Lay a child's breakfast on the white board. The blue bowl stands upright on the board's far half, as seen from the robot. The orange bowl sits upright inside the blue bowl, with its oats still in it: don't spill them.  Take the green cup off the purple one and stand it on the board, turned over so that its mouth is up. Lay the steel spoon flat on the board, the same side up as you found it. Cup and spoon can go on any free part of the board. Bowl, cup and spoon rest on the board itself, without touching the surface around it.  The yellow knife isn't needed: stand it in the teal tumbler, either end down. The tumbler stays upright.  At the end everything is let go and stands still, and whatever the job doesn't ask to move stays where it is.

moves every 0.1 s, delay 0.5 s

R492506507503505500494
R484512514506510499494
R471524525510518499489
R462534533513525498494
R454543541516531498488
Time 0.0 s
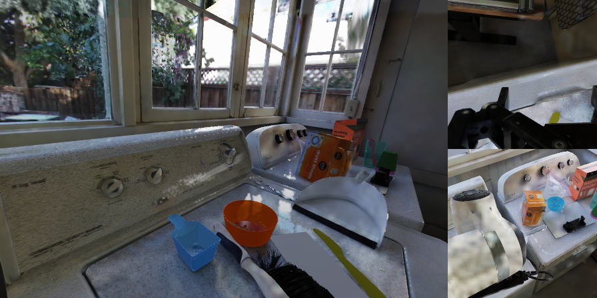C515 R604516305505595468424483437089e699422264

R450548546518535499493
R451547544516532500488
R454544541513528501494
R462534533509522502491
R468525526506518502500
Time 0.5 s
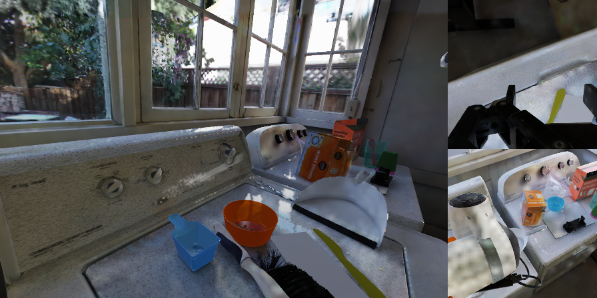C515 R597521310499597476416486448076e696422266

R478513517504511501500
R486505511502506500500
R492499507502503500500
R495497505
R497497505
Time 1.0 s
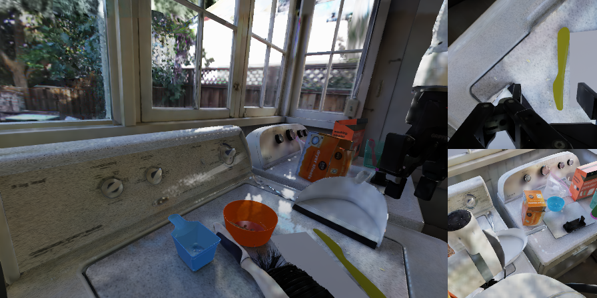C515 R580539326492600498402492483062e680421276

R498497504
R498498503
R499499502
hold
hold
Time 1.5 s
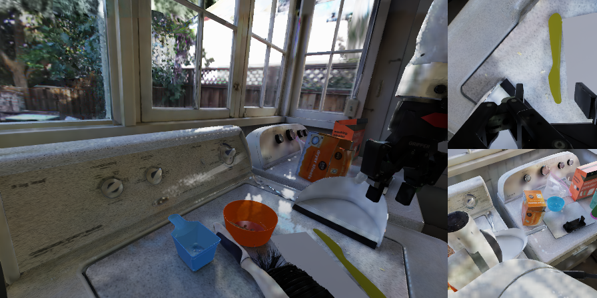C515 R576542329491600501401491490060e676421281

hold
R497509494500500499494
R493518488500499499494
R487536476501497498486
R483550467502495498490
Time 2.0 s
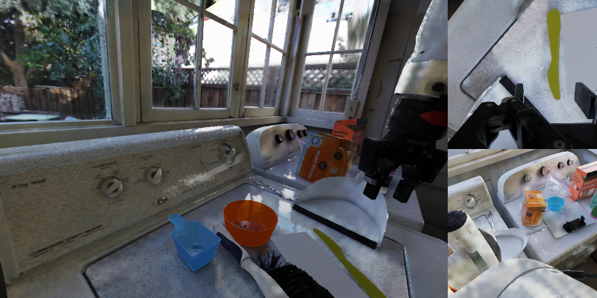C515 R575541329491600502401491490060e676421280

R481560461501496498487
R481564458500496499495
R485555466499498499494
R489545476
R494532487
R495522496
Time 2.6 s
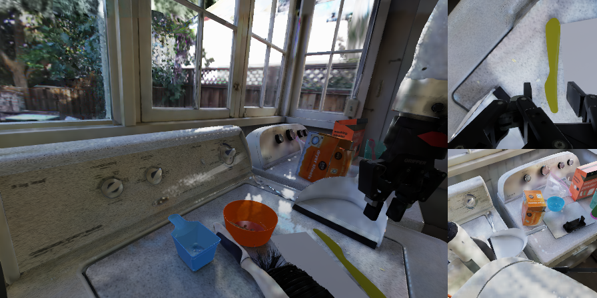C515 R572550324493600505401494487043e671422285

R497515500
R498511501
R499509500
R499508499
R500508499
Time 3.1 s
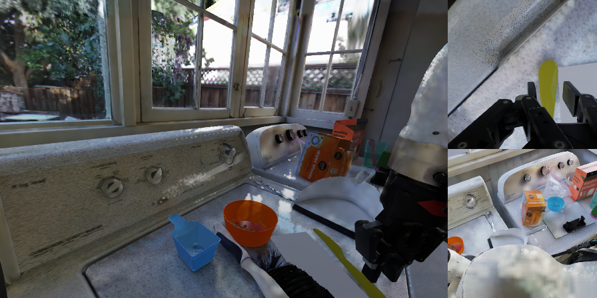C515 R568568313495600504401496485036e660427296

R500507499
R500507500
R500507500
R500506500
R500505500
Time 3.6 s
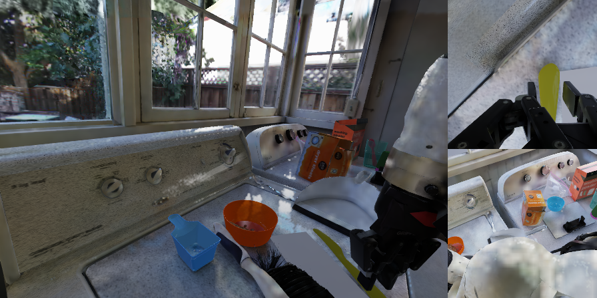C515 R567571313495600504401495485036e657429299

R500503500
R500502500
hold
hold
hold
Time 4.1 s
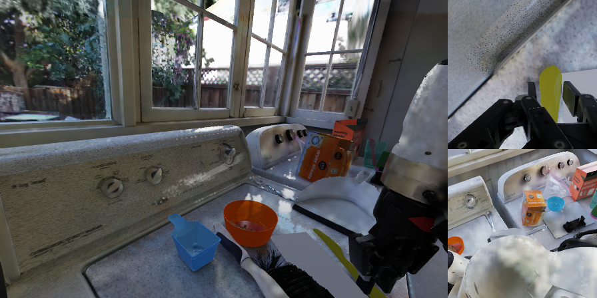C515 R567573313495600504401495485036e656430300

hold
hold
hold
hold
hold
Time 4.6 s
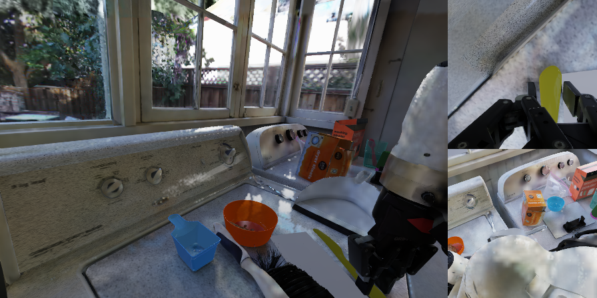C515 R567573313495600504401495485036e656430300

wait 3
R501501499
R501502499
R501502499
R501502500
R501502500500499500464
R501501500500499500464
R501501500500500500468
R502501500500500500477
R502501500500500500478
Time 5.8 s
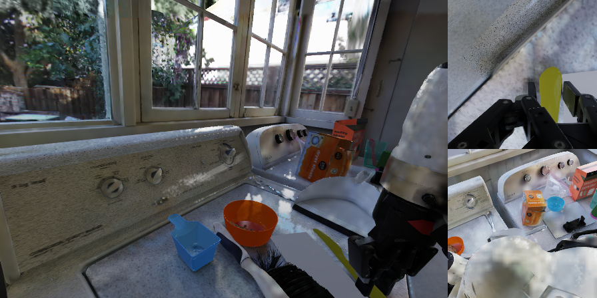C515 R567574313495600504401495485036e655430299

R502501500500500500478
R502501500
R502501500
R502501500
R502501500
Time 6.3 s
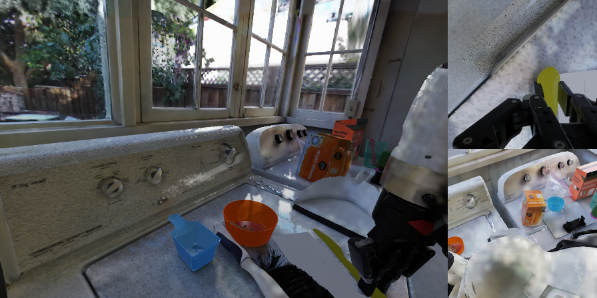C515 R567574313494600504401495485022e655430299

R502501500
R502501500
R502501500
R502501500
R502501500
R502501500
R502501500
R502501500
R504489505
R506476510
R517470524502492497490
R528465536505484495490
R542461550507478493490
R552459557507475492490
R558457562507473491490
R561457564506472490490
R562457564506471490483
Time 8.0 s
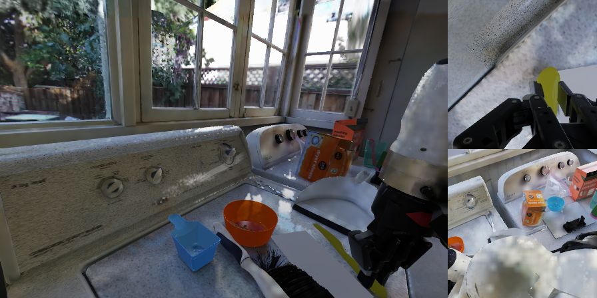C515 R567572315494600504402495483022e657429299

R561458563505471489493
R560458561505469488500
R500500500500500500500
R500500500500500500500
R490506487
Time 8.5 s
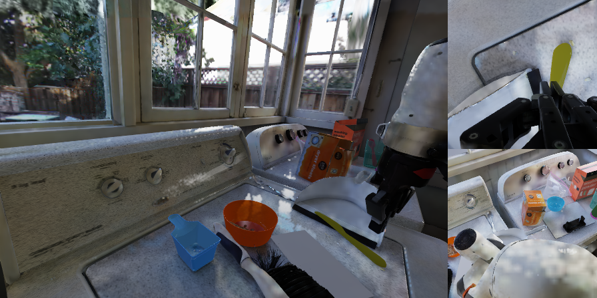C515 R586561341501599513413508451004e668424292

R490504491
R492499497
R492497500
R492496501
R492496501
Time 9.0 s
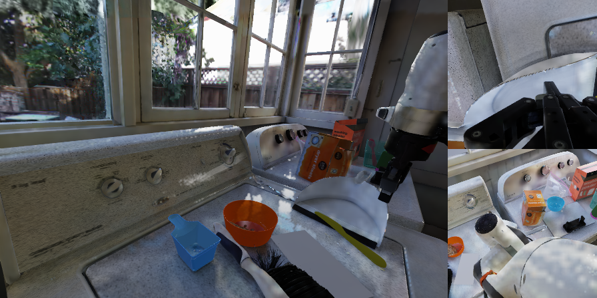C515 R600554355506598517424516437000e675422288

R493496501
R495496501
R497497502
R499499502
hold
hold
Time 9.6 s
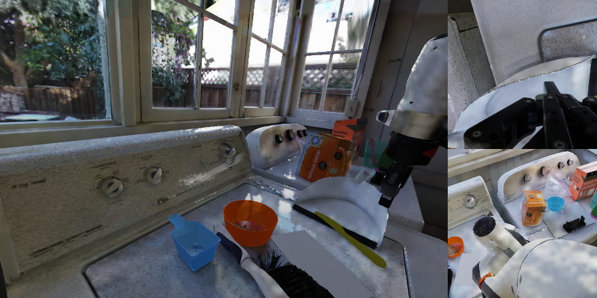C515 R599556353505598517424515437000e674422288

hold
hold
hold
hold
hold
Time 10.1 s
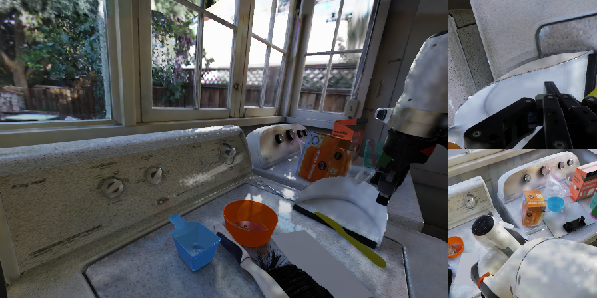C515 R597555354505598517424515437000e674422288

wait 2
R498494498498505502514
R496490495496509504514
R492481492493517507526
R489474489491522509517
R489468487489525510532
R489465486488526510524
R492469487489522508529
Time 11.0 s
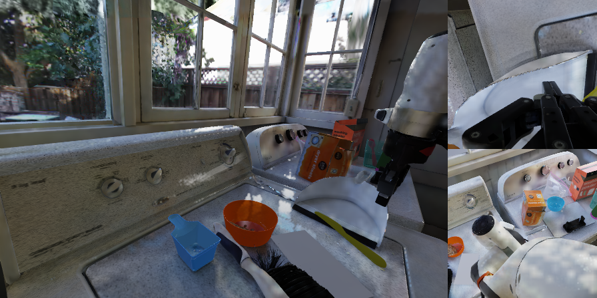C515 R597555354504599516422513438008e674422288

R495474489491519507520
R499483492494512504511
R502489494497507502500
R503493495498504501500
R503495496499503501500
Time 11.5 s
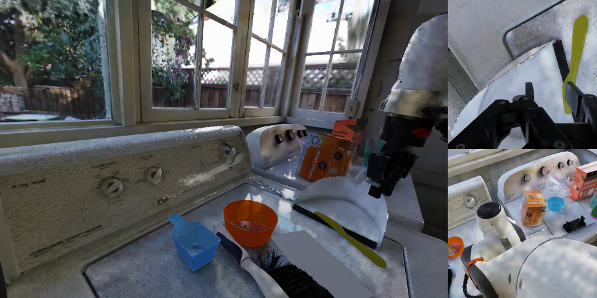C515 R592548351496600504409498459040e675422286

R504495496
R504495497
R504495497
R504496497
R503498497
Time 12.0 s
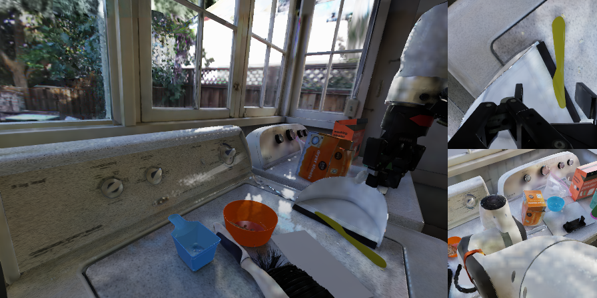C515 R590543349491600498404490473061e677421284

R503500498
R502502499
R501502500
hold
hold
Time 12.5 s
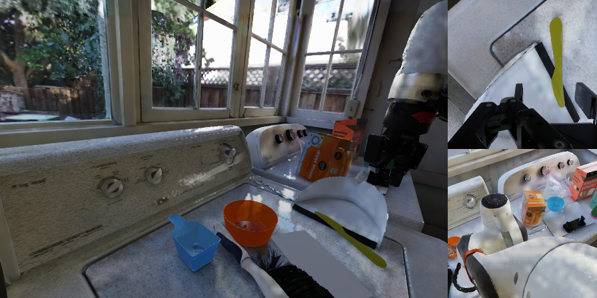C515 R590542348490599497404489474061e678421283

R499500502
R499500502
R499500502
R499500501
R499500501
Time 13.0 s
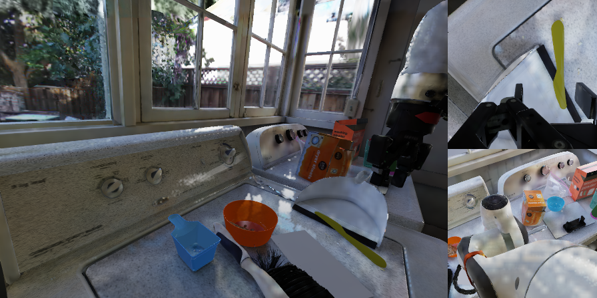C515 R591542348490599497404490475060e678421283

R498500501
R498500501
R499500501
R499500501
R499500501
R499500501
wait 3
R496510494500498499493
R493518488500497498493
R487537476501496496487
R483552467502495495491
R480564461502495494489
R479569459501496495500
R483560468500497496494
R487550478500498497500
R492536490
R495527497
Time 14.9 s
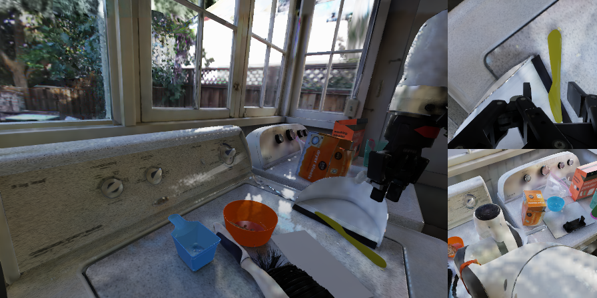C515 R588548343491600498404491472045e676421285

R496519500
R496514501
R497511502
R497510502
R497510502
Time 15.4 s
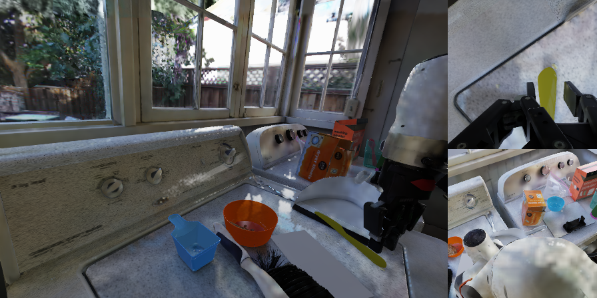C515 R583569331496600498405496468037e665425296

R497510502
R497510502
R497510502
R496508501
R496506501
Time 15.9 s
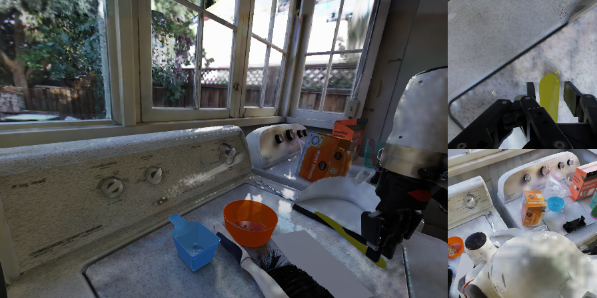C515 R583573330496600498405496468037e663427299

R496505501
R497504501
R497505501
R498504501
R498504501
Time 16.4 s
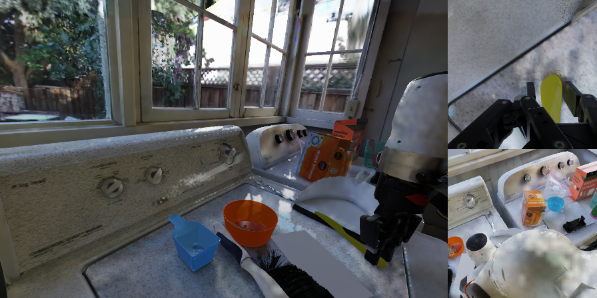C515 R583574330496600498405496468037e662427300

R499504500
R499504500
R500505500
R500505500
R501506499
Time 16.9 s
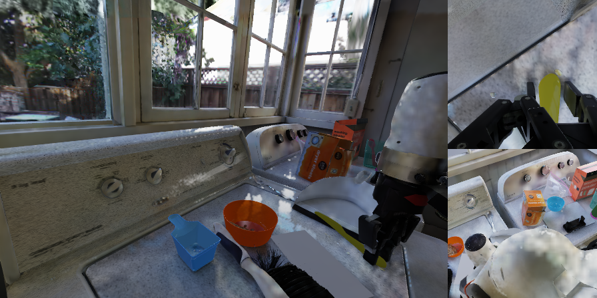C515 R582575331496600499405496468037e661428300

R501508499
R501508499
R501508499
R501508499
R501508499
R501508499
R501508499
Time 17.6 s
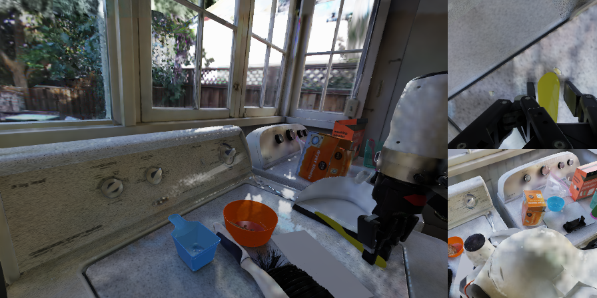C515 R582575331496600499406496467037e661428300

R501508499
R501508499
R501508499499500501500
R501508499499500503500
R501508499499500503462
R503508498499500502462
R500500500500500500500
R500500500500500500510
R501500500500500500512
R501500500500500500512
R501500500500500500505
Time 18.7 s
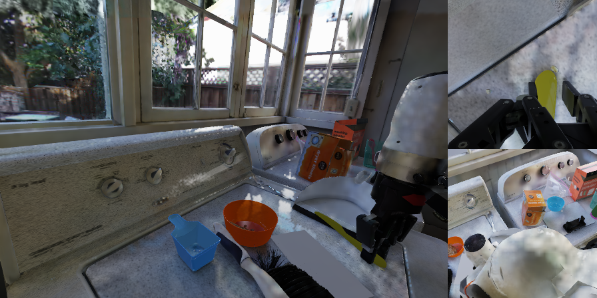C515 R581574331495600500406495467029e661428301

hold
hold
R501499499
R501499498
R502500496
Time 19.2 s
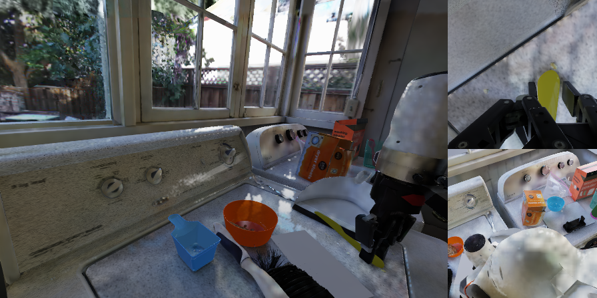C515 R580574331494600500406495467034e661428301

R502500495
R502500495
R502500495
R502500495
R502500495
R502500495
R502500495
R502500495
R502500495
R502498496501501500500
R503496496503502500500
R503497496503502500500
R503498496
R504499497
R505501497
R505501498
R505501498
R505501498500500500466
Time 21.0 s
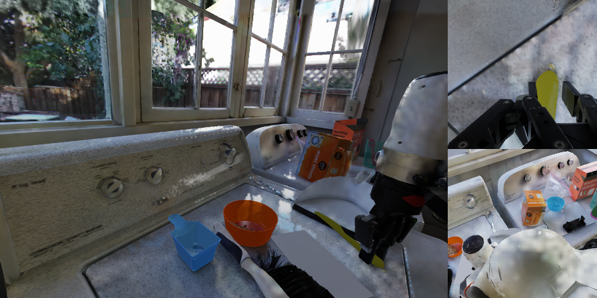C515 R580574331494600502405495469034e660428300

R505501498500500500466
R506501498500500500470
R507501498500500499478
R507501498500500499478
R507501498500500499478
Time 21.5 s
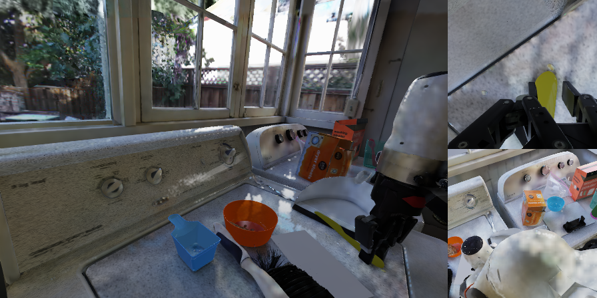C515 R580574331494600502405495469034e660428300

R507501498
R507501498
R507501498
R507501498
R507501498
R507501498
R507501498
R507501498
R507501498
R507501498
R507501498
R507501498
R507492498
R507483498
R507475498
R506467498
R506470497
R505476496
R506484495
R506489495
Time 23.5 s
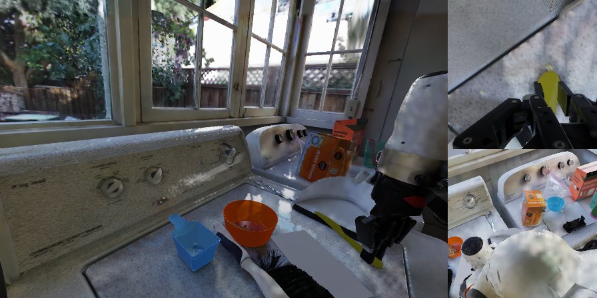C515 R579574331494600503405495469022e661428299

R506491495
R505491495
R504491496
R503493498
R502496500
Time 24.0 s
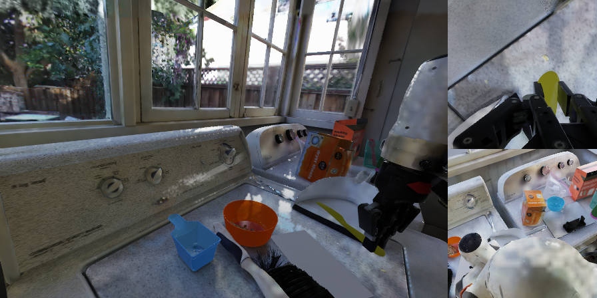C515 R579568331493600504405495470022e664426296

R502499501
hold
hold
R498501500
R498501500
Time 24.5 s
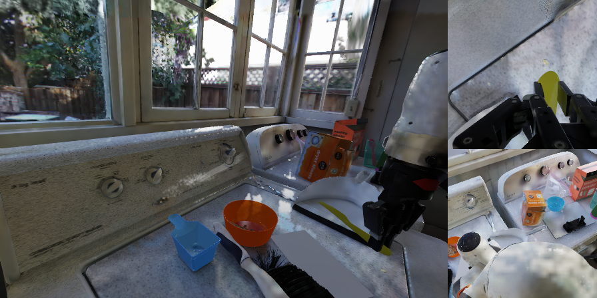C515 R580566330494600503405495469022e666425294

R497501500
R498501500
R498501500
R498501500
R498501500
R498501500
R498501500
R498501500
R498501500
R498501500
R498501500
R505494509502493499490
R512488518504487497490
R526476536506480495490
R540465551508476492490
R551457563510473490490
R557453568511471489490
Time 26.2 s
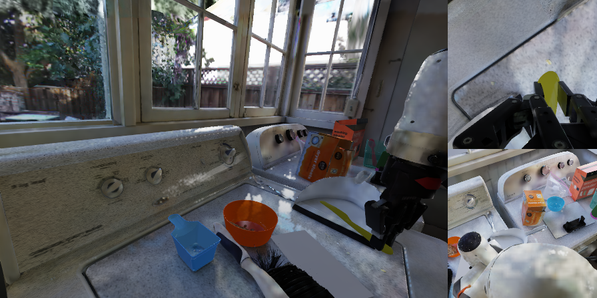C515 R581566330495600503405496469022e666424293

R560453567511469489490
R562456566510468488490
R562459565509467486490
R562462565509467485490
R561464565508466484490
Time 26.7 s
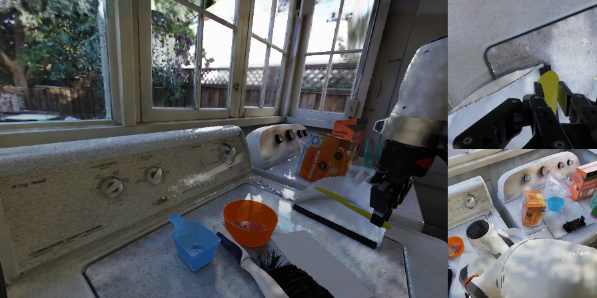C515 R588560341498600506415502448022e670423291

R561466565507466483490
R561468566506465482490
R561468566505465482490
R561469567504466481490
R560470567503467480490
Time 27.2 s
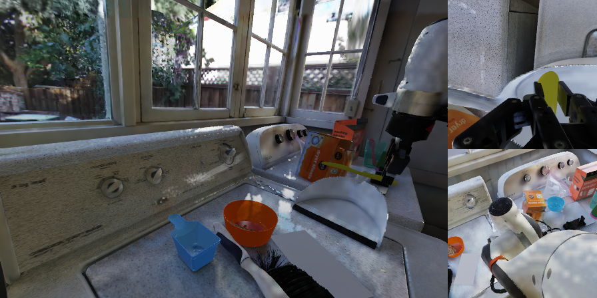C515 R610544369508598519447520417022e679421286

R559471567503467480490
R557472568502468479490
R555474570501469479490
R554474572500470479490
R552474573500471480490
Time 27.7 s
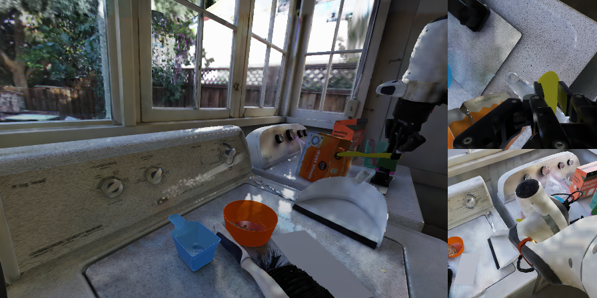C515 R632534394516594530492531405022e682421287

R552474575500471480490
R551473576500472480490
R551473576499472480490
R548473574499473480490
R545473573499474480490
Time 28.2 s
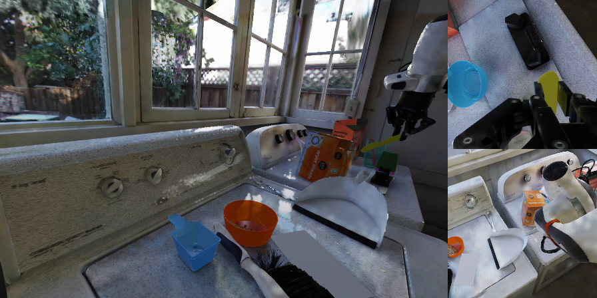C515 R654523418525589539536528411022e684421293

R535477561500478482490
R527482551500481483490
R515489534501487488490
R506493522502491493490
R502496514502495496490
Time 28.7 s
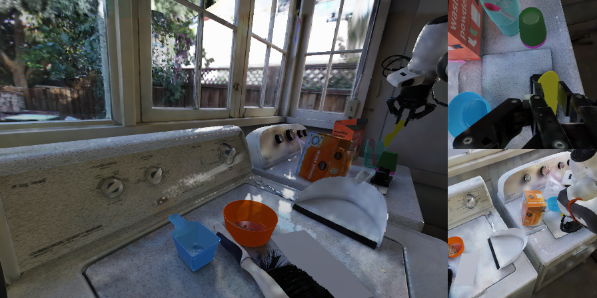C515 R674513442530584545569513429022e683424303

R502496510502497497490
R503496508503498497490
R503496507503498498490
R502497506502498499490
R502498504
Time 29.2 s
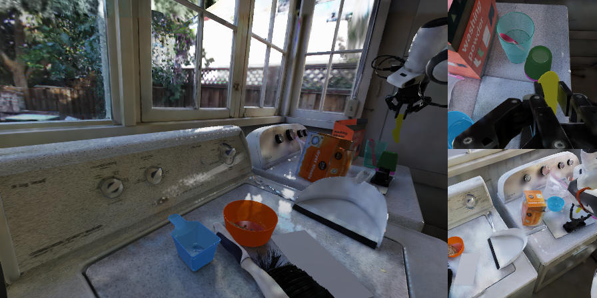C515 R682508455534581549581501442022e682427311

R501499502
hold
hold
hold
hold
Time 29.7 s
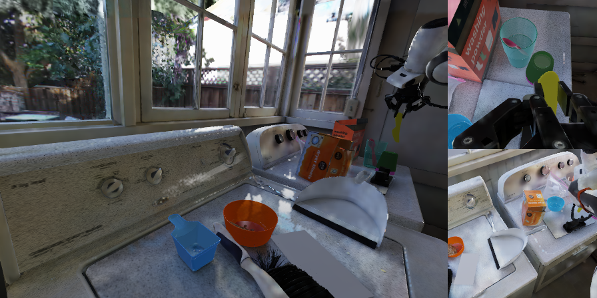C515 R682507457534579551583500444022e682427311

R504495512507500494490
R508490524513501488490
R514484543522502481490
R517481557528502477490
R520478570534502475490
R522477579538501474490
R524483579539498478490
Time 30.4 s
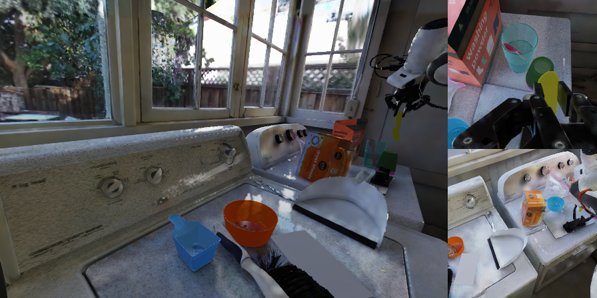C515 R684506459537576554584498445022e682428313

R526488577539496482490
R523496562532494489490
R519500549525493495490
R510499531516495499490
R504495518510498501490
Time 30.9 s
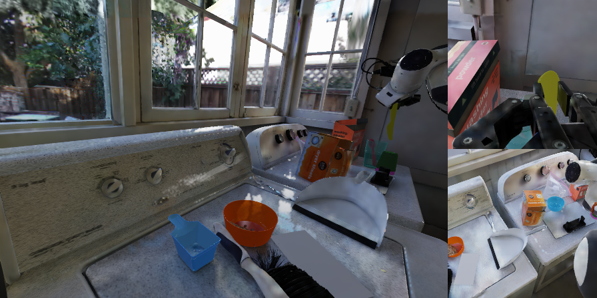C515 R692498479555535576582492444022e677434323

R501492509507500502490
R501491504505500503490
R502493502504500503490
R503495501503500502490
R504497500503501502490
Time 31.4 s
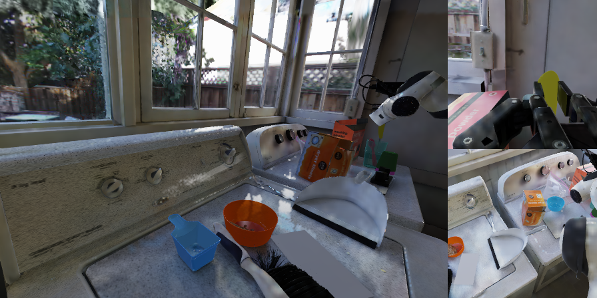C515 R700499497552502585585496448022e672447338

R504499500
R503500500
hold
hold
hold
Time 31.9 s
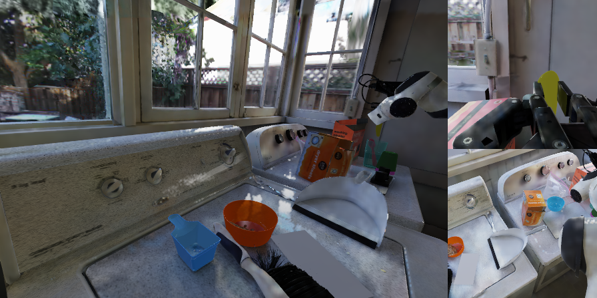C515 R700497499551498586586499449022e672449339

hold
hold
hold
hold
hold
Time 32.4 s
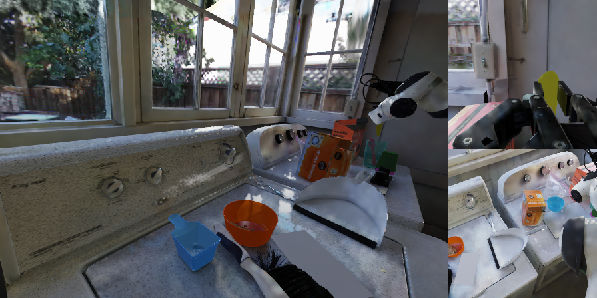C515 R701496499552498586586501448022e672449339

R500512500
R500524501
R501535501
R501542501
R501544501
R501543501
R501538502
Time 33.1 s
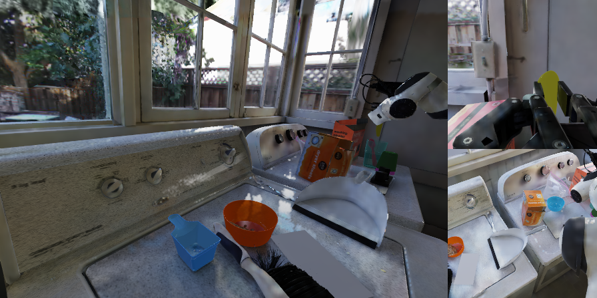C515 R701497499552498586586501448022e672449339

R501534502
R501529503
R501525504
R501524504
R501523504
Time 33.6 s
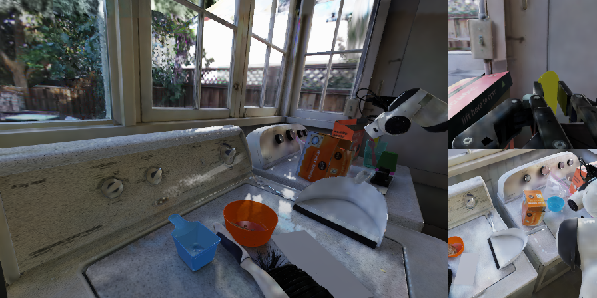C515 R701512499552498585585501448022e670455343

R500524504
R500524504
R500516503
R500508503
R500501503
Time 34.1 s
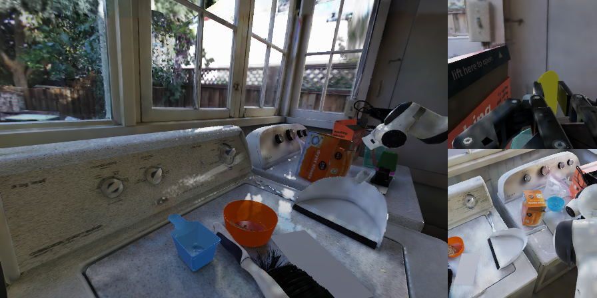C515 R701526499552498585585501448022e669461347

R500497502
R500497502
R500498501
hold
hold
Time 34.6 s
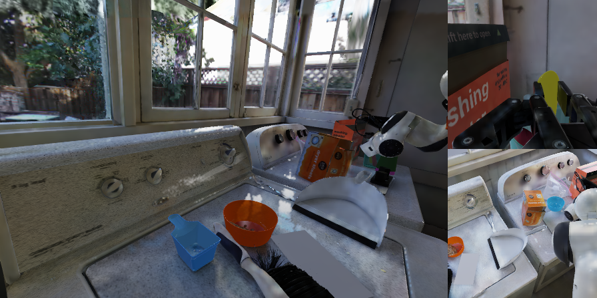C515 R702533500552498585585501448022e668466350

hold
hold
R500500500499500500514
R500500500499500500514
R500500500499500500514
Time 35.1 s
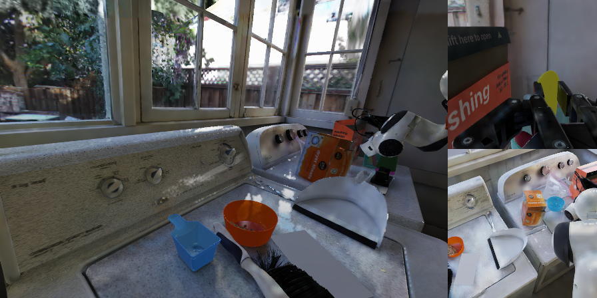C515 R702533500552498585585501448022e668466350

R500500500499500500507
hold
hold
hold
hold
hold
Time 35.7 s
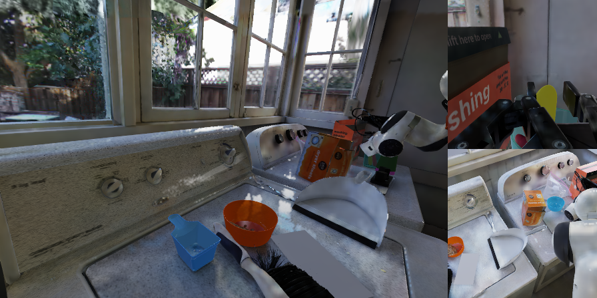C515 R702533500552498585586501448036e668466350

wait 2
R493498488
R486495476
R477492460
R471488446
R474489442500501500509
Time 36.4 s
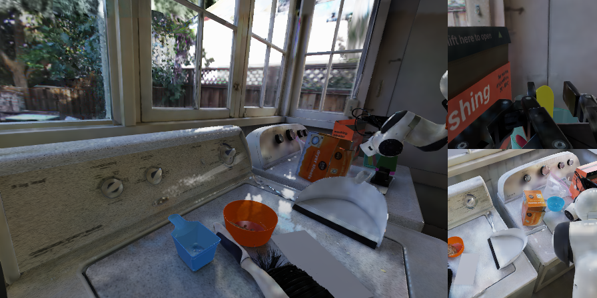C515 R702533500552498586586501448036e668466349

R481493443499502501509
R491502444496503504520
R498509445493504506513
R504516447488506510530
R505522449483507512521
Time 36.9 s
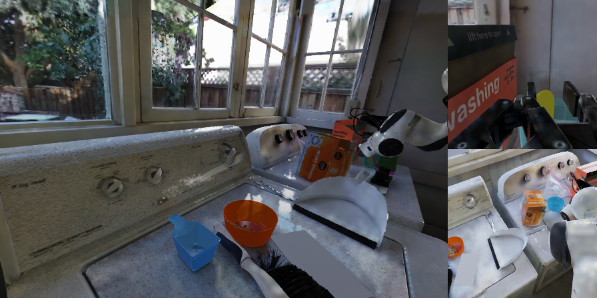C515 R695532494551499586586500449037e666461346

R508530450481507513530
R510537450480507513521
R513537455483506510512
R513535461487505508500
R510522472492504505500
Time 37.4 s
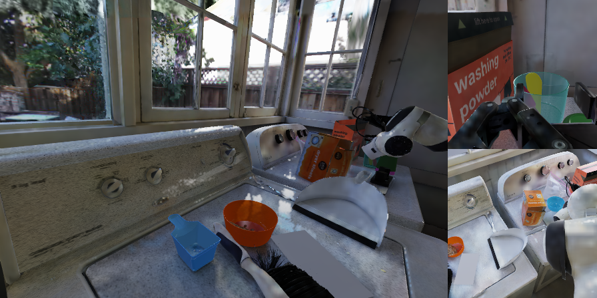C515 R690535481551508586586500449059e664452339

R506512480495503503500
R504504485497503502500
R503500487498503501500
R503499488499503501500
R503499488
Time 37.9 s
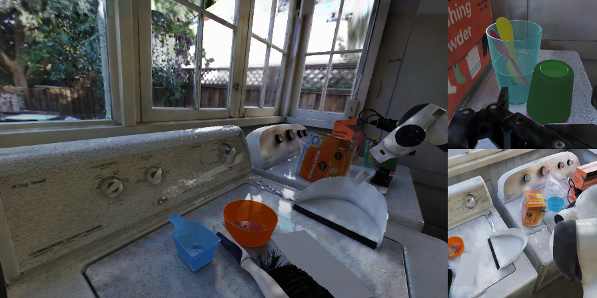C515 R692549467553534578583499444089e667446335

R503499490
R503498492
R503498496
R502499498
hold
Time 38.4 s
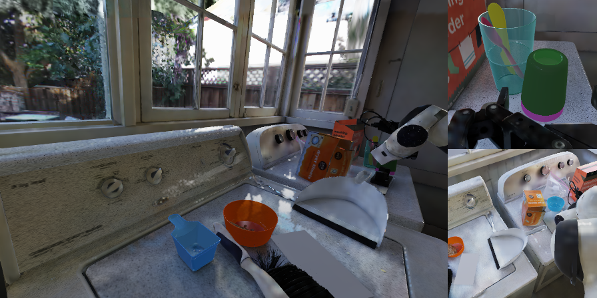C515 R693551465553537576582499443089e668446335

hold
hold
R500500502
R500500502
R500501502
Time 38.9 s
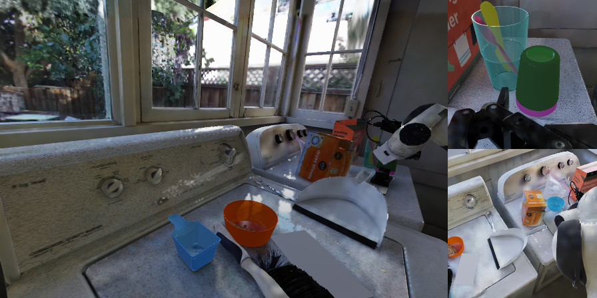C515 R693551462554538575581500442089e669444334

R500501502
R500501502
R500501502
R500501502
R500501502
R500501502
R500501502
R500501502
R500501502
R505508510
R511516518
R517523527
R520528534
R519527536
R517524537500498502500
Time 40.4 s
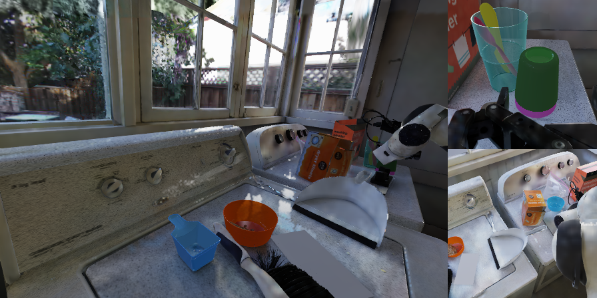C515 R694551463555538575581499441089e669445334

R514520535501497502500
R511517533501497502500
R505513524500497502500
R499509516500496502500
R495505510500496502500
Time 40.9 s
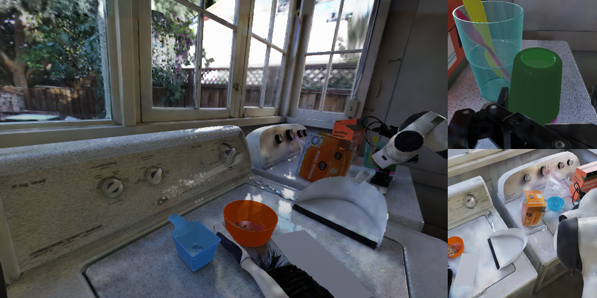C515 R702557470557536574580498440089e669452341

R494503506500497502500
R494501505500497502500
R495501504500497502500
R496501503500497502500
R499501501
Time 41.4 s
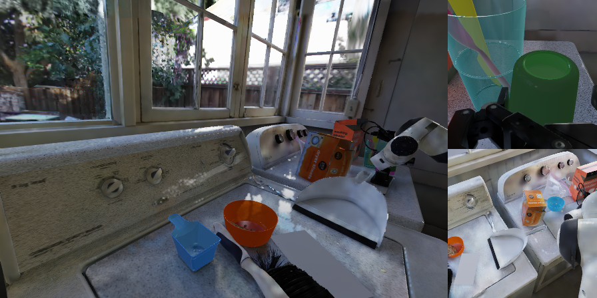C515 R707562478557536574580498439089e671460347

R500501500
hold
hold
hold
hold
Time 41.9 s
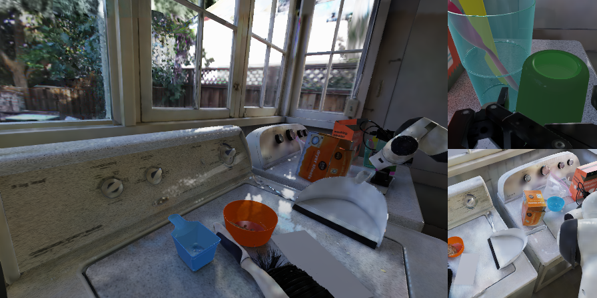C515 R705562480555537575581499441089e671460347

R499500500500500500460
R499500500500500500460
R500500500500500500460
R500500500500500500460
R500500500500500500460
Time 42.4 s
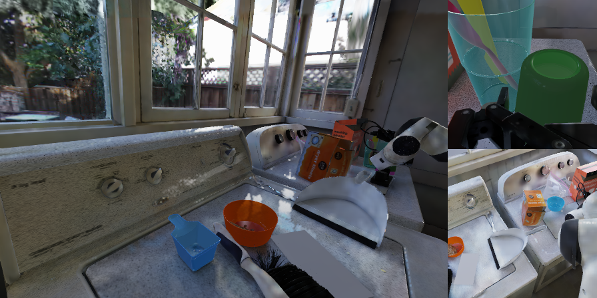C515 R705562480554537576581500442089e671460347

R500500500500500499460
R500500500500500499460
hold
hold
hold
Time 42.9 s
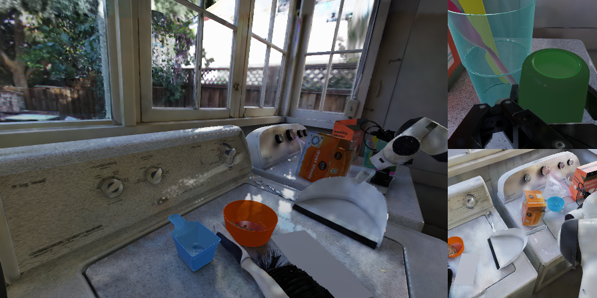C515 R705562480554537576581500442069e671460347

hold
R500486499
R500473497
R500460496
R501449493
R502447489
R503451485498502501490
R501464480495503502490
R498475477492503503490
R487482469488504503490
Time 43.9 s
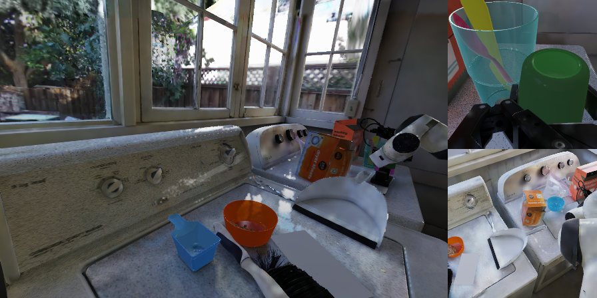C515 R705557481553536577582500443069e672458346

R477485462484505502490
R465486454476507503490
R457485448470508505490
R460489443464507510490
R465494439459506515490
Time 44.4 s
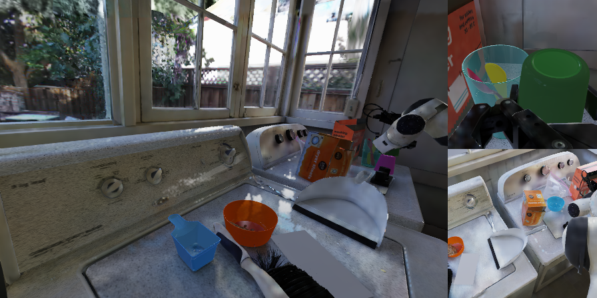C515 R704543481554537576582499442069e673450341

R471504431456503523490
R475510425454502529490
R473515417456500533490
R468518411457499536490
R462520408461498536490
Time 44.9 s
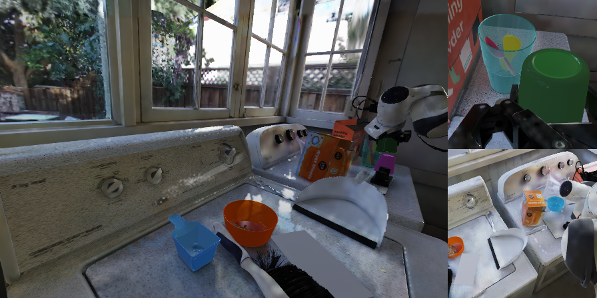C515 R690540470556562555577486438069e673443334

R457522405464498535490
R456524405468499533490
R455526404470499532490
R459530413474499529490
R464533422477499526490
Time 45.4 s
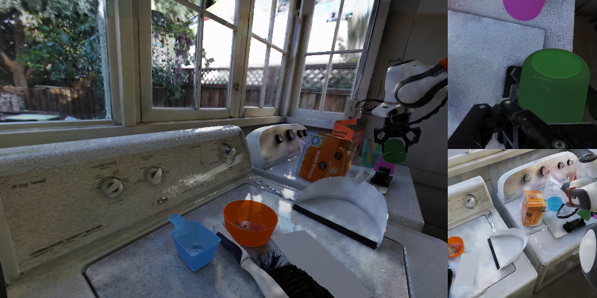C515 R679546444526596508580484443069e681438329

R474532445483499519490
R482530465489499513490
R488522480493499508490
R489515488496499506490
R490508492498500506490
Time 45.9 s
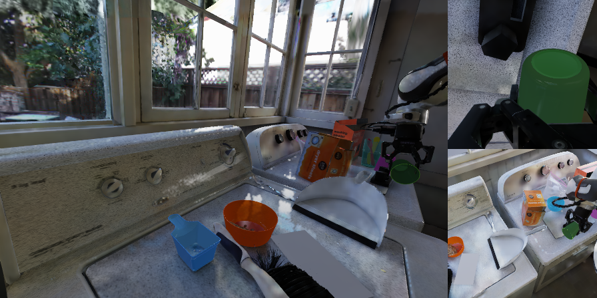C515 R665558414488595471584495446069e686437329

R490504495499500505490e509502502
R491501496500500505490e509500500
R493499496500500504490
R496499495499499503520
R496499494499499502520
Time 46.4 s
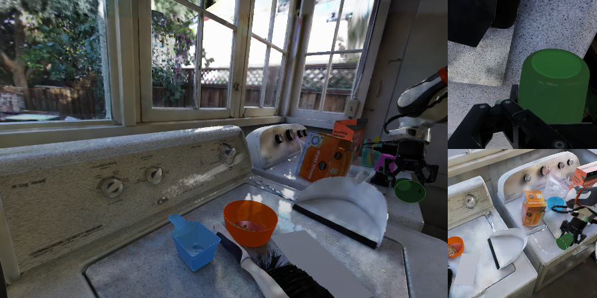C515 R662570404479589460585496447069e687440333

R496499494499499502520
R496499494499499502512
R497499494
R498499494
R499499495
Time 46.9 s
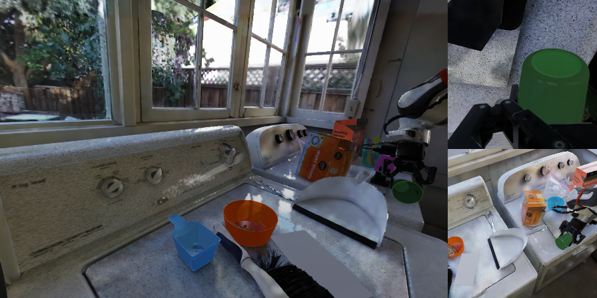C515 R661570405476589460584499446073e689441334

R499499496
R499498498
R499497499
R499497499
R499497499
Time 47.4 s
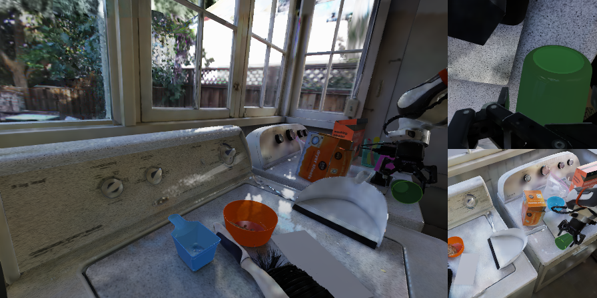C515 R660571404476588460585499447088e689441334

R499496500506500497500
R500494500512500493500
R501492500522500486500
R502490497529500480500
R501488493533500476500
R500487489535500475500
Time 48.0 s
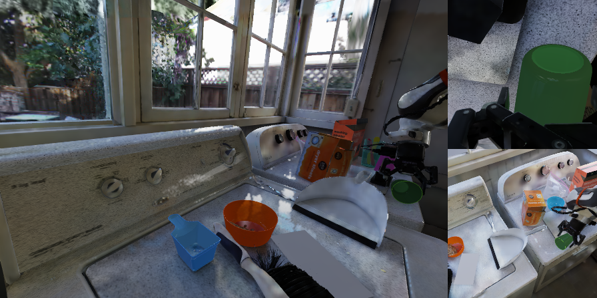C515 R660571403475588460585500447088e689440333

R501489487534500478500
R502492488532500481500
R503496490528501485500
R502498494525501488500
R499499497523501490500
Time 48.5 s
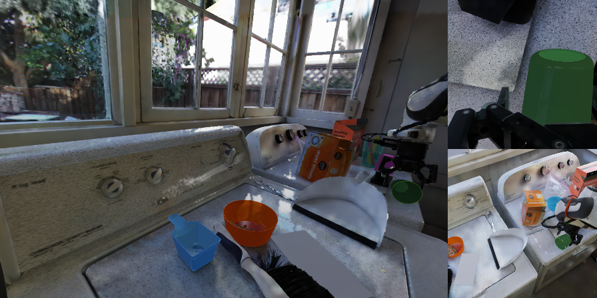C515 R659570406488598482585501447088e686434325

R497499500521501491500
R495500502522501491500
R494500504523500491500
R494500504516500493500
R494500503510501497500
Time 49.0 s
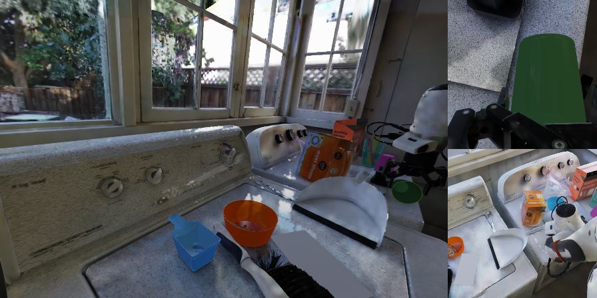C515 R661569403517596522585497448088e681427312

R495500504505500499500
R497501505503500500500
R498501505
R497501505
R495501504
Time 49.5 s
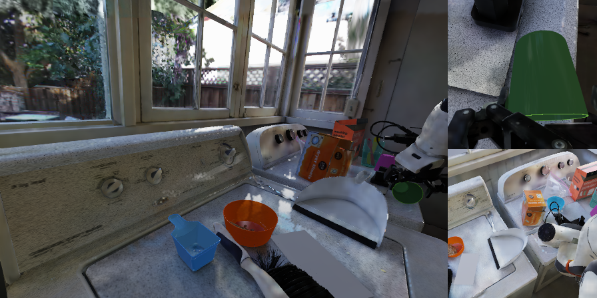C515 R661570403529585543585498448088e679427311

R495501503
R496502503
R499502502
R500502502
hold
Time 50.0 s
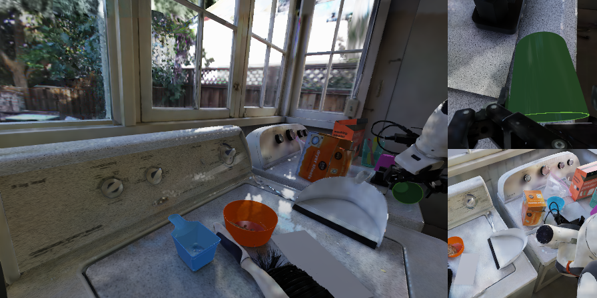C515 R661569403530584546585499447088e678427311

hold
hold
hold
hold
R500499499500500500460
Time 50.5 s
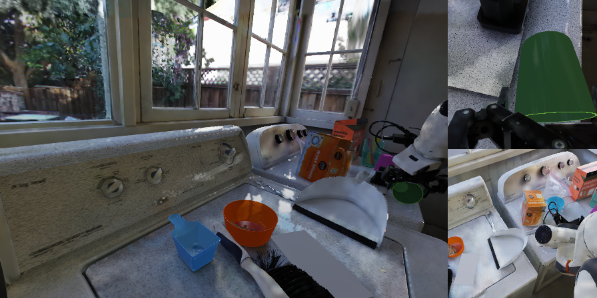C515 R660570404530583547585500447088e677428312

R500499499500500500460
R500499499500500500460
R500499499500500500460
R500499499500500500460
R500499499500500500460
hold
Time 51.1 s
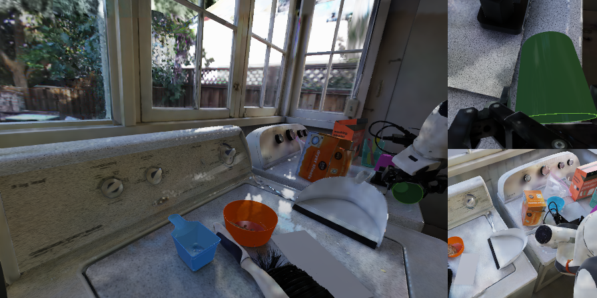C515 R660570404530583547585500447080e677428312

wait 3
R500489499501501501490
R501478500502503502490
R504470508507513507490
R508465515512522513490
R514461525518532519490
R519459535521539523490
R521459543523541526490
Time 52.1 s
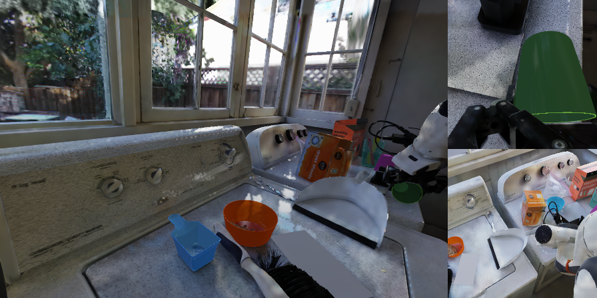C515 R660569404530583547585500447076e678427311

R520461547525542528490
R519465548525542529490
R517468549525541531490
R515473550524540532490
R514478551524539533490
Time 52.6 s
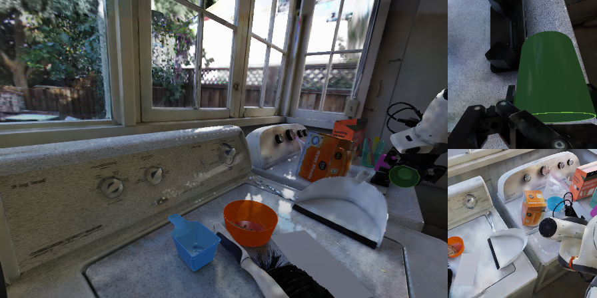C515 R662559411529580552565523428076e680425307

R512485552523538534490
R511490553522537535490
R510495554521536536490
R509498555521536536490
R509502556521536537490
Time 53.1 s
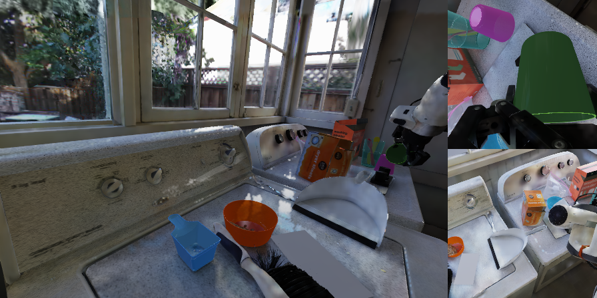C515 R669543429532572561498565424076e682425307

R509505557520535537490
R509511558520535537490
R509515559519535537490
R509527558518535538490
R508538558518535539490
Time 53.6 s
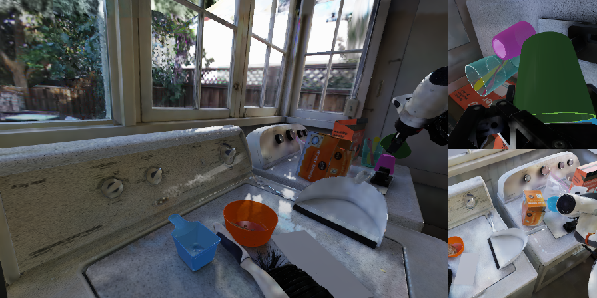C515 R674537444533568566442569457076e682428313

R507552549515530534490
R505562540513524528490
R502557528508515518490e486541539
R499547520505507510490e486534530
R498532515503502505490
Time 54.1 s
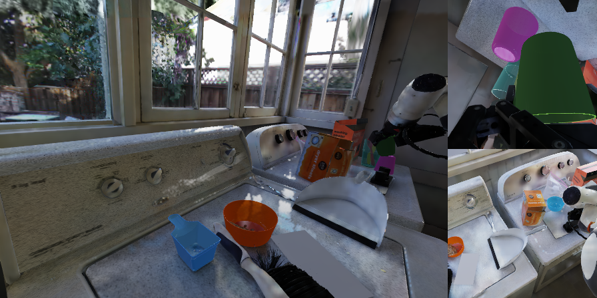C515 R678538463534565568407533515076e680436326

R496520512503500502490
R497513510
R498511508
R499508507
R500507506
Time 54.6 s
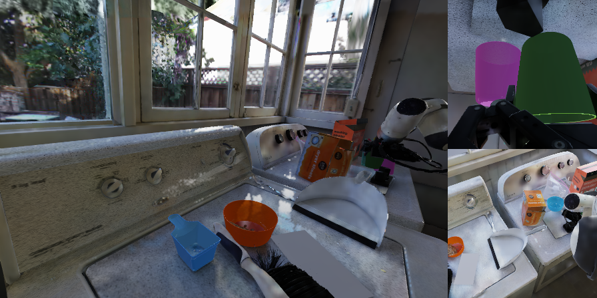C515 R681556471534567567410503542076e677447339

R500506506
R499505505
R499505505
R499505505
R499505505
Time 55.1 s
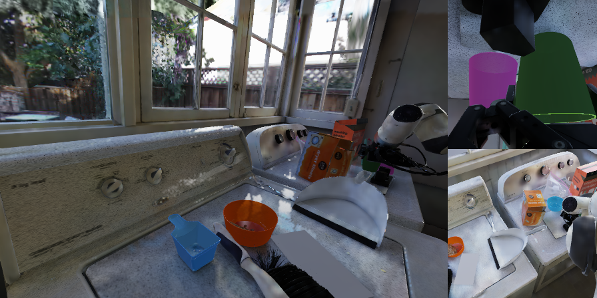C515 R680561473533565568410500544076e675451342

R500504504
R499502502
hold
hold
hold
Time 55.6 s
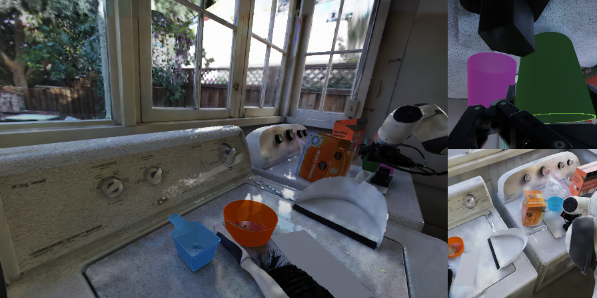C515 R680561473533565568410500543076e675451342

hold
R500501498499500500514
R500501499499500500513
R500501499499500500513
R500501499499500500507
hold
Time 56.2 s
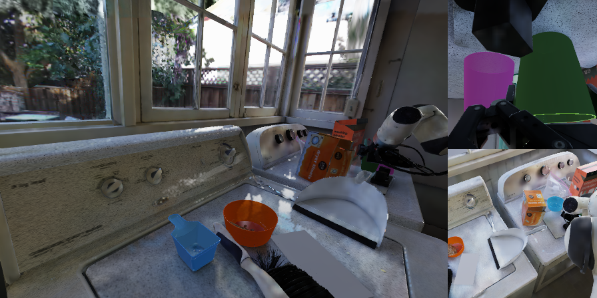C515 R680562475532565569409500542076e675453343

R501498499
R501498500
R501498500
R501498500
R501498499
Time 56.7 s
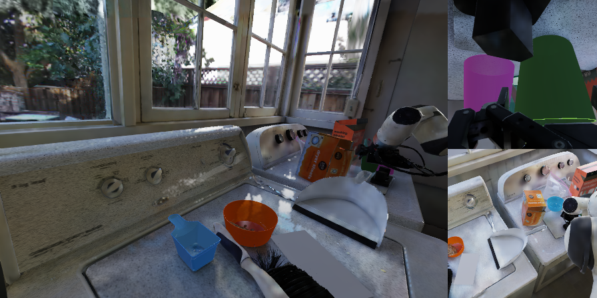C515 R680562474532565568409500542089e675453343

R501498499
R495490487
R489482475
R483473461
R479467450
R485467462499503503500
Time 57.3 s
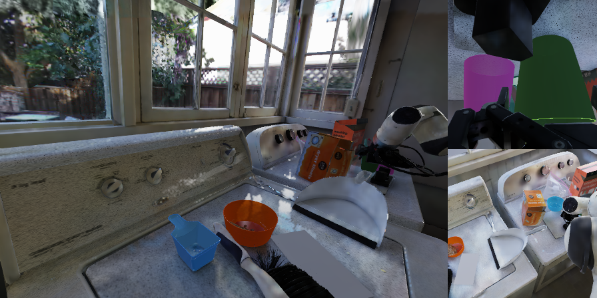C515 R680562474532566568409501542089e675452343

R493469477497506507500
R495471498494510512500
R493473514491511515500
R480478516487512520489
R469481516484513523489
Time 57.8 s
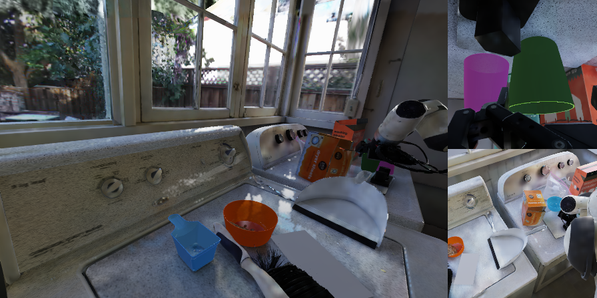C515 R674557468530567568409499541089e675447338

R453493502476515528474
R441504491470516532482
R439519482467515532468
R443530479467513530478
R459534483471511524480
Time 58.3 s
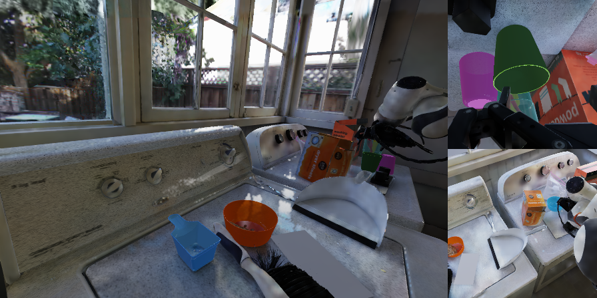C515 R670546469524576560415486551086e678442334

R472533487476509519490
R484525494484506512493
R490515497489504506500
R493508497493502503500
R493503496494501501500
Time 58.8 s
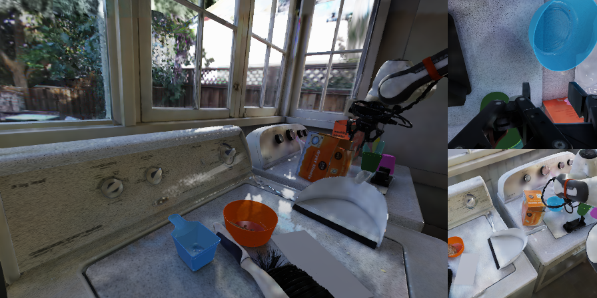C515 R649545464495597525436477574045e684446338

R494502494495501500500
R496503494495501500500
R497504495496501500500
R498504497
R499503499
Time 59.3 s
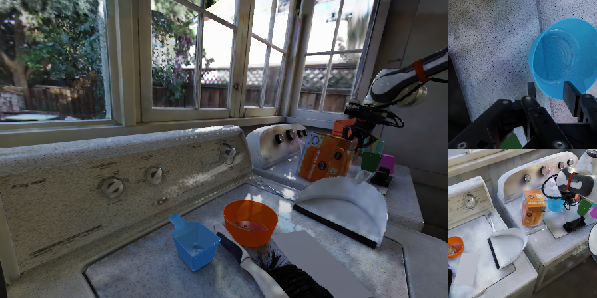C515 R645551463483598513444480580036e687453344

hold
hold
hold
hold
hold
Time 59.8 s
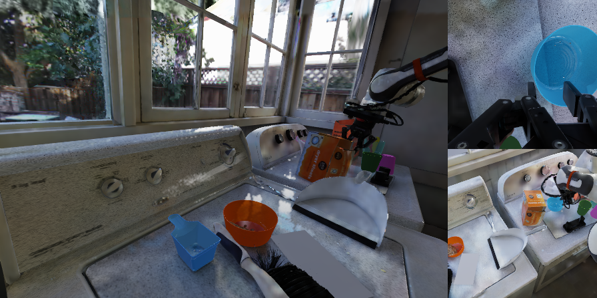C515 R644552462483598509444483581036e686454345

hold
R499511493500498500495
R497523487500497500495
R495534487500497500495
R494541492502497500500
R495541498503497500500
R495539502503498499500
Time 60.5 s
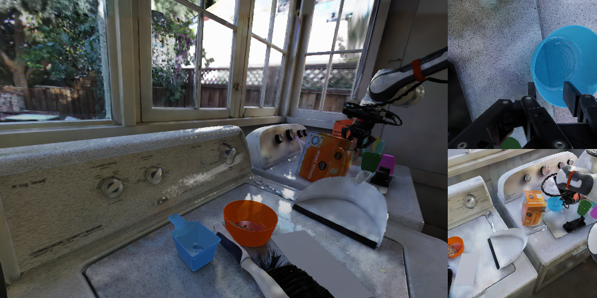C515 R643552462482598508445483582036e686454346

R498527503503498499500
R500515504504498499500
R503506505504498498500
R504501505504498498500
R504500505504498498500
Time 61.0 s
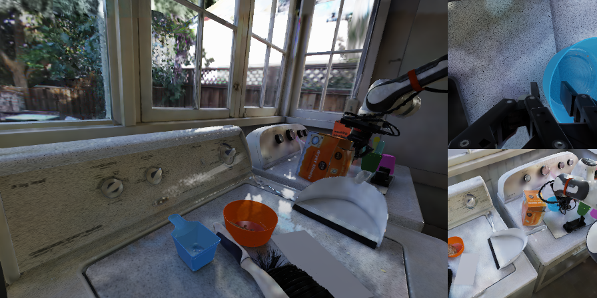C515 R641563458481598505444485581030e686457347

R504500505504498498500
R503500503503499498500
R503501500
R502502499
R502501498
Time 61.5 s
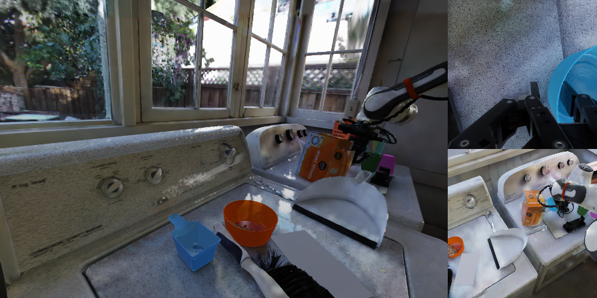C515 R640569458481598505444485581030e686459349

R502500498
R502499498
R501498498
R501498498
R501497498
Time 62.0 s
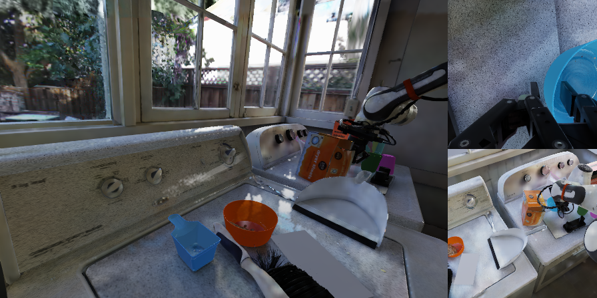C515 R640569460482598508443483580030e686459349

R500498499
hold
hold
hold
hold
R500500500499500501470
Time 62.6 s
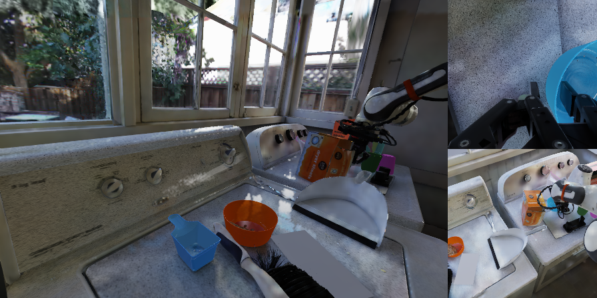C515 R641569459483598509443483580030e686459349

R500500500500500501470
R500500500500500501474
R500500500500500501484
R500500500500500501493
hold
hold
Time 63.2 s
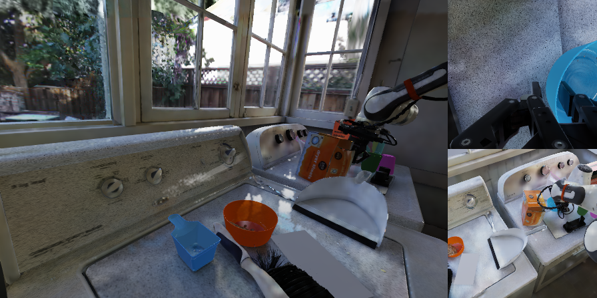C515 R641569459483598509442483580021e686459348

hold
hold
hold
hold
R498500499
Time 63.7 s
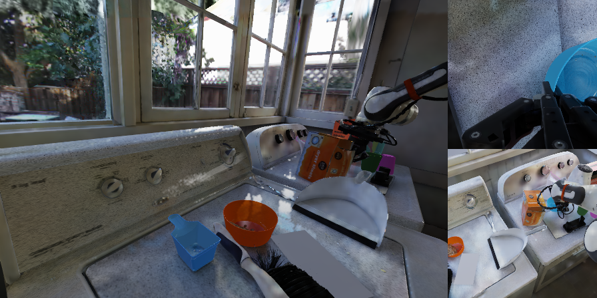C515 R641568459483598509442483580003e686458348

R498488499
R498475499
R505472495
R513473489499501500497
R525479479499504500497
R533485472499507500497
R537492469498508499497
R538497469499508499497
R525505477499506499497
R512511486500504500497
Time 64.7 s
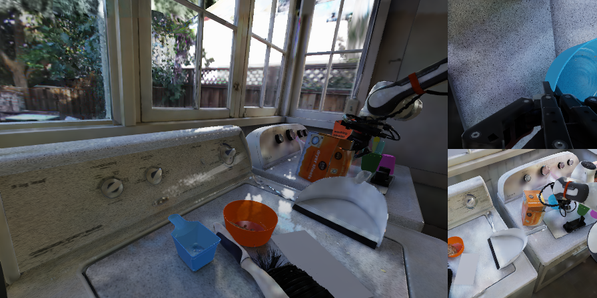C515 R642563460481598510443481580003e687456347

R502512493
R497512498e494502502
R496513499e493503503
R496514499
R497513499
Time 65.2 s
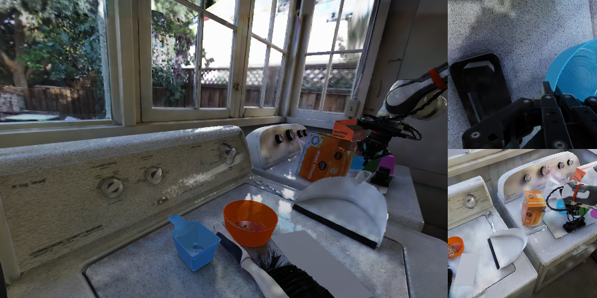C515 R656562451483598509450483585003e692447340

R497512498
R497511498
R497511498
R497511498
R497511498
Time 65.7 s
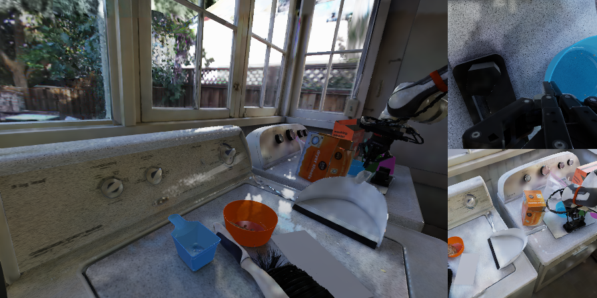C515 R657564450482598511452482586003e692447339

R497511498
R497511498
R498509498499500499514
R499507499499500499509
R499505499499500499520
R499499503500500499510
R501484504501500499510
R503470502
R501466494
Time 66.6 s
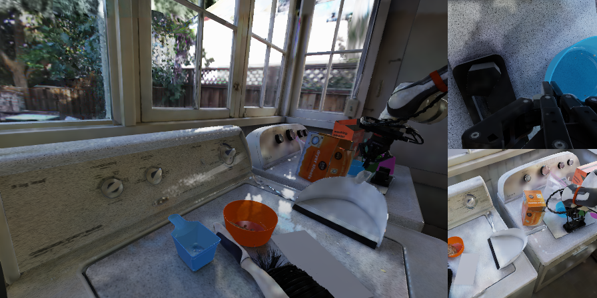C515 R657564450482598511452482586004e692447339

R500466484500498499500
R491470461499497498500
R483474443499496499500
R473475426499496499500
R467473417500496499500
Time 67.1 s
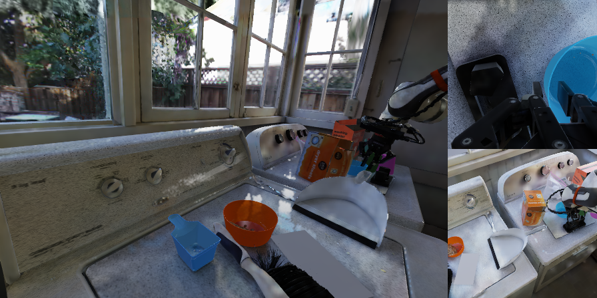C515 R657564449482598510452482586024e692446339

R462473415502495498505
R459474415503495498505
R454476421504495497505
R449478426504494497500
R441482435505494498500
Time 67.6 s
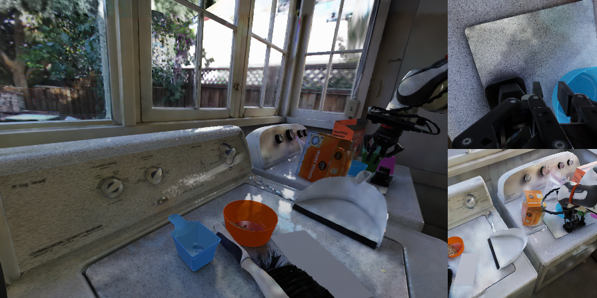C515 R652554438481598509449482584024e689437329

R434485442505495498500
R429489449505496499500
R424491454504496499500
R422494458504496500500
R421496462504496499500
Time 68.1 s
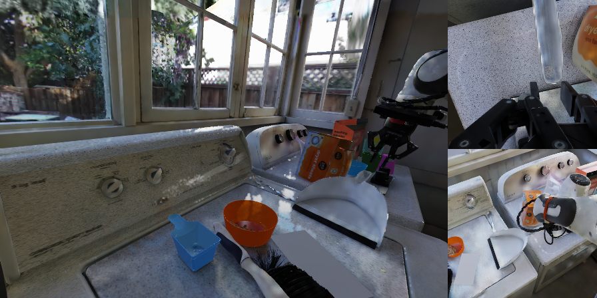C515 R631547406482598508441482579031e681425305

R420498463504496499505
R416500464503496500505
R412501464502496501500
R409501464501497502500
R408502463501497503500
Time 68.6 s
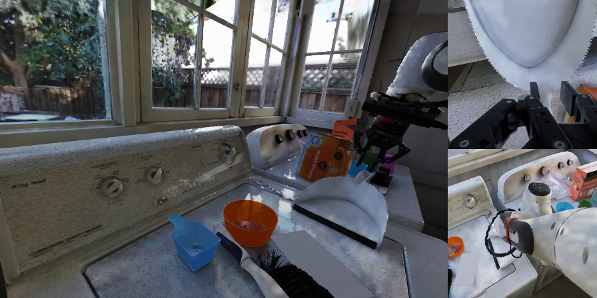C515 R604545384482598510434480573031e675423295

R408503461500497502500e470519537
R410503458500497502500e465521533
R412503457500497501500
R417503457500498499500
R421503458501498499500
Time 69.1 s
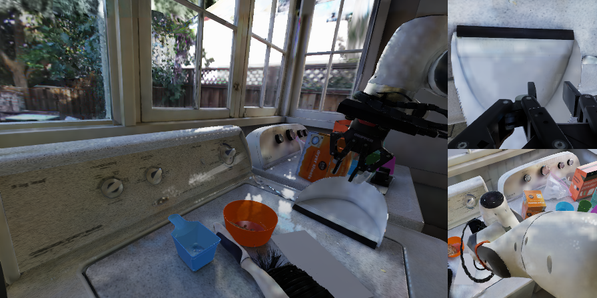C515 R577546366484598514429479567036e670424298

R433504467
R444504475501499499500
R462504491
R475502502
R484501509502502499500
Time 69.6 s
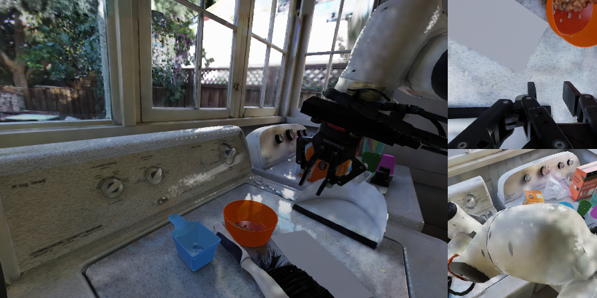C515 R548546346481597513425477562036e661430305

R488500510502503499500
R489499508502502499500
R489498506502502499500
R490498504
R492499503
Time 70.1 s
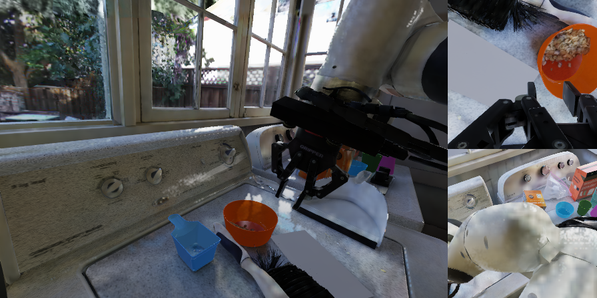C515 R534548335481597512423477559036e653435309

R495500502
R498500502
hold
hold
R502499499
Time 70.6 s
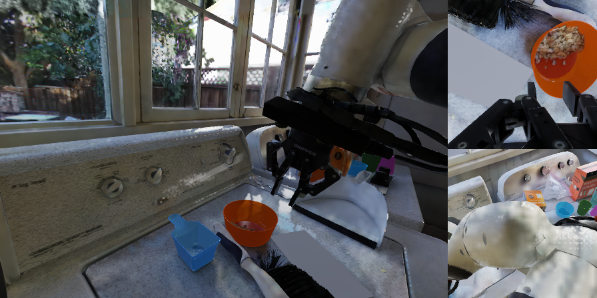C515 R532548337482597514423477560036e651436310

R502499499
R502499499
R502499499
R502499499
R502499499
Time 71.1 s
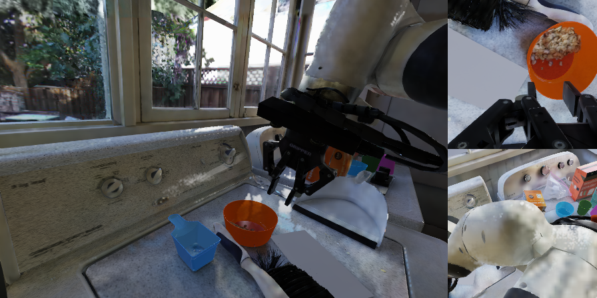C515 R531548338482597514424477561036e650437311

R502499499
R502499499
R502499499
R502499499
R502499499
R502499499
R502499499
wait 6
R500512493500499500500
R501524486500497500500
R498536488501497500494
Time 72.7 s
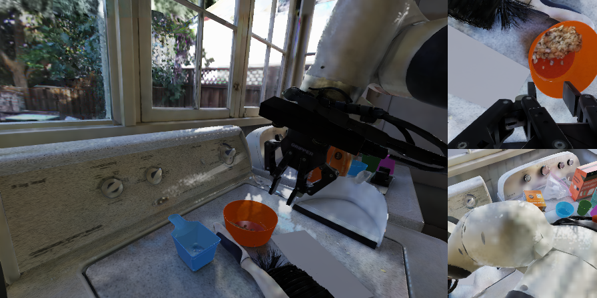C515 R532548338482597515424477560036e650437310

R493543491500498501494
R488546498
R486545504
R486534506
R486521505
R485511504
R486506503
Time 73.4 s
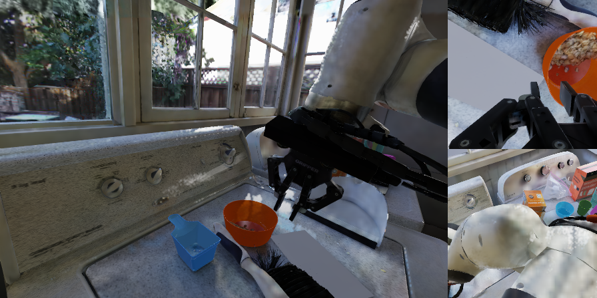C515 R533554334483597515421478558029e649437310

R487504502
R488505502
R490506502
R493506502
R496504502
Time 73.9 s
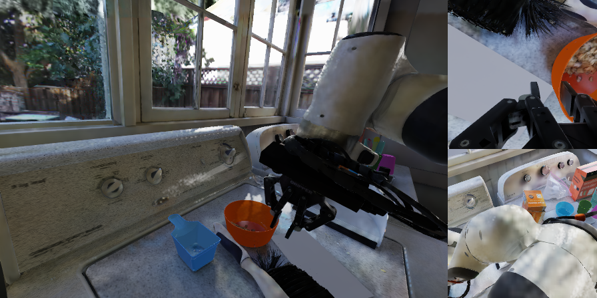C515 R533564335483598514421478558029e645442314

R498502501
hold
R501498500
R501498499
R502498499
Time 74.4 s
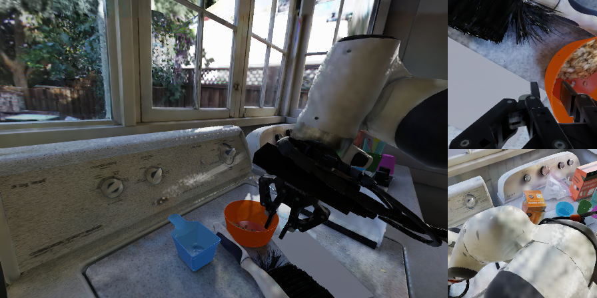C515 R530565335482597514422477558029e643443314

R502498499
R502498499
R502498500
R502498500
R502498500
R502498500
R502498500
R502498500
R502499499
R502500499
R503500499
R503501499
R502500499
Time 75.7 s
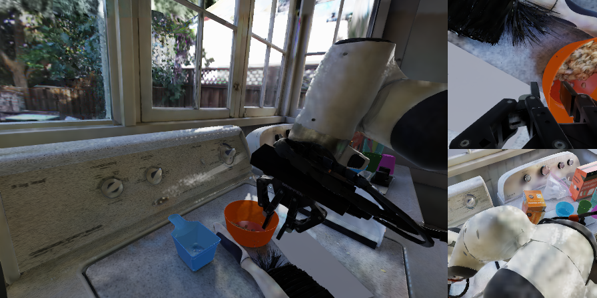C515 R529566335482597514422477558029e643444315

hold
hold
hold
R501500500500500500471
R501500500500500500471
R500500500500500500474
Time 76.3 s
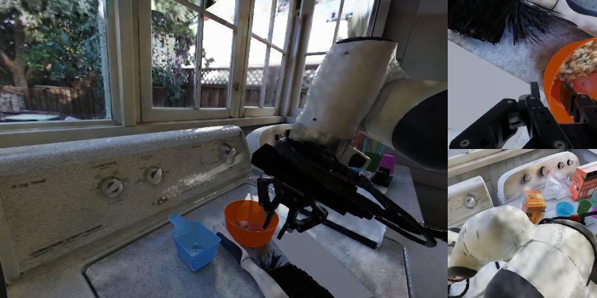C515 R530565335482597514422477558029e643444315

R500500500500500500484
R500500500500500500493
hold
hold
hold
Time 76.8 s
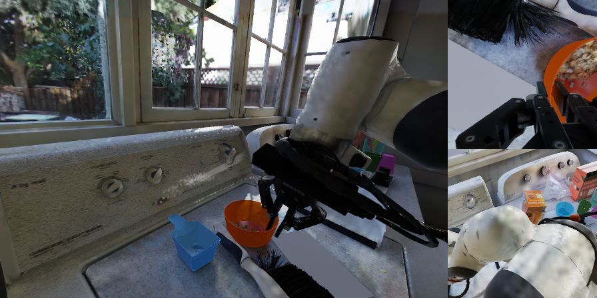C515 R530565335482597514422477558011e643444315

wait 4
R501493501
R502485501
R503478502
R504473502
R504478501
R504485499
R504492498
R503496498
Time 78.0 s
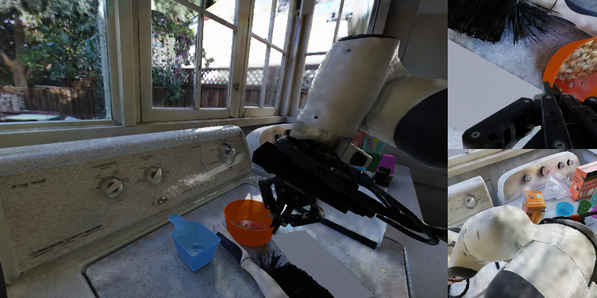C515 R530565335481597515422476558003e644443315

R503497499
R502497499
R501496500
R500497500
R500497500
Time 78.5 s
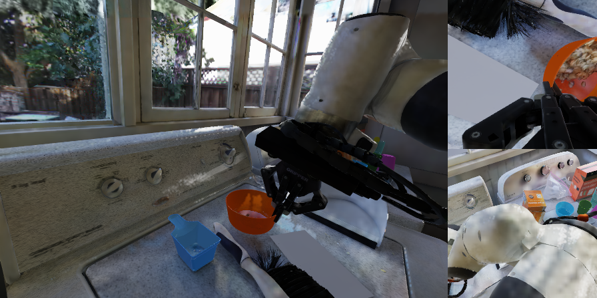C515 R530559336481597516423475558003e646440313

hold
hold
hold
hold
hold
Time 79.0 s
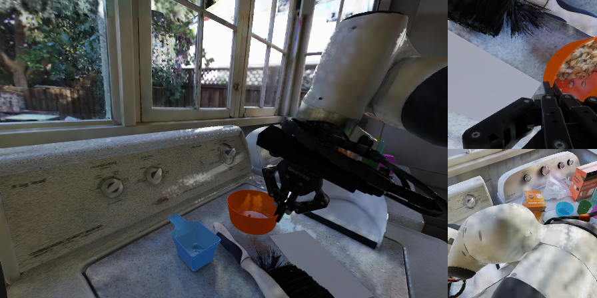C515 R531558336482597514422477558003e647440313

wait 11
R510493510500502500497
R521485519500503500497
R539471534500504500497
R554460545501505500497
R565452551502505499497
R571449552502505499497
R572449551503505499497
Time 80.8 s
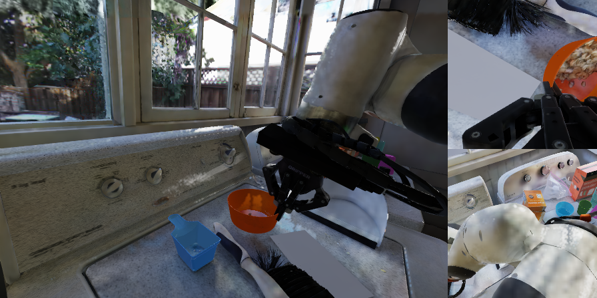C515 R532557337482597514422477559003e648439312

R572450550503505499497
R571452550503505498497
R570454550503505498497
R568456552502505499497
R568457554502505499497
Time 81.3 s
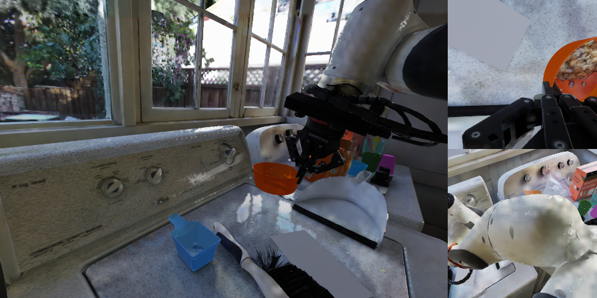C515 R546545353482597513426478564003e659432310

R569460556502505499497
R568461558502505499497
R566464559501505500497
R565465560501505500497
R565470562500506500497
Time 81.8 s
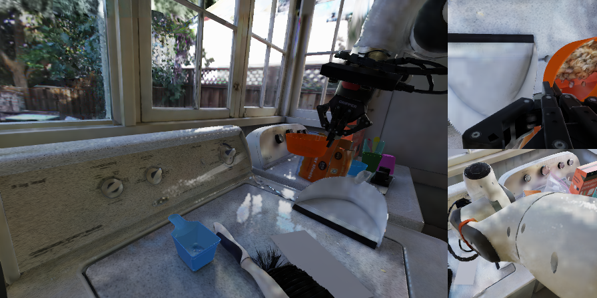C515 R572526377483597515431477568003e671424297

R565475563500506500497
R565482564500506500497
R565489566500505501497
R564501568500505501497
R565511569499505501497
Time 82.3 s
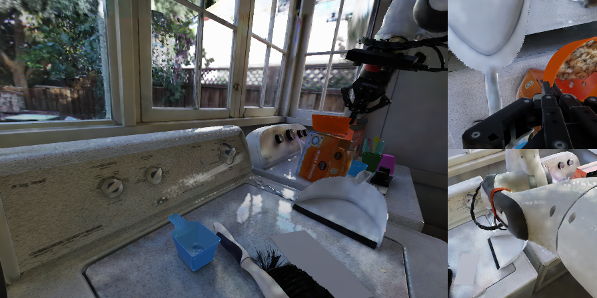C515 R595513397485597518435477572003e676422292

R564524567499505501497
R563534566499505500497
R559547562500505500497
R555557560502505500497
R547569552503504499497e503525551
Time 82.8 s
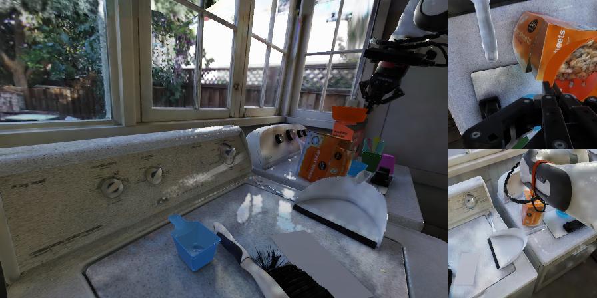C515 R622506419487597521440475576003e679423297

R541577545503504498497e501527550
R527573534503503498497
R514566525502502499497
R505542517
R502521513503500499497
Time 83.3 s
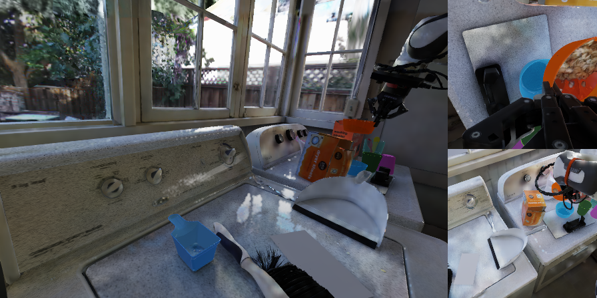C515 R648521440487597520446476581003e684428314

R502505511503500499497
R503497510503500498497
R504497510503501498497
R504499508503501498497
R504500506
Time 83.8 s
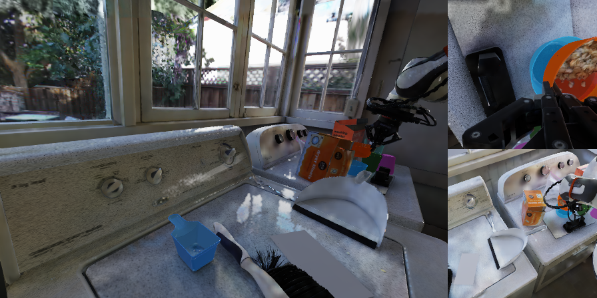C515 R657544447487597519449477583003e685435327

R503502504
R502502502
R502503501
R501503501
R500503500
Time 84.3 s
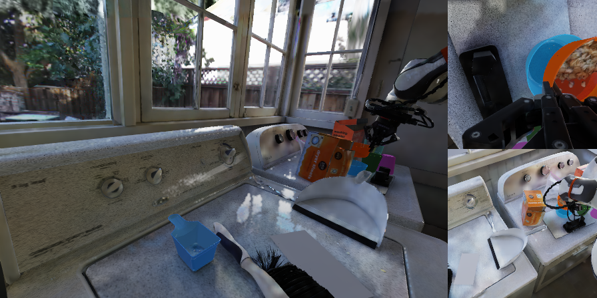C515 R656545449488597521449476582003e684436328

hold
hold
hold
hold
hold
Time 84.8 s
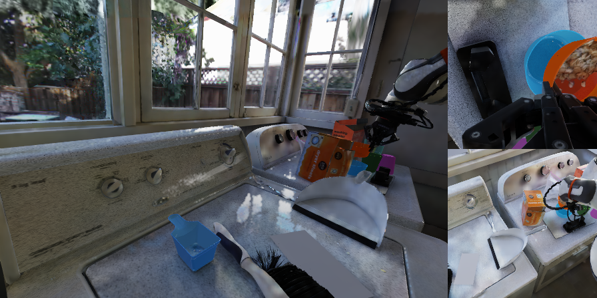C515 R657545450489597523449475582003e684436328

R500510499
R500520498
R500528498
R500533498500499499497
R500529498
R500523499
R500518499
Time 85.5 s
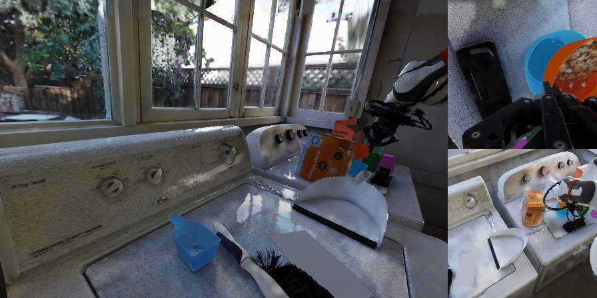C515 R657546450489597523449475582003e684437329

R501515500
R501509499
R501505499
R501502499
hold
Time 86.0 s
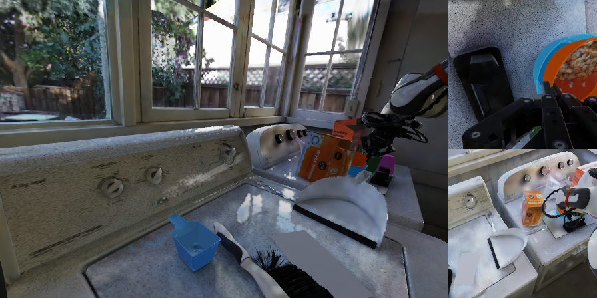C515 R657557450489597522448475582003e683440332

hold
hold
hold
hold
R500500499500500500521
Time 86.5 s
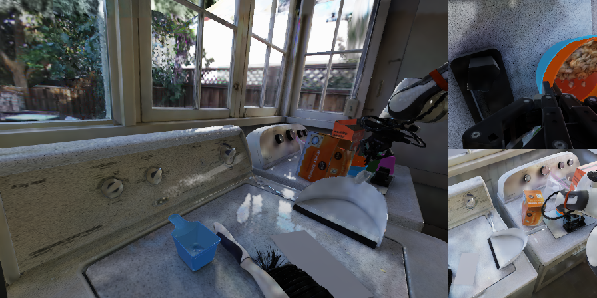C515 R657560450490597523448475582003e683441334

R500499499500500500521
R500499499500500500519
R501499499500500500509
hold
hold
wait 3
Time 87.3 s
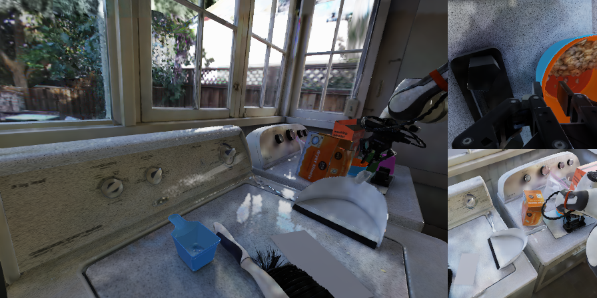C515 R657560450490597523448475582024e683441334

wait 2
R502485495
R503471492
R495456487500493498505
R486446481500486496505
R471436472500478494507
R458431466500474493500
R448431461500471492506
R443433459500470491500
R438442458500468491506
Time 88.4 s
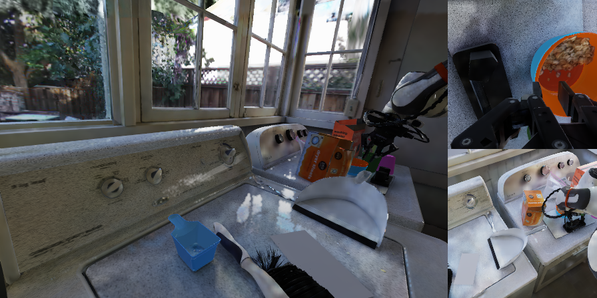C515 R657553450490596525446474580027e683438330

R435451458500467491500
R430464459500466491505
R425474461500465491500
R421489464500465491507
R419499466500465492500
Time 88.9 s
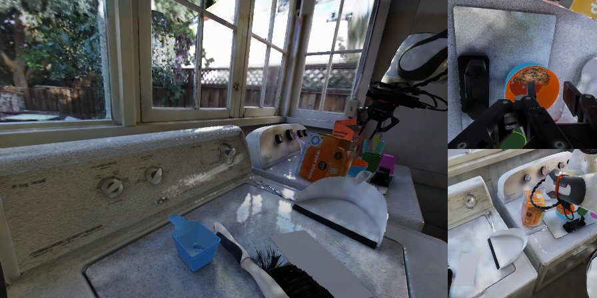C515 R641529441490596525425477561036e681430317

R419514469500466492505
R418525473500467493500
R419537478499468494500
R419545482499469495500
R419553486500470497500
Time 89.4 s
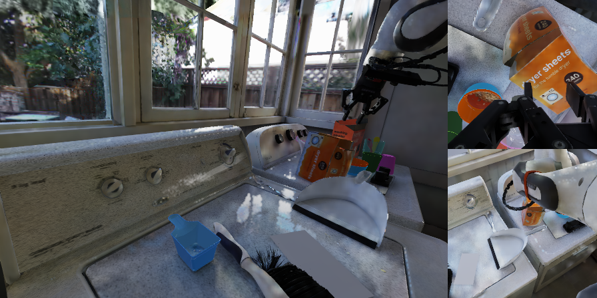C515 R613514425491597524404485525043e677426307

R420558488500470498500
R424561490500472498500e461539542
R428561492500473498500e459542539
R441551498501476499500
R453542502501479499500
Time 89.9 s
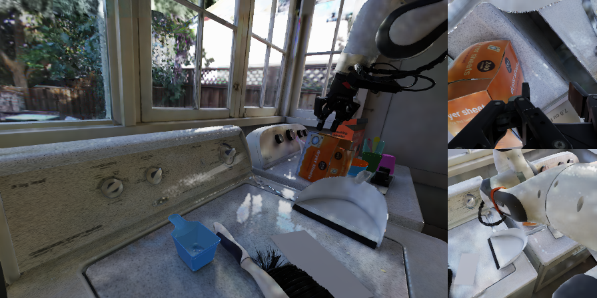C515 R582524409491597523402496481048e669430311

R470526509501486499500
R481513512501491500500
R488504513501495501500
R490500511500496501500
R491500509
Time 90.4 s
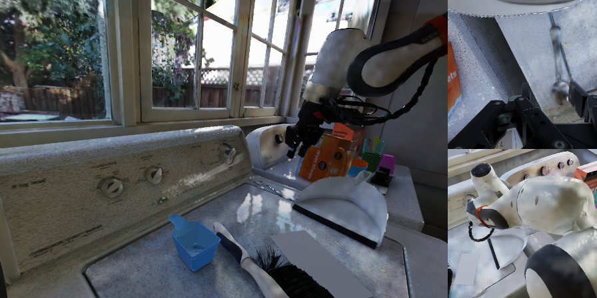C515 R559545400488597520413500451048e658439322

R492501508
R493503506
R495504504
R497503501
hold
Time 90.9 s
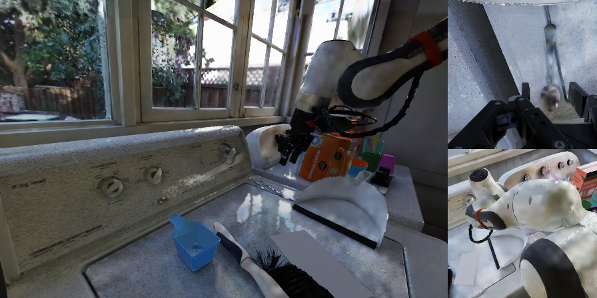C515 R554549401487597520417501444048e655443325

R500499498
R501498497
R502498497
R502498497
R502498497
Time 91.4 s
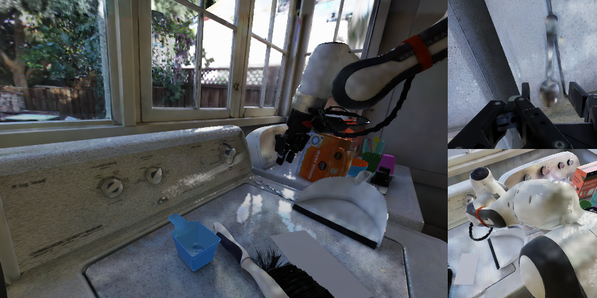C515 R552550403486597520419500442048e654445327

R502498498
R502498498
R502498498
R502498499
R502498499
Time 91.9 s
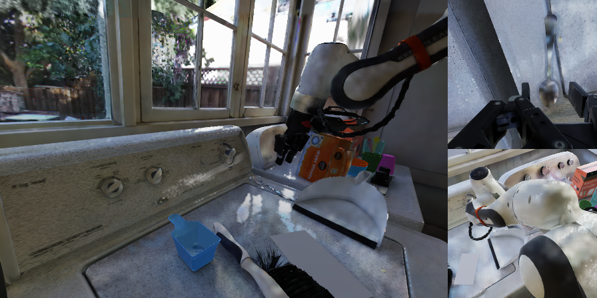C515 R552550403486597520419500442048e653446327

R501498499
R501499499
hold
R501501499
R501501499
R501501499
R496512501
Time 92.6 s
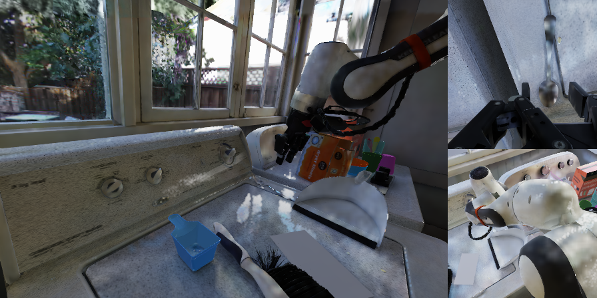C515 R552550403486597519419500442048e653446327

R491522503500499500500
R483539506500497500487
R474554511501495500487
R472556515502495501487
R473552519503496502500
R479541519504498502500
R484530518504499502500
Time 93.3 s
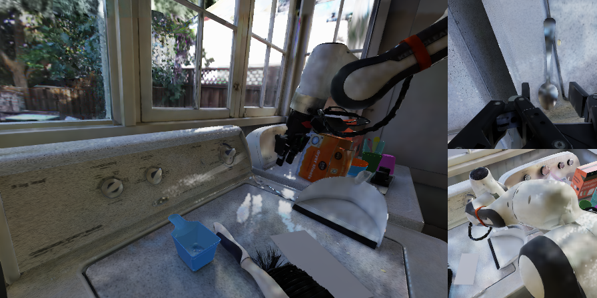C515 R552551402486597519419500442048e653446327

R487520516504499502500
R488514515504499502500
R489512514505499501500
R490512513505499501500
R490512512504500501500
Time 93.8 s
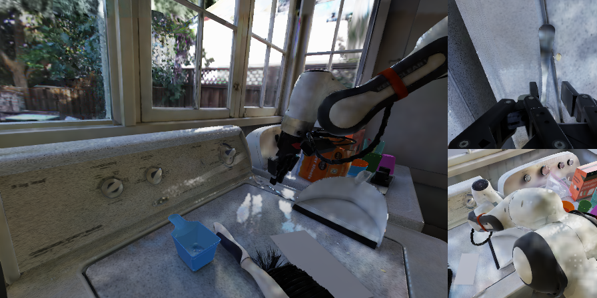C515 R548568402487598515421499438032e648455333

R490513512504500502500
R490513512504500502500
R491513512504500502500
R491511512504500502500
R491509512504500501500
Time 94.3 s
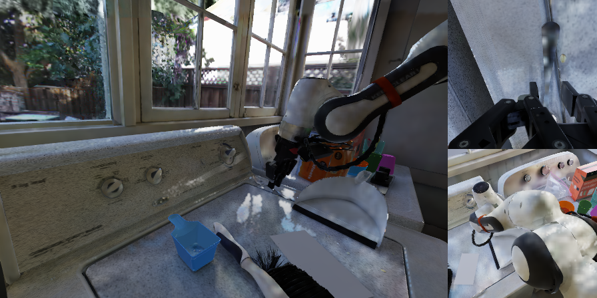C515 R547572402487598515422499438032e646458334

R491508512504500501500
R491507512505500501500
R491507512504500501500
R492507509503500501500
R494506506
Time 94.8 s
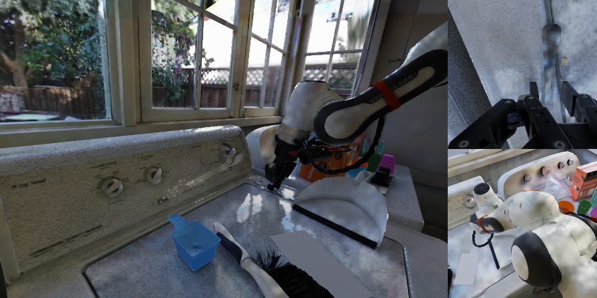C515 R547573402487598515422499438032e646459335

R496503504
R500500500
R500500500
hold
hold
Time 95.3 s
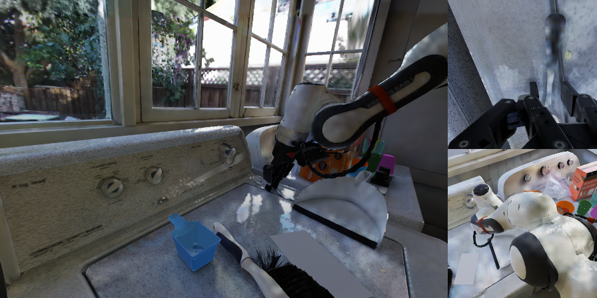C515 R545575405486597518422500437032e645461335

hold
R501500499499500500468
R501500499499500500468
R502500499499500500472
R502500499499500500482
R501499499500500500491
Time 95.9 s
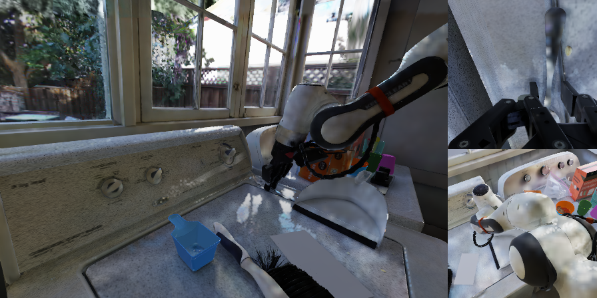C515 R545575405486597518422500437032e644462335

R502499499500500500494
R502499499500500500494
R502499499500500500494
R502499499
R502499499
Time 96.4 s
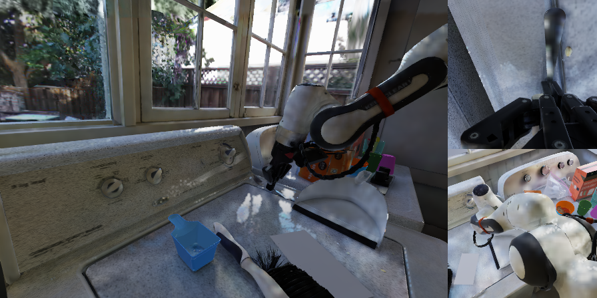C515 R545575405486597518422500437006e644462335

R502499499
R502499499
R502499499
R501499499
R501499498
R501499498
R501499498
R501499498
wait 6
R501490500
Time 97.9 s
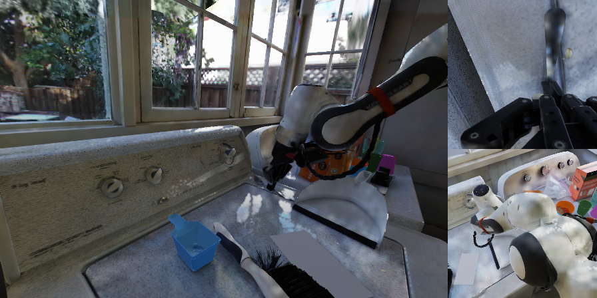C515 R545575405486597518422500437006e644461335

R502481498
R503475497
R503473495
R504480494
R504489494498500498494
R504497494497500498494
R503501494497500498494
R502501495497500499494
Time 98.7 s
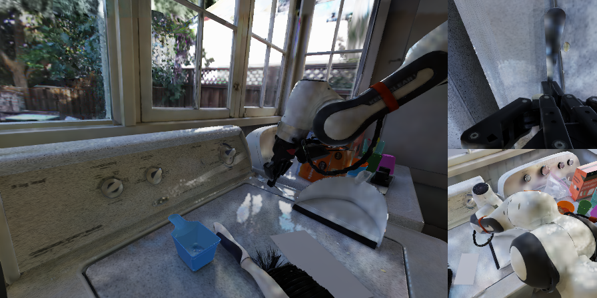C515 R545571405485597520422500437006e645459334

R501501495497500499494
R500500497
R500499498
hold
R499498501
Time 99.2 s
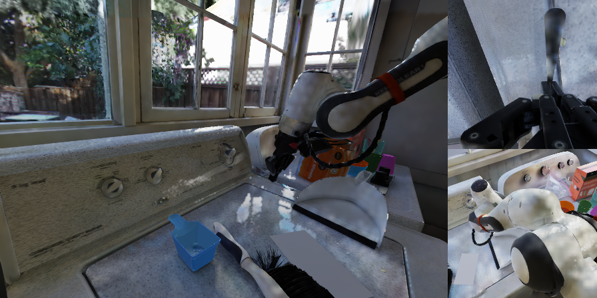C515 R546567405485597520422501437006e647456333

R499499502
R498499502
R498500502
hold
hold
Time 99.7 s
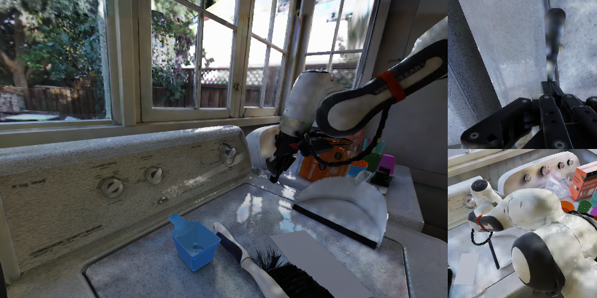C515 R546567403486597518422500438006e647456333

hold
hold
R499502500
R499502500
R499502500
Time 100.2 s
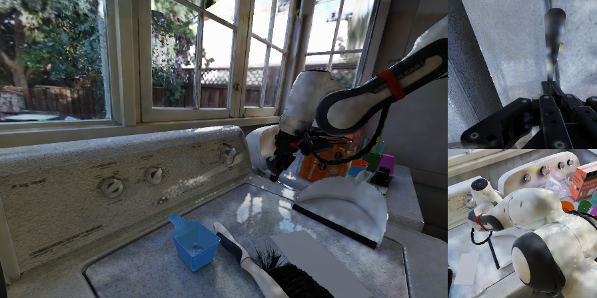C515 R546566404486597518422500437006e647456333

R499502500
R499502500
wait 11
R505485504
R510471507501499500494
R524450513
R538434515501498500494
R553424517
R563423515501498498494
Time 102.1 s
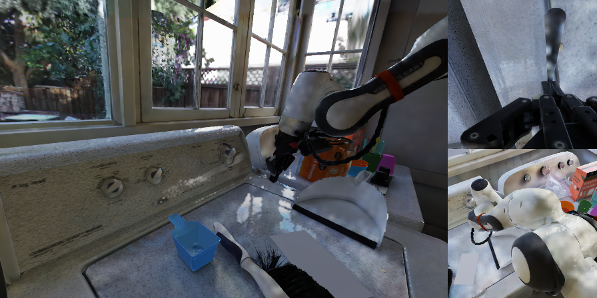C515 R546567404486597518422500437006e647456333

R572429512501497498494
R576436509501497498494
R581444507501497497494
R584449507501497497494
R587456507501497497494
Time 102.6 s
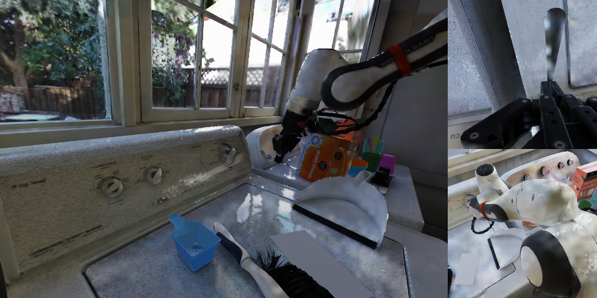C515 R552549412483597519423499436006e654449331

R589461507501497497494
R592469507501498497494
R593475507501498497494
R595485506500497497494
R596493507500497497494
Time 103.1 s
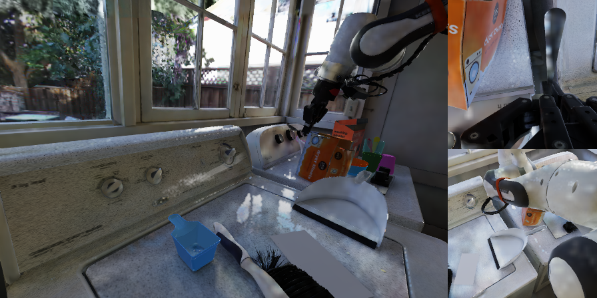C515 R573526421481596520425499434006e667437324

R593506506500497497494
R589516506500497498494
R577528503500497498494
R566536502500497498494
R551545500501497498494
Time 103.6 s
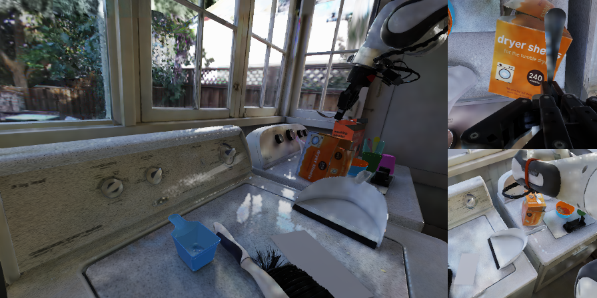C515 R607513430481596520428500430006e677429314

R540551500501497499494
R526564500501497499494
R518573500500497499494
R505581499
R497586498500497499494e495523537
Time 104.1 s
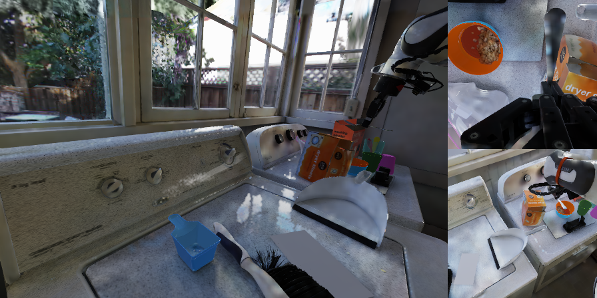C515 R634518434481597517431499427006e683427312

R494579498501497498494e492523535
R493570499501497497494
R497552500502499498494
R504538502503499497494
R509525503503500497494
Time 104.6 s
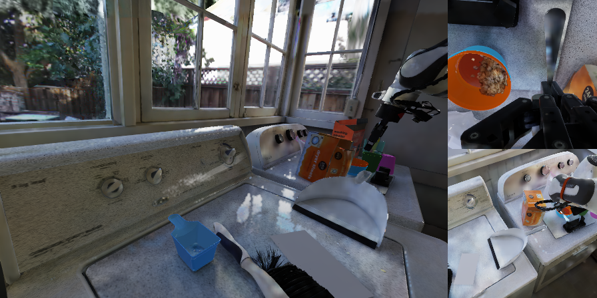C515 R642541434480597515435498424006e685431320

R511517503503500497494
R510511503503500498494
R509508503503500498494
R508505503503500498494
R508503502502500498494
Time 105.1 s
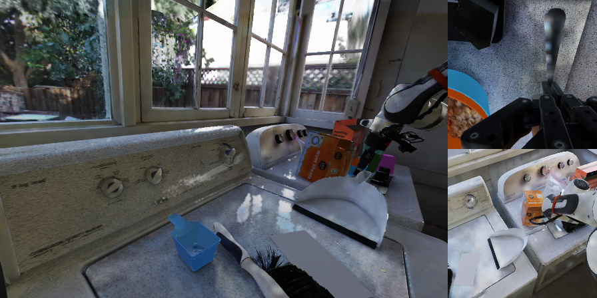C515 R637568433479597512437496422006e683440332

R509502502502500497494
R509501502502500497494
R508501502502500497494
R508501502502500498494
R507501502
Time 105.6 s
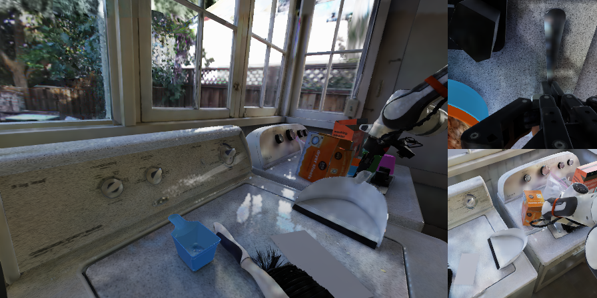C515 R637572433479597513437497423006e682442335

R505501500
R503501499
R501501497
R500500497
R500500498
hold
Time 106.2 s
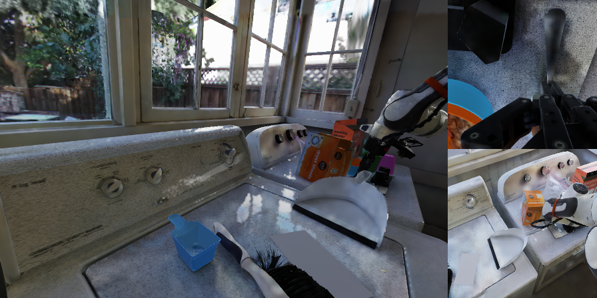C515 R639572434481597514437499422006e682442335

hold
R500498499
R500498499
hold
hold
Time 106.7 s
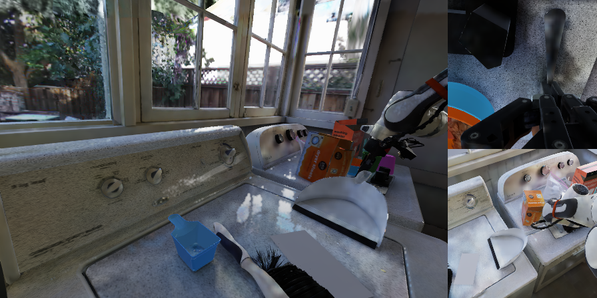C515 R639572434481597514437499422006e683442335

hold
hold
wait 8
R499500500500500500518
R500500500500500500518
R500500500500500500517
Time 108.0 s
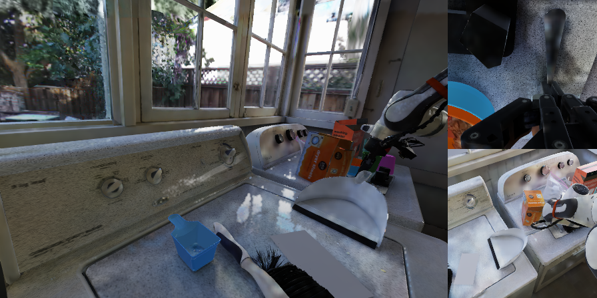C515 R640572434481597515437500423006e683442334

R500501500500500500508
hold
hold
hold
hold
hold
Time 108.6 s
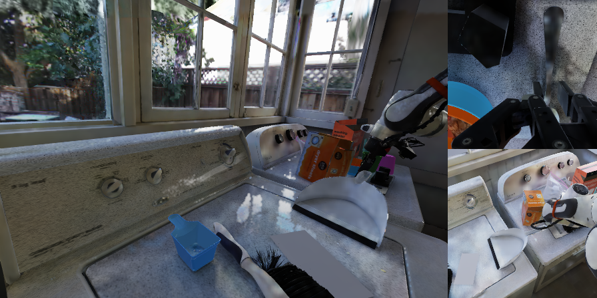C515 R639572434481597515437499422024e682442334

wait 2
R502487499
R505475497
R505456496
R505442494
R505440490498500500512
R504443486498500500512
R503451483498500501527
R503457481497500501519
R503461480497500501536
R503461481497500501527
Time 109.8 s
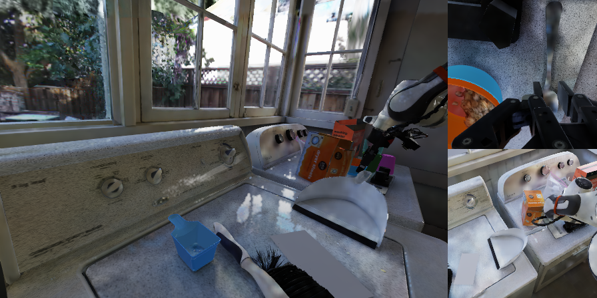C515 R640561435482597517437501422026e683438329

R503461482498500502533
R502462482498499502524
R502473485498499502515
R500484488498498502506
R499494491497498502500
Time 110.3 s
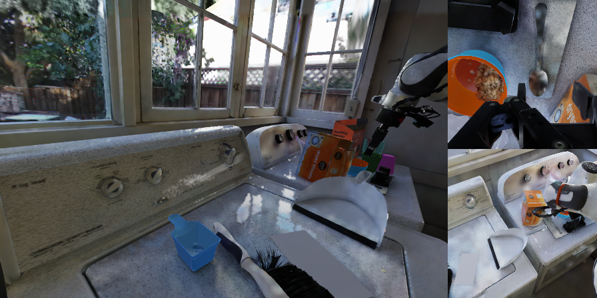C515 R642544432483597517437502423055e683430319

R498499493497498502500
R498500495497498502500
R498499496498498502500
R498498498
R499498499
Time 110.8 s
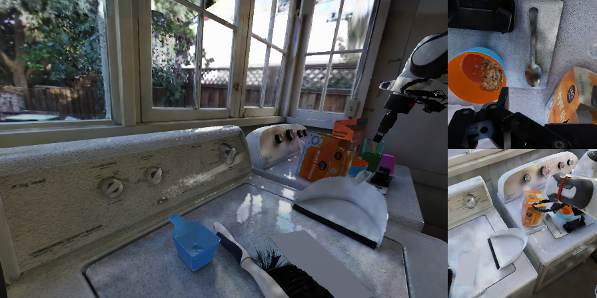C515 R643532428483597517435503424089e683426310

R499498500
R499498501
R499498501
R499498502
R500499502
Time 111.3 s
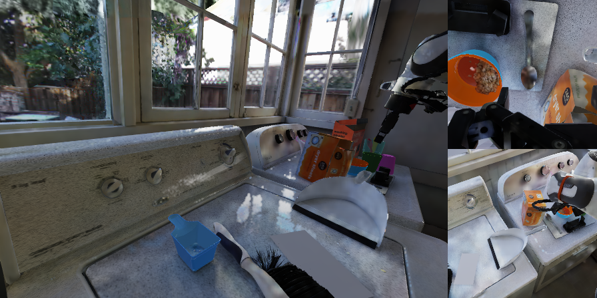C515 R643533427482597515436501423089e683426309

hold
hold
hold
hold
hold
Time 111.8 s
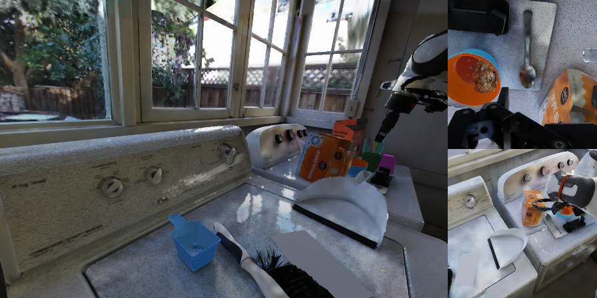C515 R643532427482597515437500422089e683426309

hold
hold
hold
hold
hold
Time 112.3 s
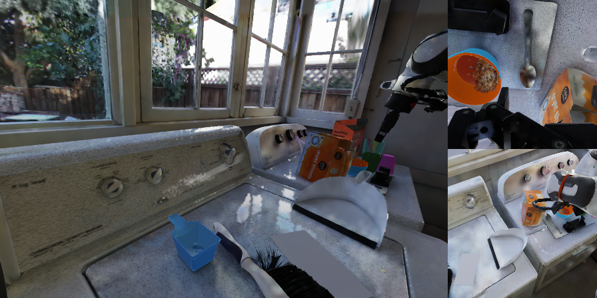C515 R643532427482597515437500422089e683426309

hold
hold
hold
hold
hold
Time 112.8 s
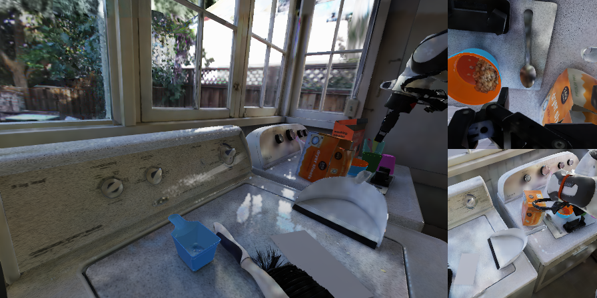C515 R643532427482597515437500422089e683426309

done
